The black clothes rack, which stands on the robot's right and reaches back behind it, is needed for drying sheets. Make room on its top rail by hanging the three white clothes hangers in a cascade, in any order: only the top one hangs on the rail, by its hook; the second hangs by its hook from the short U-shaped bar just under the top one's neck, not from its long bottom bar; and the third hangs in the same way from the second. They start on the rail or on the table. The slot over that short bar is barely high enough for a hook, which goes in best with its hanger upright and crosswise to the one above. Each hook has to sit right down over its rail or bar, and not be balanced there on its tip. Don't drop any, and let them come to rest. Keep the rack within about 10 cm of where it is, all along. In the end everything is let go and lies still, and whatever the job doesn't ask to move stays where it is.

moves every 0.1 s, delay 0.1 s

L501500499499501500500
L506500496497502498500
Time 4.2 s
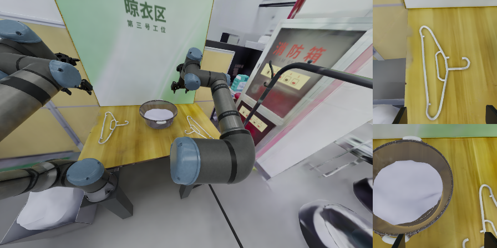C540 R498585439483587547595501531088 L360587392487588545595499530088

L512500491494505496500
L520499485490508494500
L529497477486512491500
L537494469483515487500
L545490461480517484500
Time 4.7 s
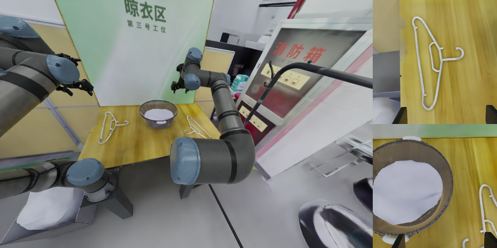C540 R498585439483587547595501531088 L365587388495593538597496523088

L552484453478519480500
L558476446477520477500
L563468440476520474500
L567458436476519471500
L569448434477517468500
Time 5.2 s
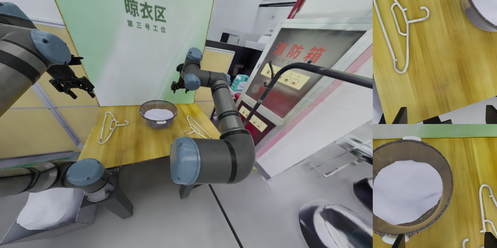C540 R498585439483587547595501531088 L382581373522597513597477506088

L569439434478515466500
L568432437480512465500
L565426442482509465500
L561423449484506465500
L555422456487503467500
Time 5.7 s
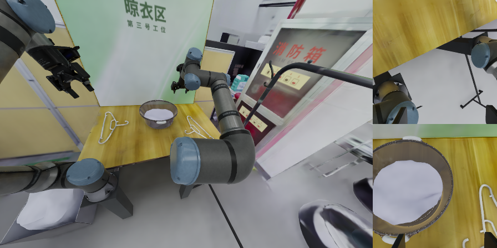C540 R498585439483587547595501531088 L402563354554583488584445501088

L549424464489501469500
L542430471491499473500
L534438478492498477500
L527449484494498481500
L519463490496498486500
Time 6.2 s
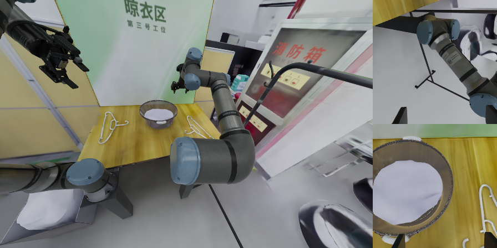C540 R498585439483587547595501531088 L415542344576562480564424508088

L512476494497499491500
L507486497498499495500
L503493499
L501496500
hold
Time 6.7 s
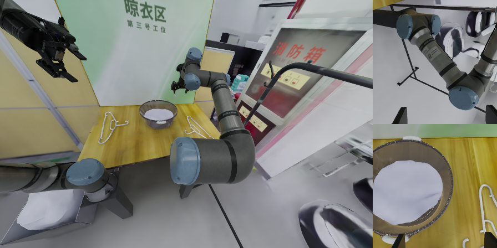C540 R498585439483587547595501531088 L418536343580556479558420510088

hold
hold
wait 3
R498500502
R493500506498501500500
R483501514497502501500
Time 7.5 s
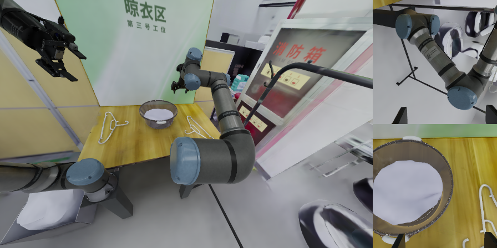C540 R498586439483587547595502531088 L418536343581555479558419511088

R470503523495503501500
R454506532493504501500
R436512539492505501500
R416520544491506500500
R394531544490507500500
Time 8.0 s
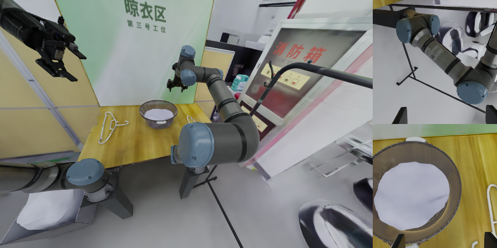C540 R486587447484590541596505527088 L418536343581555479558419510088

R372544540491507498500
R394538528493506498500
R378549518495506498500
R363561505496506497500
R388551500497505498500
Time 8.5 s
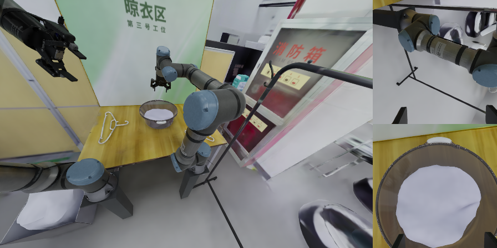C540 R452600457488593535598505520088 L418536343581555479558419510088

R370566487498506497500
R403551486499504498500
R384566472500505497500
R412551475501504498500
R392569459502504498500
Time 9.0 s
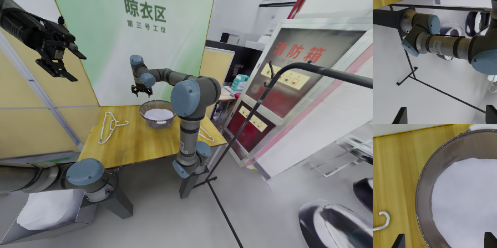C540 R421615454492594533599503515088 L418536343581555479558419510088

R418554465502503498500
R400571448502504498500
R425555458502503499500
R412570441503503499500
R407580426504503499500
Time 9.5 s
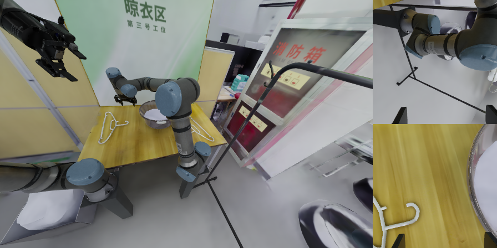C540 R391636440496594535599500511088 L418536343581555479558419510088

R425566438504503499500
R425572429504503500500
R433570429504502500500
R441565431504502501500
R455553443503501501500
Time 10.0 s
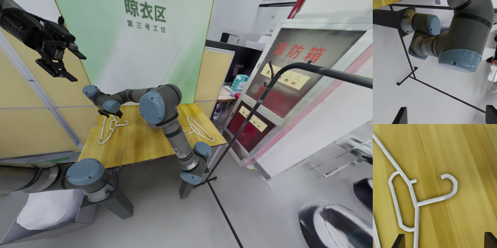C540 R370655422497592539600499509088 L418536343581555479558419510088

R470536460
R483522476
R491511488
R495506494
R497503497
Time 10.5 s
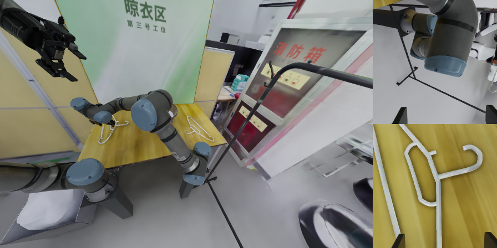C540 R361666410497591541600500508088 L418536343581555479558419511088

R498501499
hold
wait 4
R499518508
R497553522
R497570529
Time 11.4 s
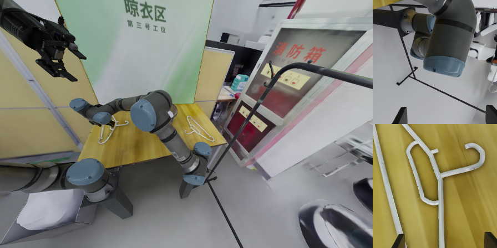C540 R360668411497591541600500508088 L418536343581555479558419511088

R499564526
R500546518
R501527510
R502514505
R502508503
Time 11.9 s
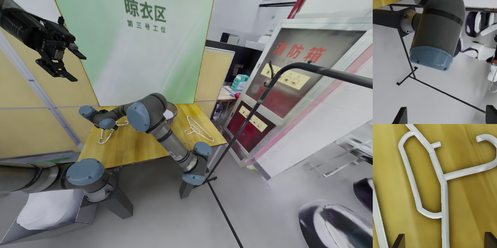C540 R359683417497591541600500508088 L418536343581555479558419511088

R502504501
R501503501
hold
hold
hold
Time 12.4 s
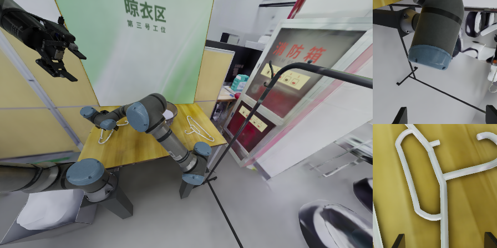C540 R360684417497591541600500508088 L418536343581555479558419511088

hold
hold
R500499499500500500460
R500500499500500500460
R500501499500500500460
R500502500
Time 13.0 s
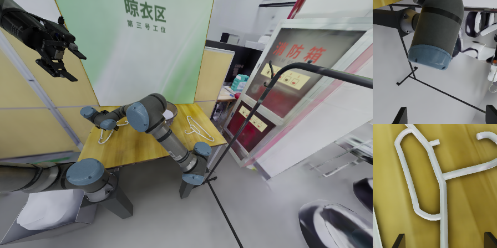C540 R360685417497591541600500508071 L418536343581555479558419511088

R500503500500500500460
R500503500500500500475
R500504500500500500483
R500504500500500500483
R500504500
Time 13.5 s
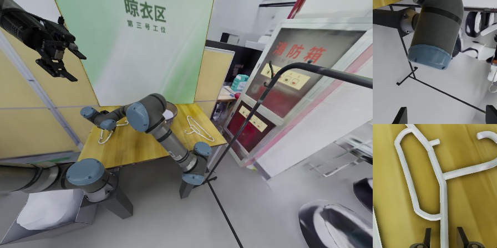C540 R360685417497591541600500508031 L418536343581555479558419511088

R501504500
R501504499
R501504499
R500504500
R500504500
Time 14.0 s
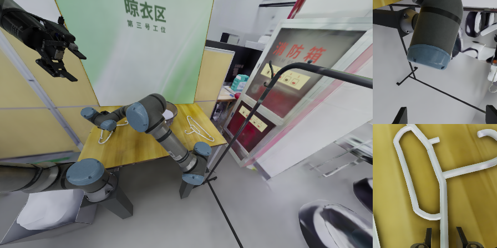C540 R360686417497591541600500508030 L418536343581555479558419511088

R500503500
R500503500
R500503500
R500503500
R500503500
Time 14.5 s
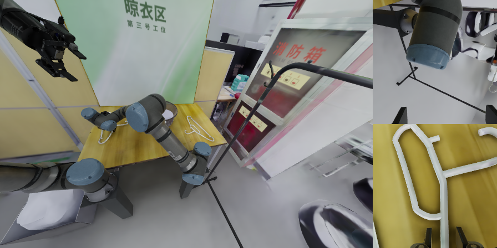C540 R360687417497591541600500508030 L418536343581555479558419511088

R500504500
R500500500
hold
R500499500
R501498499
R501497499
R501497500
R500497500
R500496500
R500496500500500500470
R500497500500500500470
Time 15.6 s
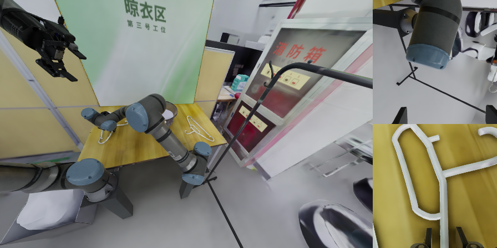C540 R360687417497591541600499508030 L418536343581555479558419511088

R499497500500500501470
R499497500500500501471
R499497500500500501486
R500498500500500500491
R500500500500500500491
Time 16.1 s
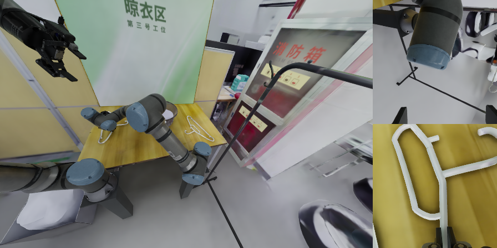C540 R360686417497591541600500508010 L418536343581555479558419511088

R501501500500500500491
hold
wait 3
R500491500
R499481500
R500463500
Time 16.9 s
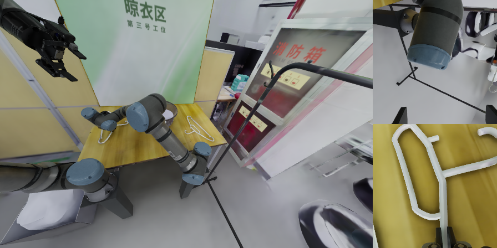C540 R360685417497591540600500508010 L418536343581555479558419510088

R499448500
R499435500
R499427500
R499419500
R500413500
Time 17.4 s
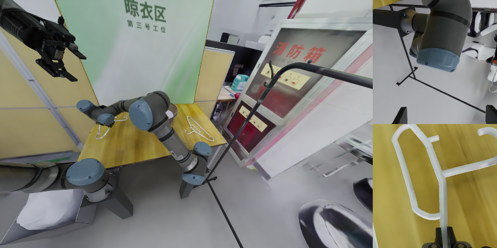C540 R360669417497591540600500508010 L418536343581555479558419510088

R500409500
R500429500
R500428500
R500449500
R500464500
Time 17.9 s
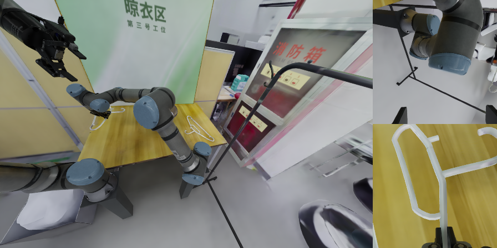C540 R360646417497591540600500508010 L418536343581555479558419510088

R500479500
R500489500
R500495500
hold
R500502500
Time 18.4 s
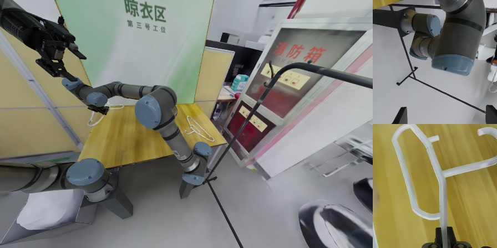C540 R360639417497591540600500508010 L418536343581555479558419510088

R500504500
R500504500
R500504500
R500504500
R500503500
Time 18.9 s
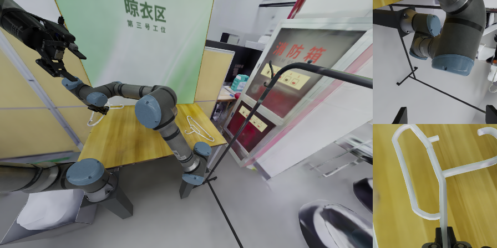C540 R360640417496591541600500508010 L418536343581555479558419510088

R500502500
hold
hold
hold
hold
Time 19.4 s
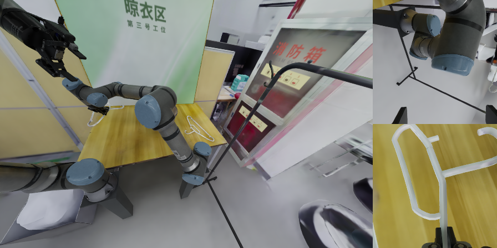C540 R360640417497591540600500508010 L418536343581555479558419510088

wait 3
R504496504499502500491
R517489515497506501491
R538477531494513503491
R564463548489521505491
R594450561485530507491
R581457550487526506491
R603449552484533508491
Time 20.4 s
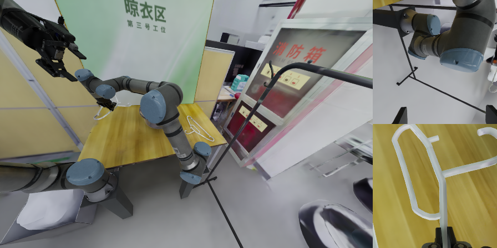C540 R373633428500594533600503492010 L418536343581555479558419510088

R625442549481540510491
R604452537484533508491
R626445531481541511491
R594459519486531508491
R616452511482540511491
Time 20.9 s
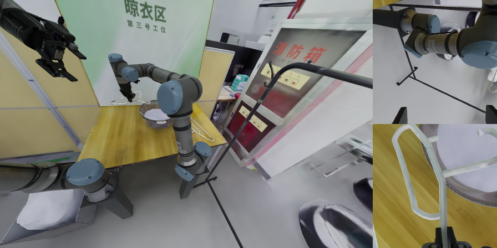C540 R409616443500599514588507453010 L418536343581555479558419510088

R632445498479548514491
R609455494483541512491
R620451480480549515491
R619451464478554517491
R593462467482544514491
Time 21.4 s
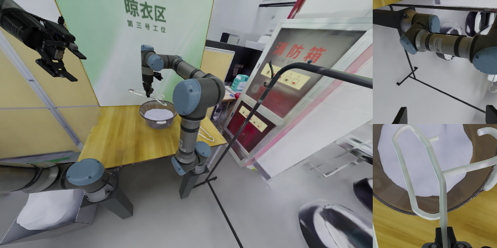C540 R444601442489599497557504418010 L418536343581555479558419510088

R592462454480550516491
R582465445479553518491
R575466436478559521491
R563470433477561523491
R546475436479559523491
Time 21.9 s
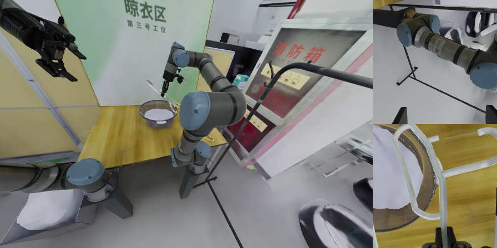C540 R471590427466593488505489401010 L418536343581555479558419510088

R530482443481554522491
R518487454484547520491
R509492465487538517491
R504495476491528513491
R501498486494518508491
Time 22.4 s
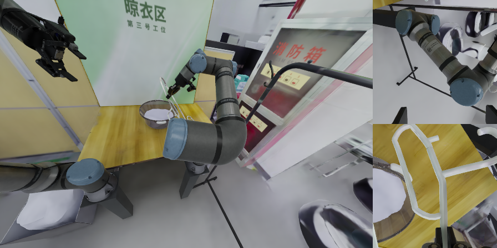C540 R479585412444583495464470412010 L418536343581555479558419510088

R500499492497510505491
R499500496498505502491
R499501498499503501491
hold
hold
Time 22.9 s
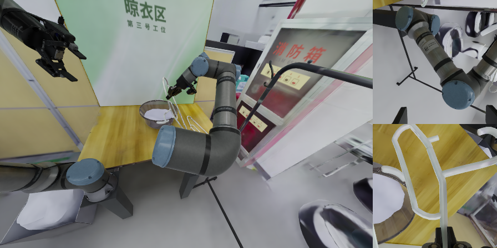C540 R479584410440580499455465418010 L418536343581555479558419510088

hold
hold
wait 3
R503500501
R509502504500502499491
R519504509499505497491
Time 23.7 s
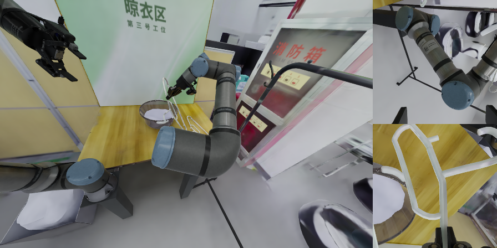C540 R479585410440580499455465418010 L418536343581555479558419510088

R531506514499510495491
R544508518498514492491
R558510521497518490491
R571512521496522488491
R583514519494526486491
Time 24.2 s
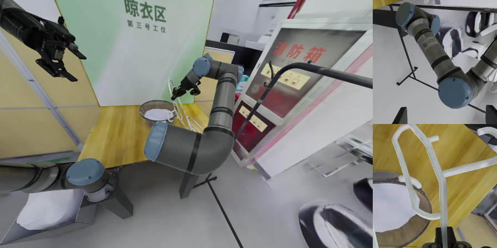C540 R491587415446584505442467426010 L418536343581555479558419510088

R594515514493529485491
R602515507491532484491
R608515497489535483491
R611514485487537483491
R611512472485539483491
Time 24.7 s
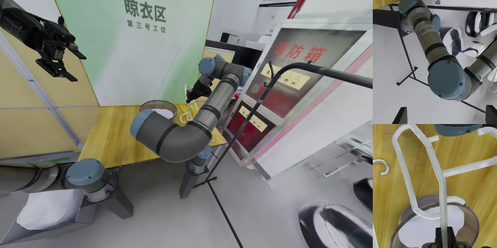C540 R521592418463592512417473451010 L418536343581555479558419510088

R608510459483540484491
R602508447481541486491
R593506435479542487491
R581503426478542489491
R568501419477542491491
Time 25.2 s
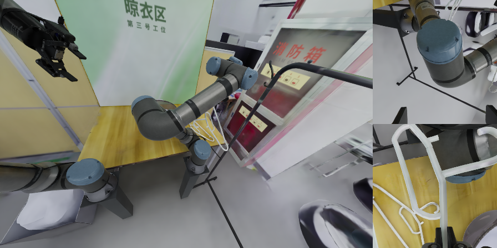C540 R550595407481598507402482490010 L418536343581555479558419510088

R554498414477542493491
R540496413477541496491
R527493414477540498491
R514491418478538500491
R503489423479536502491
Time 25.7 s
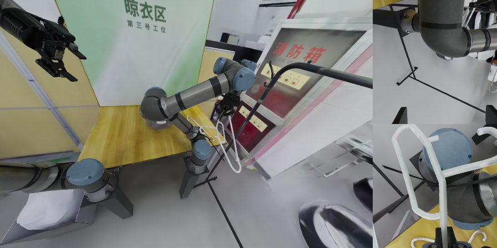C540 R567594379487598488408492539010 L418536343581555479558419510088

R494488430481534503491
R488488438482531504491
R484488447484528504491
R482489456486525504491
R482490465489521504491
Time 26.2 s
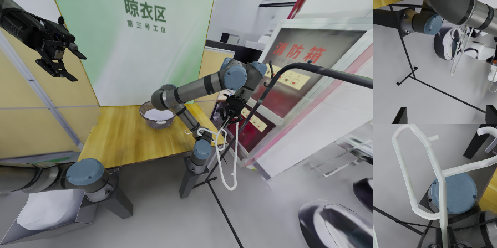C540 R565591360478594475426500567010 L418536343581555479558419510088

R484491473491517504491
R487493482494512503491
R491495489496508502491
R494497494498504501491
R497498497
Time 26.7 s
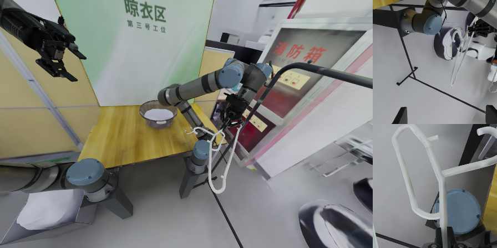C540 R561589353471591472436503577010 L418536343581555479558419510088

R498499499
hold
hold
hold
hold
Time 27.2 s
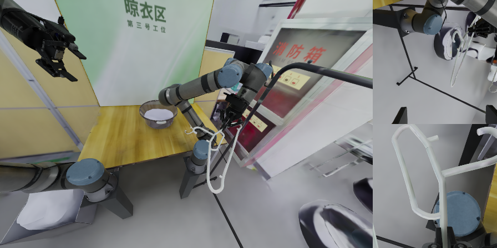C540 R561589353471591472437503577010 L418536343581555479558419510088

hold
R504502500502501501491
R515507499507502503491
R530516497514505506491
R549527493524507509491
R565539488533511511491
R578551480542515511491
R586562471550519509491
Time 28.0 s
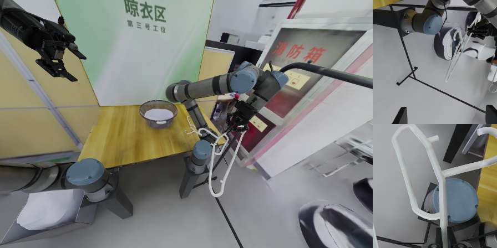C540 R573595351462592494443482580010 L418536343581555479558419510088

R589570462555523505491
R587576452557527500491
R581579445557530495491
R572579440553532490491
R561576438548533488491
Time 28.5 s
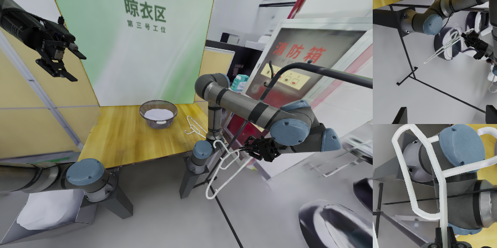C540 R599617339465577554463436568010 L418536343581555479558419510088

R549569441541532487491
R537558448533528487491
R525544461524522490491
R516529474516515493491
R509517485509509496491
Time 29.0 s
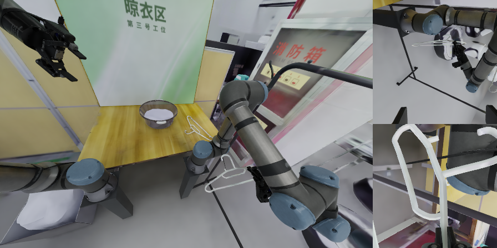C540 R612634323494554584471418550010 L418536343581555479558419510088

R505509493505505498491
R502505497502502499491
R501503499
R500502500
hold
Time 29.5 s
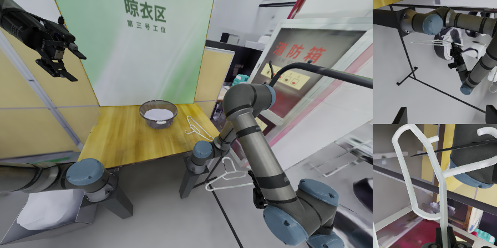C540 R613636321498551586472417548010 L418536343581555479558419510088

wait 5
R503497498501501500491
R510489494505505501491
R522477486510511503491
R536463475516517505491
R550449462522524508491
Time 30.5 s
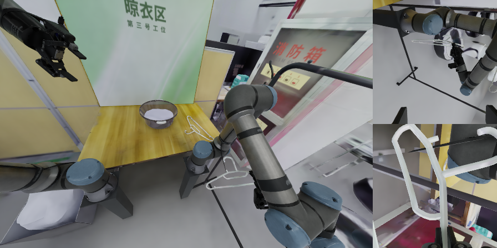C540 R616633320502546589475414545010 L418536343581555479558419510088

R562437447527530511491
R571430432532535514491
R577426416536538517491
R561443431529530514491
R561446420531531515491
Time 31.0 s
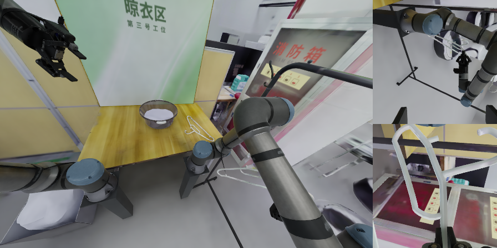C540 R636614302529519594498402521010 L418536343581555479558419510088

R561450410532531517491
R562453397535533519491
R549465416528526516491
R546471412529526516491
R541478413528524516491
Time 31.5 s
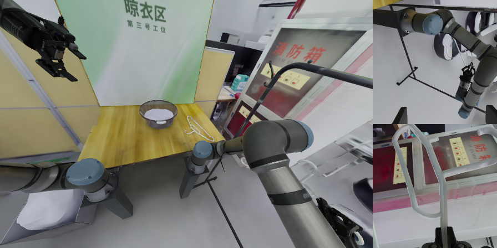C540 R653600277555498584516402487010 L418536343581555479558419510088

R537482413528523516491
R531488420525520515491
R523492437520516511491
R514496458513510508491
R508498475508506504491
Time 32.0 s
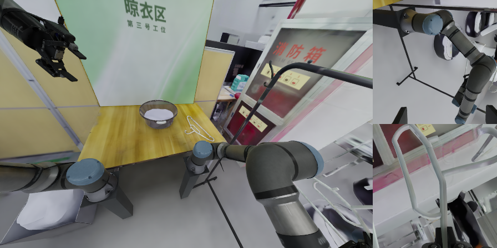C540 R662596254572488568524412459010 L418536343581555479558419510088

R504499487504503502491
R502500493
R501500497
R500500498
hold
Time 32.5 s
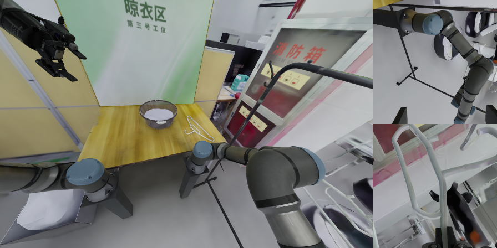C540 R664596251574487566525414455010 L418536343581555479558419510088

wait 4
R499491507503498501491
R496471520511494503491
R494451532519489505491
R493444536521488505491
R495454529517490504491
R496468519511493502491
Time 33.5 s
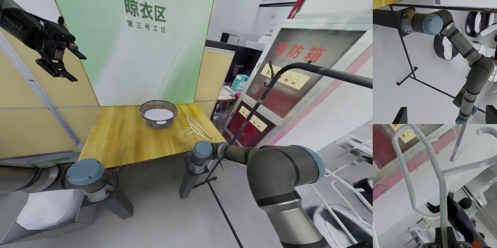C540 R662586257569480569532422445010 L418536343581555479558419510088

R498481511506496501491
R499490506503498500491
R500494504
R500497503
R500498502
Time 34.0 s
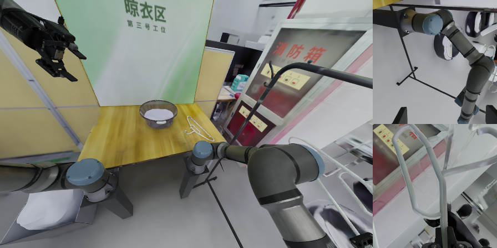C540 R661581260567476570534426442010 L418536343581555479558419510088

hold
hold
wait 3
R495495507504500502491
R485485522510500506491
R480480530514501508491
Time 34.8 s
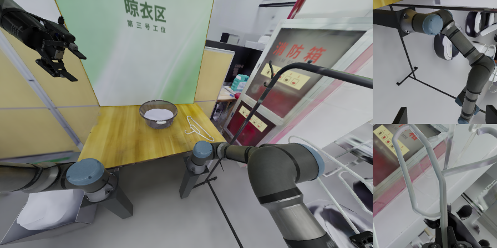C540 R661580261567476570535427441010 L418536343581555479558419510088

R482482527512501507491
R487487520509501505491
R493492511505500503491
R496496505503500502491
R498498502
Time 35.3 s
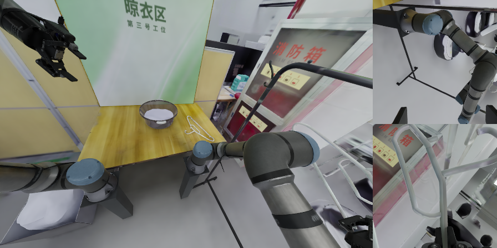C540 R657576268569473567538435434010 L418536343581555479558419510088

hold
hold
hold
hold
hold
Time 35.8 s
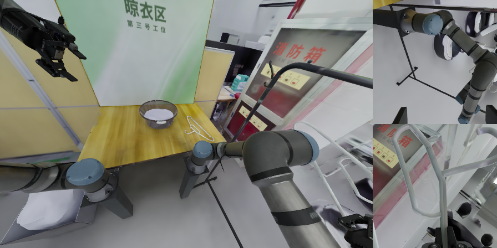C540 R656576268569473567539436433010 L418536343581555479558419510088

hold
R500496501501500500491
R500492503502500501491
R499489505
R499486507501500500491
R499487506499500499491
R499488505497500498491
R500490503496500497491
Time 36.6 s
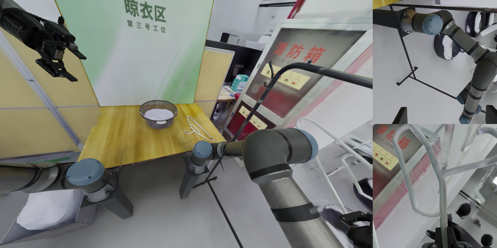C540 R656572269569472566539437433010 L418536343581555479558419510088

R500492501495500497491
R501494500494500497491
R502495499494500497491
R502496498494499497491
R502497498494499497491
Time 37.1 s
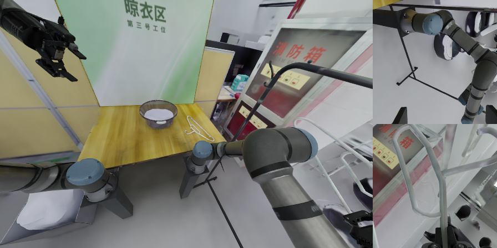C540 R656570269569474568537432436010 L418536343581555479558419510088

R502498497494499497491
R503498497495500497491
R503498497495500497491
R503498497495500497491
R503498497494500497491
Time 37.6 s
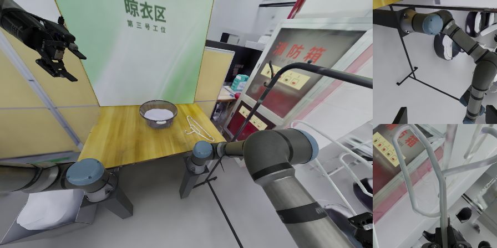C540 R657569269568475570535428441010 L418536343581555479558419510088

R502498497494499497491
R502498497494499497491
R502499497494499497491
R502499497495500497491
R503499497495500497491
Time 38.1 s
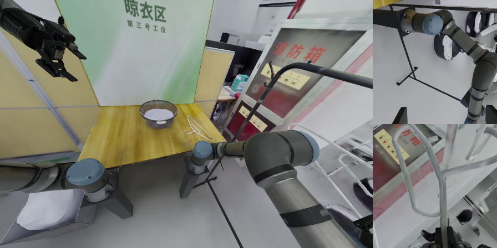C540 R657568268566478571533423445010 L418536343581555479558419510088

R503498497495500497491
R503498497494500497491
R503498497494499497491
R502498497494499497491
R502499497494499497491
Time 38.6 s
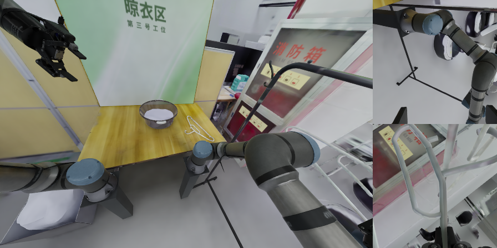C540 R658567267566480573531419450010 L418536343581555479558419510088

R502499497494500497491
R503499497495500497491
R503498497495500497491
R503498497495500497491
R503498497495499497491
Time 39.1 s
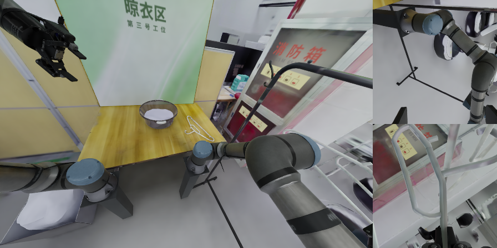C540 R658567266565482574528416454010 L418536343581555479558419510088

R503498497494499497491
R503498496493499497491
R503498496493499496491
R503499496493500496491
R503499496493500497491
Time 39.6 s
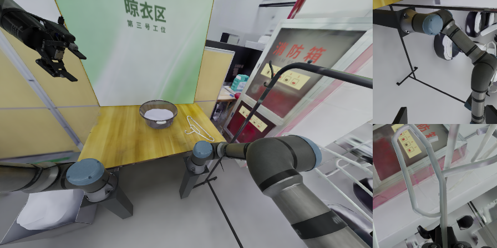C540 R659566265564484575525412460010 L418536343581555479558419510088

R503499496494500497491
R503500496494500497491
R503500496495500497491
R503501497496500498491
R502502498496500498491
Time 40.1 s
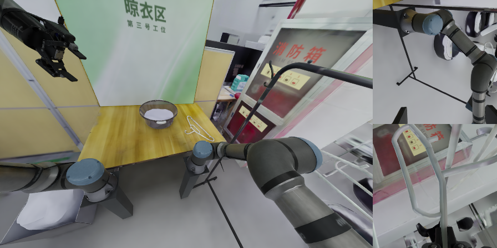C540 R659565264564487576523409465010 L418536343581555479558419510088

R502503498497499498491
R502504498497499499491
R502504498497499499491
R502505498
R502505498498500499491
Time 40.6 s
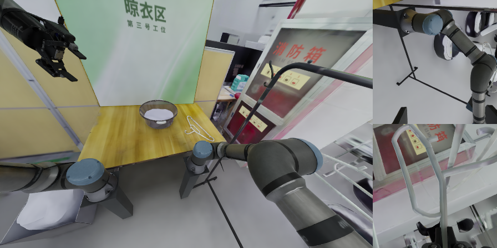C540 R660566263563489577522408469010 L418536343581555479558419510088

R501505498498500499491
R501504499
R501503499
R501502499
R501502500
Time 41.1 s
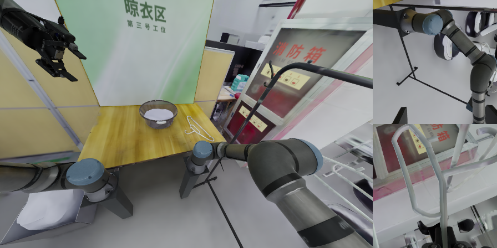C540 R660567263563489577521407470010 L418536343581555479558419510088

R501502500
hold
hold
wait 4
R500499500500500500531
R499499499500500500531
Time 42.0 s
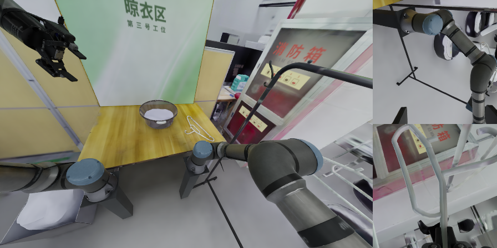C540 R660567263563489577521407470010 L418536343581555479558419510088

R499499499500500500531
R499499499500500500531
R499500499500500500517
R499500500
hold
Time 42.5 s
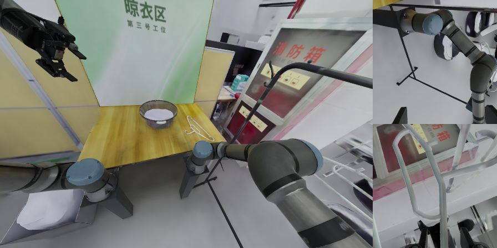C540 R660567263563489577521407470041 L418536343581555479558419510088

hold
hold
R490502486
R469505460
R457507447
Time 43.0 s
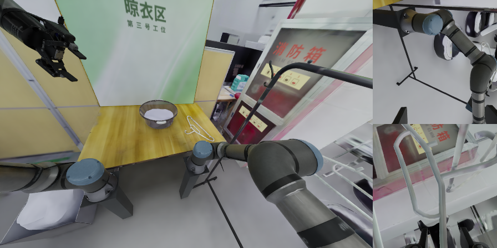C540 R659567261563489577521407470040 L418536343581555479558419510088

R462507453
R472505467
R484503481
R492502491
R496501496
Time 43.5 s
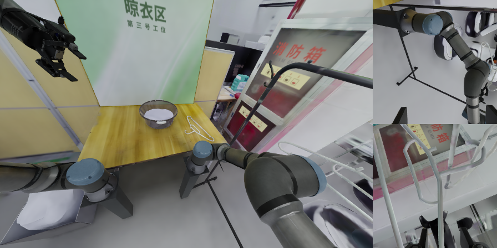C540 R649569250563489577521407470040 L418536343581555479558419510088

R499500498
hold
hold
hold
hold
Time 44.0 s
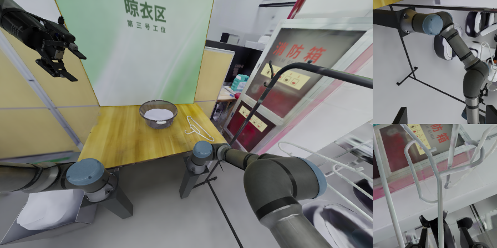C540 R649569249563489577521407470040 L418536343581555479558419510088

hold
R499501502
R495502506501498501500
R489504513502496503500
R481506521503494506500
R472509530504491509500
R464514539505489513500
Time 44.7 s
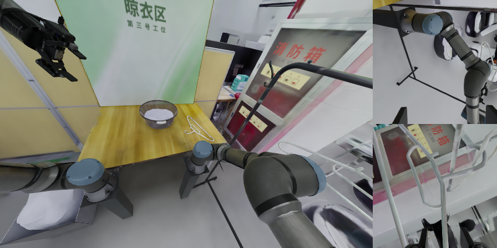C540 R646570252560489579525408469040 L418536343581555479558419510088

R457519549506487516500
R450525558506486518500
R445531567506485521500
R441537575505484523500
R439543582505483525500
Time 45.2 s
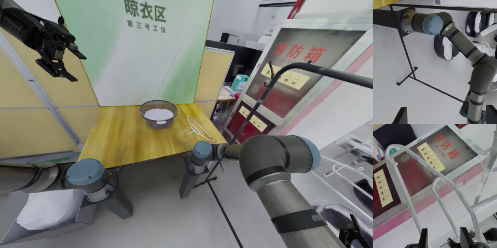C540 R632577268550494586545417468040 L418536343581555479558419510088

R438549587504483527500
R437554590503484528500
R439557592502485529500
R441559592501486528500
R445560589501487528500
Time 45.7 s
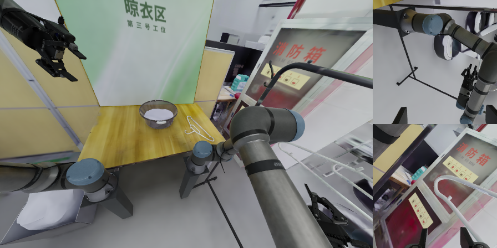C540 R614592294535503594571434475040 L418536343581555479558419510088

R449558584500488526500
R455554577499490524500
R462548567499491521500
R470540555499493517500
R478530540499495512500
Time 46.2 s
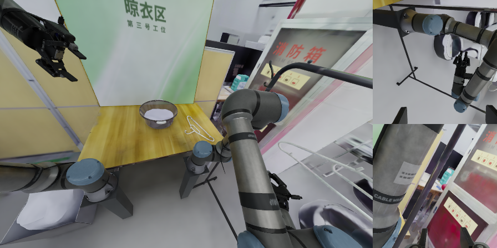C540 R600608317523510597588454484040 L418536343581555479558419510088

R486519526499497508500
R491511515499498505500
R495506508
R497503504
R499502502
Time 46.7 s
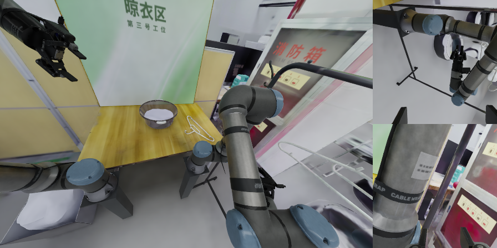C540 R597612324519512597591461487040 L418536343581555479558419510088

hold
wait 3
R500499504499499500500
R501499514494494503500
R501498528487488506500
R499497544478481510500
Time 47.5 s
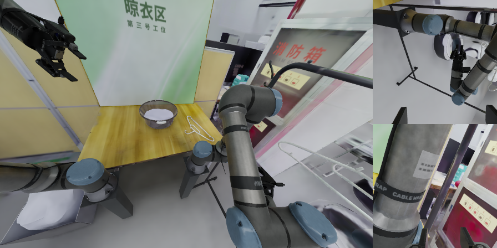C540 R597613325517514597592461489040 L418536343581555479558419510088

R496496559469474513500
R490496569459470515500
R483496575451468514500
R475495575445468511500
R468494571441469507500
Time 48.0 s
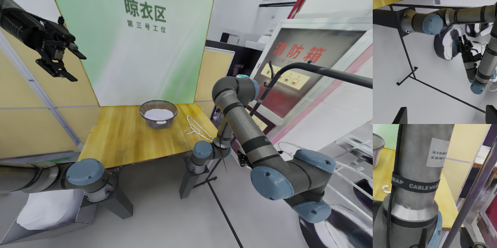C540 R595612343488547588594477525040 L418536343581555479558419510088

R463492563440472501500
R460490554442476495500
R460489544446480490500
R463488535453484486500
R468489526462488486500
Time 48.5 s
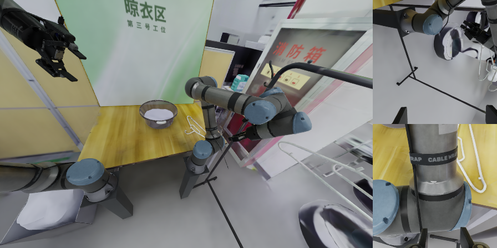C540 R583609362469589534581506558040 L418536343581555479558419510088

R475491518473491488500
R484493511483495491500
R490496506490497495500
R495497503495498497500
R498499501
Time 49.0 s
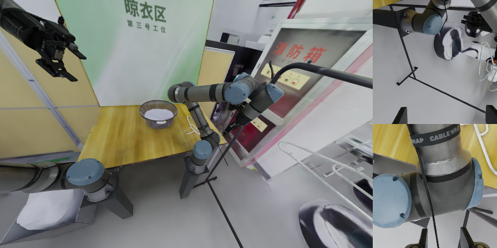C540 R577607367477597510578512562040 L418536343581555479558419510088

hold
hold
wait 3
R502504504500500499500
R507515513499499495500
R513530527499497489500
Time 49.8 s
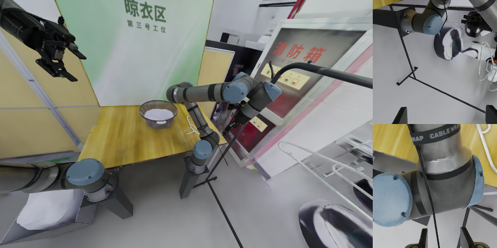C540 R577607367478597509577512562040 L418536343581555479558419510088

R517545543499494483500
R518557560502492478500
R514563572505490475500
R507562578508489476500
R499555575510489479500
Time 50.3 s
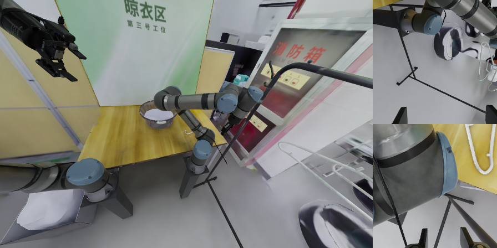C540 R582623383497600509573496568040 L418536343581555479558419510088

R495542561510491484500
R494528542508494489500
R495516526505496494500
R497509514503498497500
R498504507
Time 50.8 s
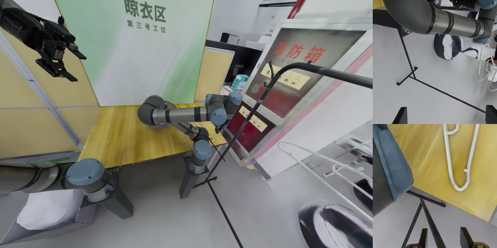C540 R581633397510598517566481572040 L418536343581555479558419510088

R499502503
hold
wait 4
R502502503500500501500
R505509512502498504500
R509521526505496509500
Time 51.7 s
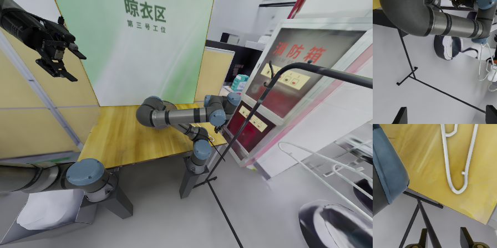C540 R581633398510598518566480572040 L418536343581555479558419510088

R508536543507493515500
R502552560508491520500
R490566572508490524500
R474576577506490527500
R459579574503490527500
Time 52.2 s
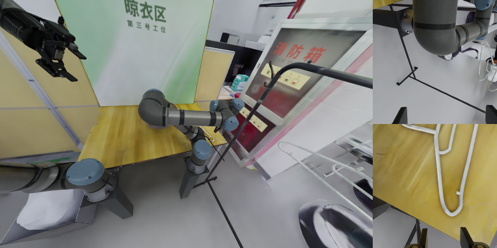C540 R582647414490596526563486576040 L418536343581555479558419510088

R451574563501491524500
R454559547499493519500
R466540530499495512500
R478524517499497507500
R488512508499499504500
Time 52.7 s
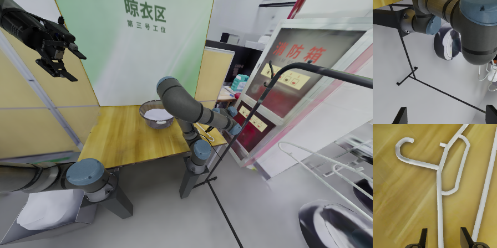C540 R571664429470592525559498581040 L418536343581555479558419510088

R494506504
R497503502
R498502501
hold
hold
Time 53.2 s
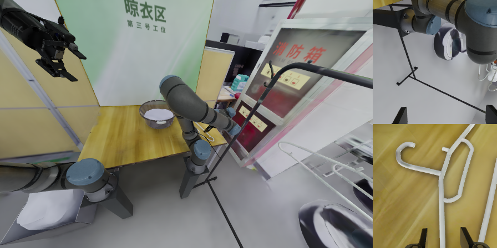C540 R569666430467591524559500581040 L418536343581555479558419510088

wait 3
R500505502
R497518506
R491535512
R484549516
R479555516
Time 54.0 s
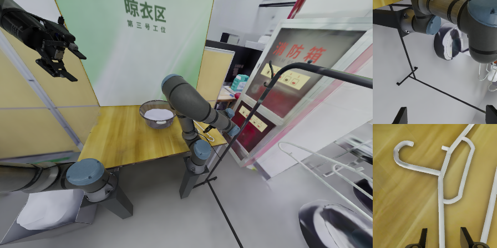C540 R568672432467591524559500581040 L418536343581555479558419510088

R479548513
R483535509
R489521505
R494511503
R497505501
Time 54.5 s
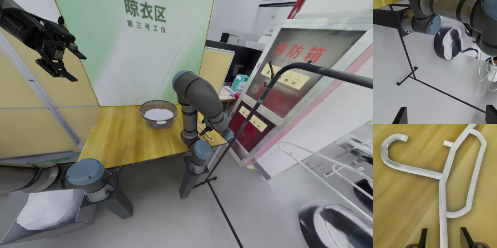C540 R563683435467591524559500581040 L418536343581555479558419510088

R499502501
hold
hold
hold
hold
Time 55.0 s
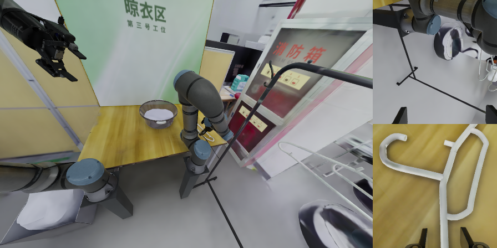C540 R563684435467591524559500581040 L418536343581555479558419510088

hold
R500501500499500500490
R501502500499500500490
R501502500499500500490
R501502500
R501503500
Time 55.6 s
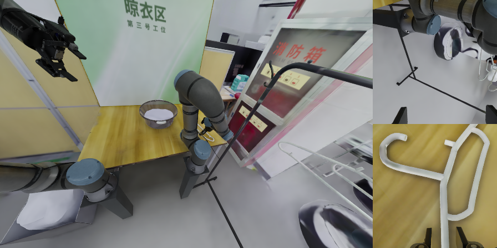C540 R562684435467591523559501581030 L418536343581555479558419510088

R501502500
R501503500
R500503500
R500503499
R500504499
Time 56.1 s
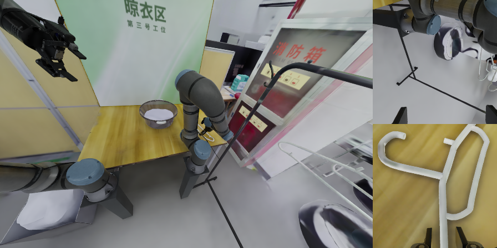C540 R563685436467591523559501581030 L418536343581555479558419510088

R500504499
R500503499
R500504500
R500504500
R500503500
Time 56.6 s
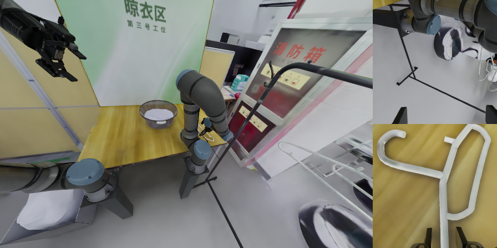C540 R563686436467591523559501581030 L418536343581555479558419510088

R500503499
R500504499
R500503499
R500504499
R500500500
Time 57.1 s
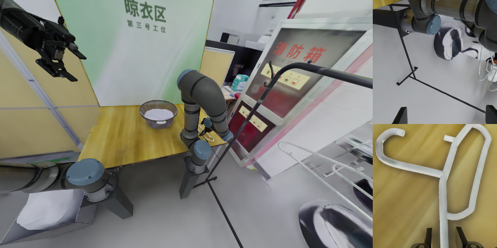C540 R563686436467591523559500581030 L418536343581555479558419510088

hold
R500499499
R500498499
hold
R501498500
R501498500
R501498500500500500470
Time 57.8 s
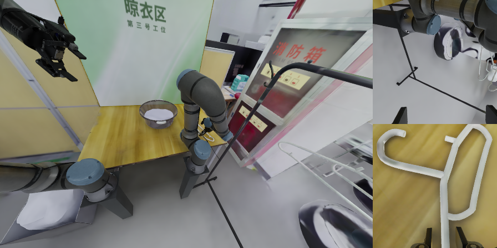C540 R562686435467591523559501581030 L418536343581555479558419510088

R501499500500500500470
R500499500500500500470
hold
R500500500500500500487
R500500500500500500491
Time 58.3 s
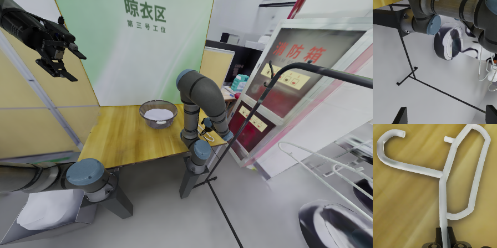C540 R563686435467591523559501581010 L418536343581555479558419510088

R500500500500500500491
R500500500500500500491
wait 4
R500491500
R500481500
R500464500
R500449500
R500437500
R499428500
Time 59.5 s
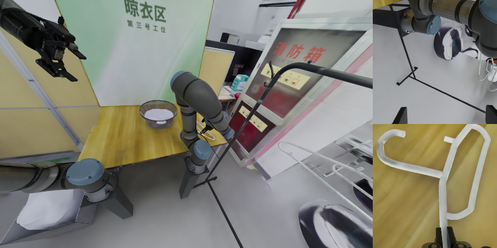C540 R563677436467591523559501581009 L418536343581555479558419510088

R499420500
R499414499
R499410499
R498408499
R498429499
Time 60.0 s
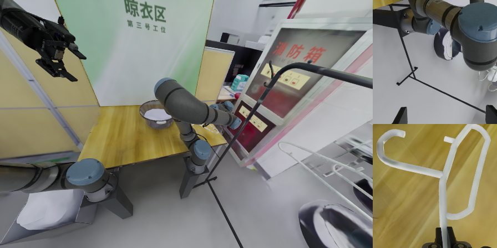C540 R563652436467591523559501581009 L418536343581555479558419510088

R498451499
R498472499
R499486500
R500494500
R500498500
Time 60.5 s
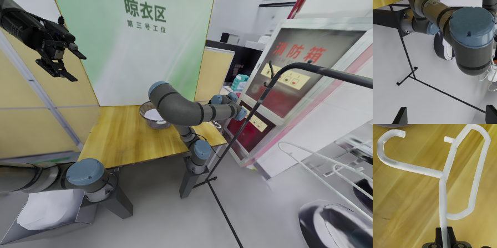C540 R563640435467591523559501581009 L418536343581555479558419510088

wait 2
R500502500
R500502500
R500502500
R500502500
hold
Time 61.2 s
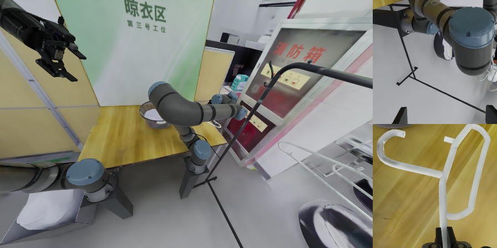C540 R563639436467592523559500581009 L418536343581555479558419510088

hold
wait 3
R503494495499502499491
R512479483497507496491
R521457464494514492491
R526434441490522488491
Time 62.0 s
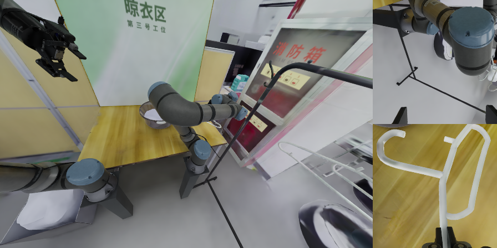C540 R564637433469592523561501579009 L418536343581555479558419510088

R521417420486528485491
R507409406483533484491
R499428424486526487491
R484434425486527488491
R474444434488524490491
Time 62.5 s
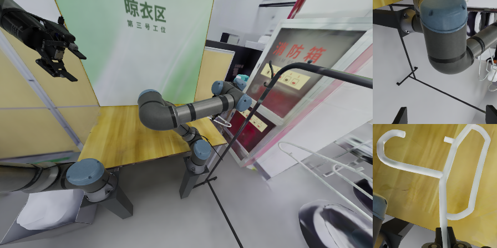C540 R569614411488598515581501559010 L418536343581555479558419510088

R473456446490520492491
R478469462493515494491
R485481477495509496491
R491490488497505498491
R495495494499502499491
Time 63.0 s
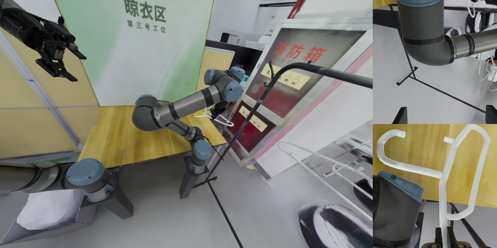C540 R563604398497600508589499545010 L418536343581555479558419510088

R498497497
R499498498
hold
hold
hold
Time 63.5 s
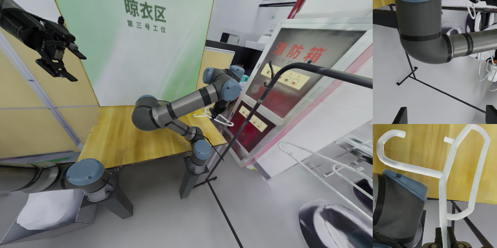C540 R562603397497600508590499544010 L418536343581555479558419510088

hold
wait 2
R502498496498502500491
R507490484494507501491
R513478464488514503491
R517462442481522506491
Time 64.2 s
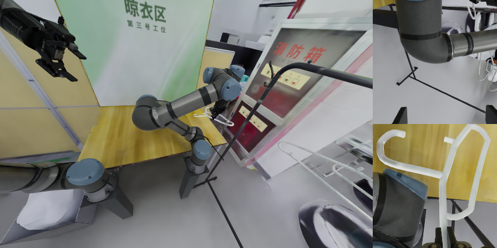C540 R563602395497600505591500541010 L418536343581555479558419510088

R516445420474530510491
R509429403469536514491
R498415392467540518491
R494430414474531515491
R483423415474531518491
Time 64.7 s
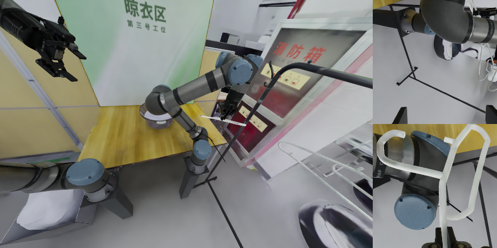C540 R567583369483596480598519506010 L418536343581555479558419510088

R473418419476531521491
R464412420476531523491
R460411427478530524491
R461420439482526522491
R468437456487520517491
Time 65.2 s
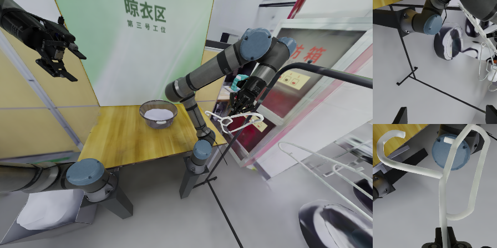C540 R558559346455583468588536470010 L418536343581555479558419510088

R478458472492513512491
R486475484495508507491
R493487492497504504491
R496494496499502502491
R498497498
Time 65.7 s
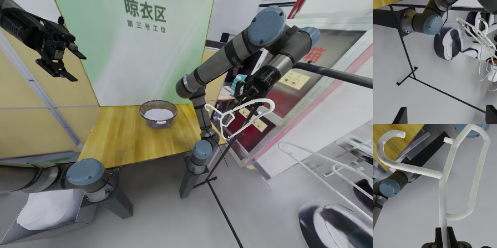C540 R553549339444576468581542458010 L418536343581555479558419510088

R499499499
hold
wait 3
R504500499500502499491
R513499494501507497491
R527497486501516493491
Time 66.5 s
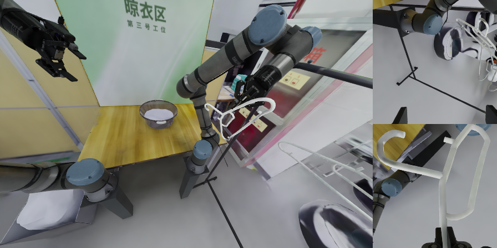C540 R553548338443576469580542457010 L418536343581555479558419510088

R544496474502527489491
R558496457503537485491
R569498435503547482491
R572501410503554479491
R568506385502560477491
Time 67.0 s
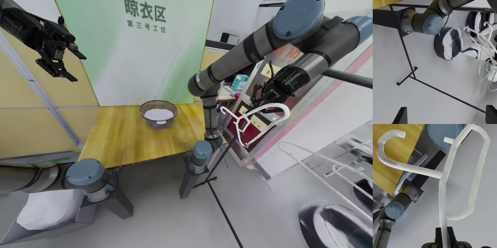C540 R568547327446584490566534433010 L418536343581555479558419510088

R549506403501547482491
R538510386500549481491
R523514373499550481491
R514513397499539485491
R502516384498542485491
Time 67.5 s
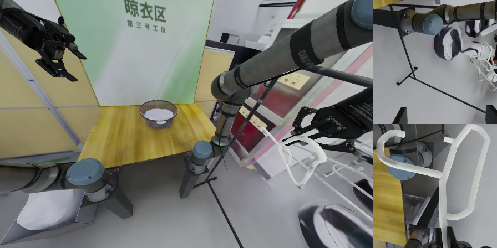C540 R582550294466593515528525407010 L418536343581555479558419510088

R489519381498541485491
R478521378497541485491
R472520388497537486491
R473517412498529489491
R479511441498520493491
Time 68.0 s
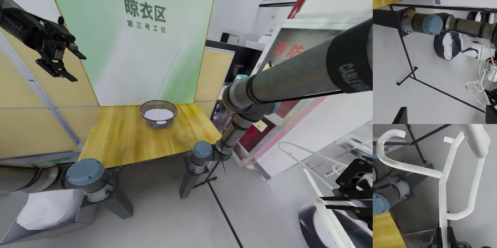C540 R578555260488597522492521403010 L418536343581555479558419510088

R487507465499512496491
R493504482499506498491
R497502491500503499491
R499501496
R500500498
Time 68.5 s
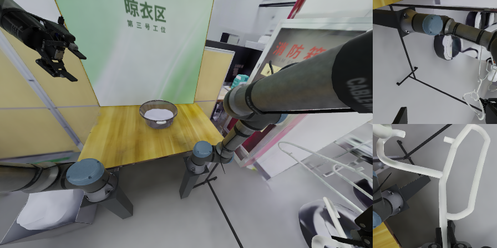C540 R575557251494597523483521404010 L418536343581555479558419510088

hold
hold
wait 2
R504507501503498499491
R514525501512491497491
R530551503526483492491
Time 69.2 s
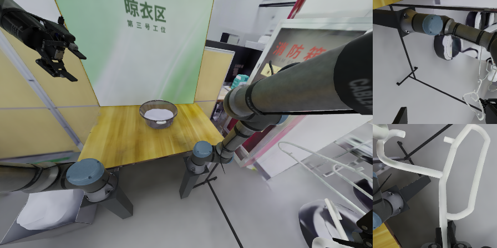C540 R575558251494597524484523404010 L418536343581555479558419510088

R549579509542473487491
R566600518558466480491
R556582517549472483491
R565587527558470479491
R571585536566471475491
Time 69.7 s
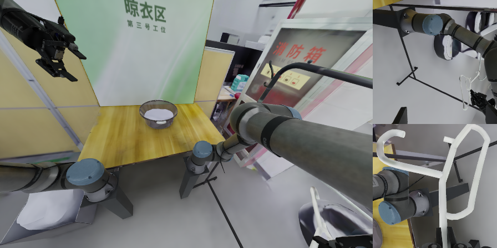C540 R590582254495577564515563424010 L418536343581555479558419510088

R580586544576473472491
R565566537562480478491
R567560538565485478491
R566552535564490481491
R566548533564494483491
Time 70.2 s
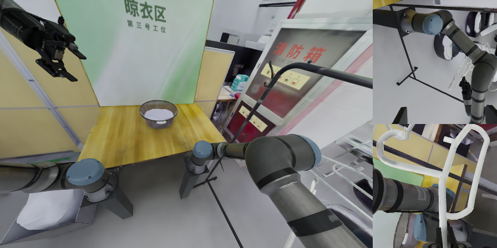C540 R611604266488521597547587487010 L418536343581555479558419510088

R561542528558497486491
R549532520545500491491
R533521513530501495491
R520513507518501497491
R510507504510500499491
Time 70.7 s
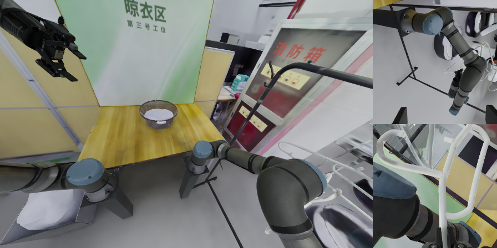C540 R626614272486474596556577529010 L418536343581555479558419510088

R505503502505500499491
R502502502
hold
hold
hold
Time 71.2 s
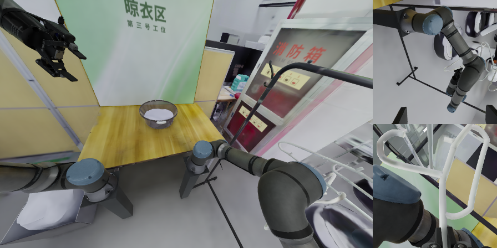C540 R627615273486470594557576533010 L418536343581555479558419510088

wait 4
R509494503501500497491
R525482512505501490491
R533477516507501487491
R530480515506501488491
R522485511505501492491
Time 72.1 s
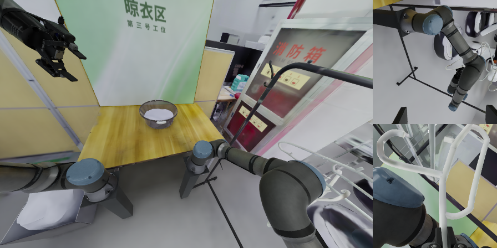C540 R633611276484468593562570535010 L418536343581555479558419510088

R513491506503501495491
R506495503
R503498501
hold
hold
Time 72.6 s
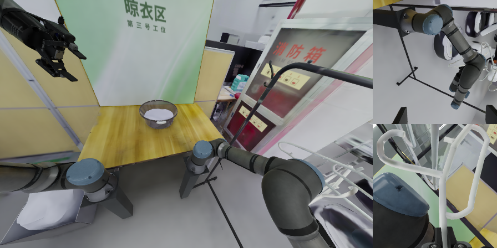C540 R636609277483466593566566536010 L418536343581555479558419510088

hold
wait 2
R502498501501499499491
R504495502501499497491
R506492504501499497491
R507489504501500497491
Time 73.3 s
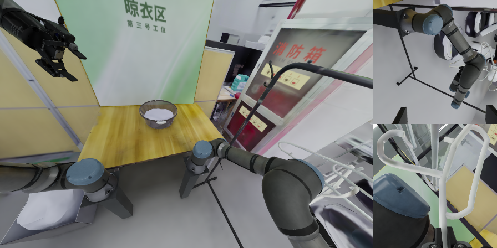C540 R637608277482466592566565537010 L418536343581555479558419510088

R506488504500500499491
R505488503499500501491
R503489502498500503491
R501490501498500504491
R499492500497500505491
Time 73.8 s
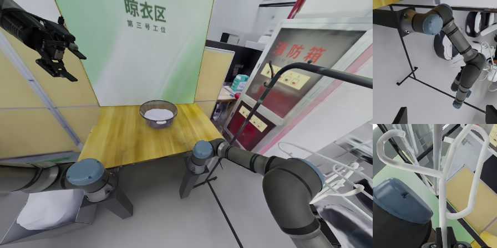C540 R638605278482466592566565537010 L418536343581555479558419510088

R498493500497500506491
R497494499497500506491
R496495499497500506491
R496496499497500506491
R496496498497500505491
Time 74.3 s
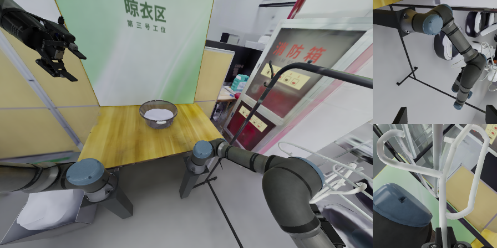C540 R638604278484467593562570535010 L418536343581555479558419510088

R496496498497499505491
R496496498497499505491
R496496498496499505491
R496496499496500506491
R496496499496500506491
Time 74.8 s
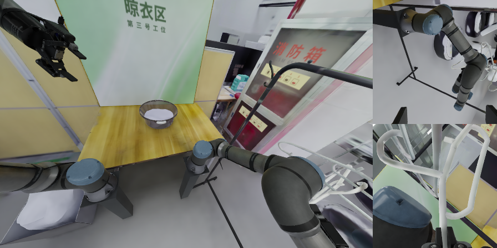C540 R637603277485469594558574534010 L418536343581555479558419510088

R496496499496500506491
R496496499497500506491
R496497498497500505491
R496497498497500505491
R496497498497500505491
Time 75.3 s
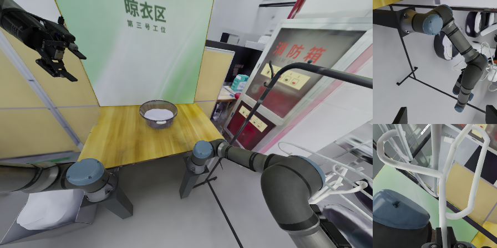C540 R636602277487471595553579531010 L418536343581555479558419510088

R496497498497500506491
R496496499497500506491
R496496499496500506491
R496496499496500506491
R496496499496500505491
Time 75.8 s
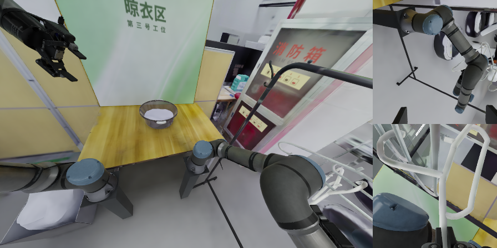C540 R635601276488474596548583529010 L418536343581555479558419510088

R496496498497500505491
R496496498497500505491
R496497498497500505491
R495496498496500506491
R495496498496500507491
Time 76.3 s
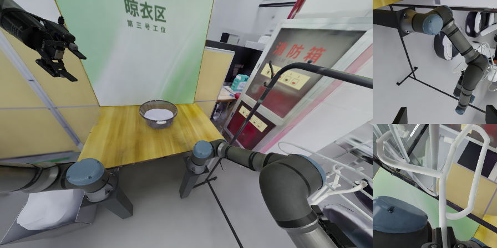C540 R634600276490476596544586526010 L418536343581555479558419510088

R495496498496500507491
R495496498496499507491
R495497498496499506491
R495497498496499506491
R495497498496500505491
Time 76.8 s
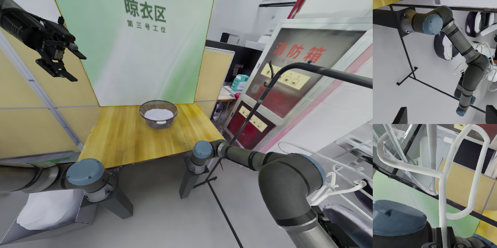C540 R633600275491478597538590524010 L418536343581555479558419510088

R495498498497500505491
R496498499497500504491
R496499499498500504491
R497500499498500503491
R497502499498500503491
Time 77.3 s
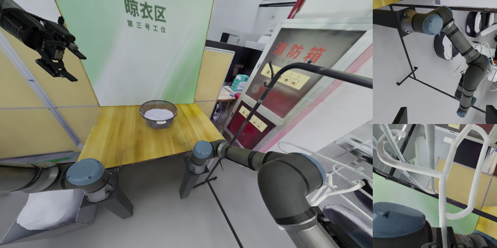C540 R632599275491481598533592521010 L418536343581555479558419510088

R497502499498500503491
R497503500498500503491
R497503500
R497503500
R498502500
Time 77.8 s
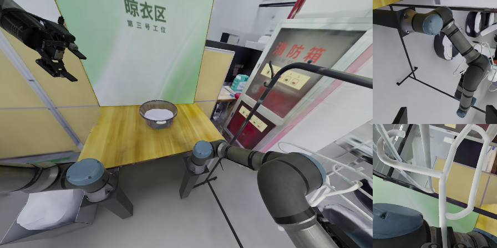C540 R631600274492482598530593520010 L418536343581555479558419510088

R498501500
hold
hold
hold
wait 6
R501500500500500501531
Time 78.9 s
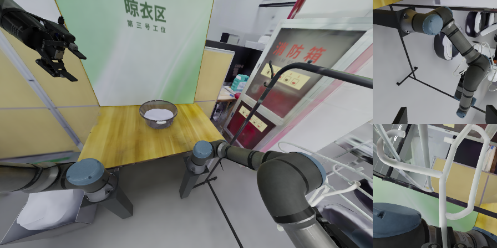C540 R631601274492483598530593519010 L418536343581555479558419510088

R501500499500500501531
R501500499500500501531
R501500499500500500531
R501500499500500500517
R500501500
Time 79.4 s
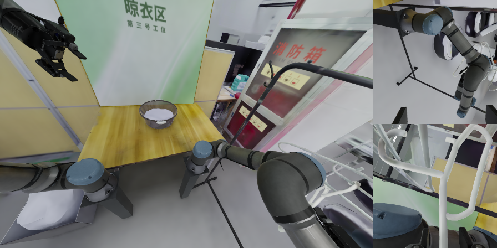C540 R631600274492483598529594519040 L418536343581555479558419510088

hold
hold
hold
R501501496
R502502484
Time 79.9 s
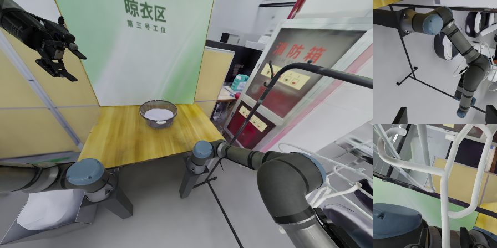C540 R631601274492483598529594519040 L418536343581555479558419510088

R504503470
R504505457
R503507451
R502508452
R501508462
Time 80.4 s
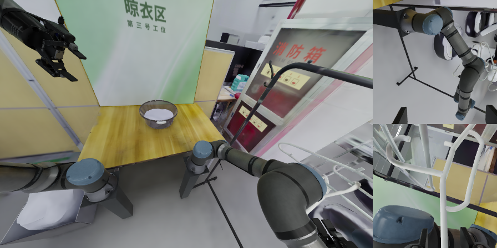C540 R632602264492482598530594519040 L418536343581555479558419510088

R500506474
R499504485
R499502492
R499500496
R499500498
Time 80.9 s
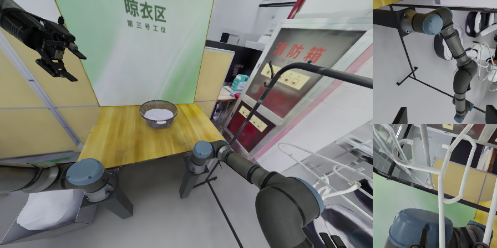C540 R632604258492482598530594519040 L418536343581555479558419510088

hold
hold
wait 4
R497487502497502499500
R492464507491506497500
R489452510488508495500
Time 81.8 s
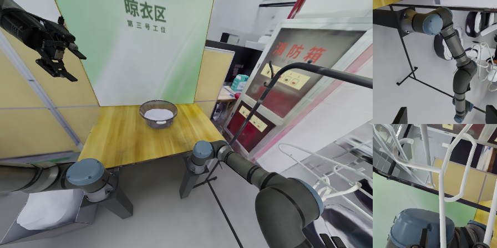C540 R632602257493484598530594518040 L418536343581555479558419510088

R490457509489507496500
R493470507492505497500
R496483505495503498500
R498491503498501499500
R500495502
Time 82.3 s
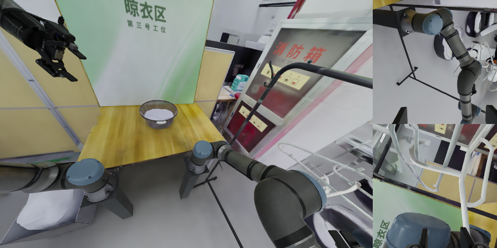C540 R629592259498493600534594508040 L418536343581555479558419510088

R500497501
hold
hold
hold
hold
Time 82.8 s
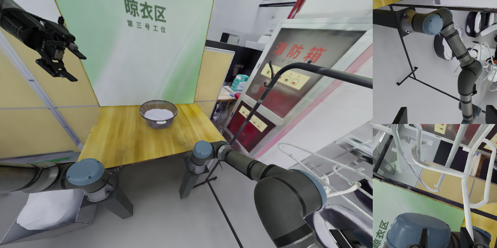C540 R629592260498493600534594507040 L418536343581555479558419510088

hold
hold
hold
hold
hold
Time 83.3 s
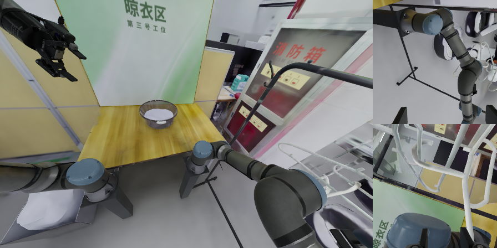C540 R629591260498493600534594507040 L418536343581555479558419510088

hold
hold
hold
hold
hold
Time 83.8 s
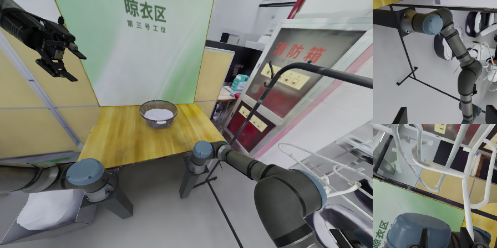C540 R629592260498493600534594507040 L418536343581555479558419510088

hold
hold
hold
hold
hold
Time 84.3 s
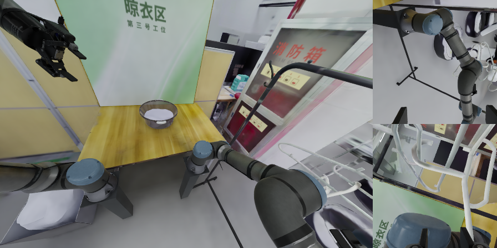C540 R629592260498493600534594507040 L418536343581555479558419510088

done
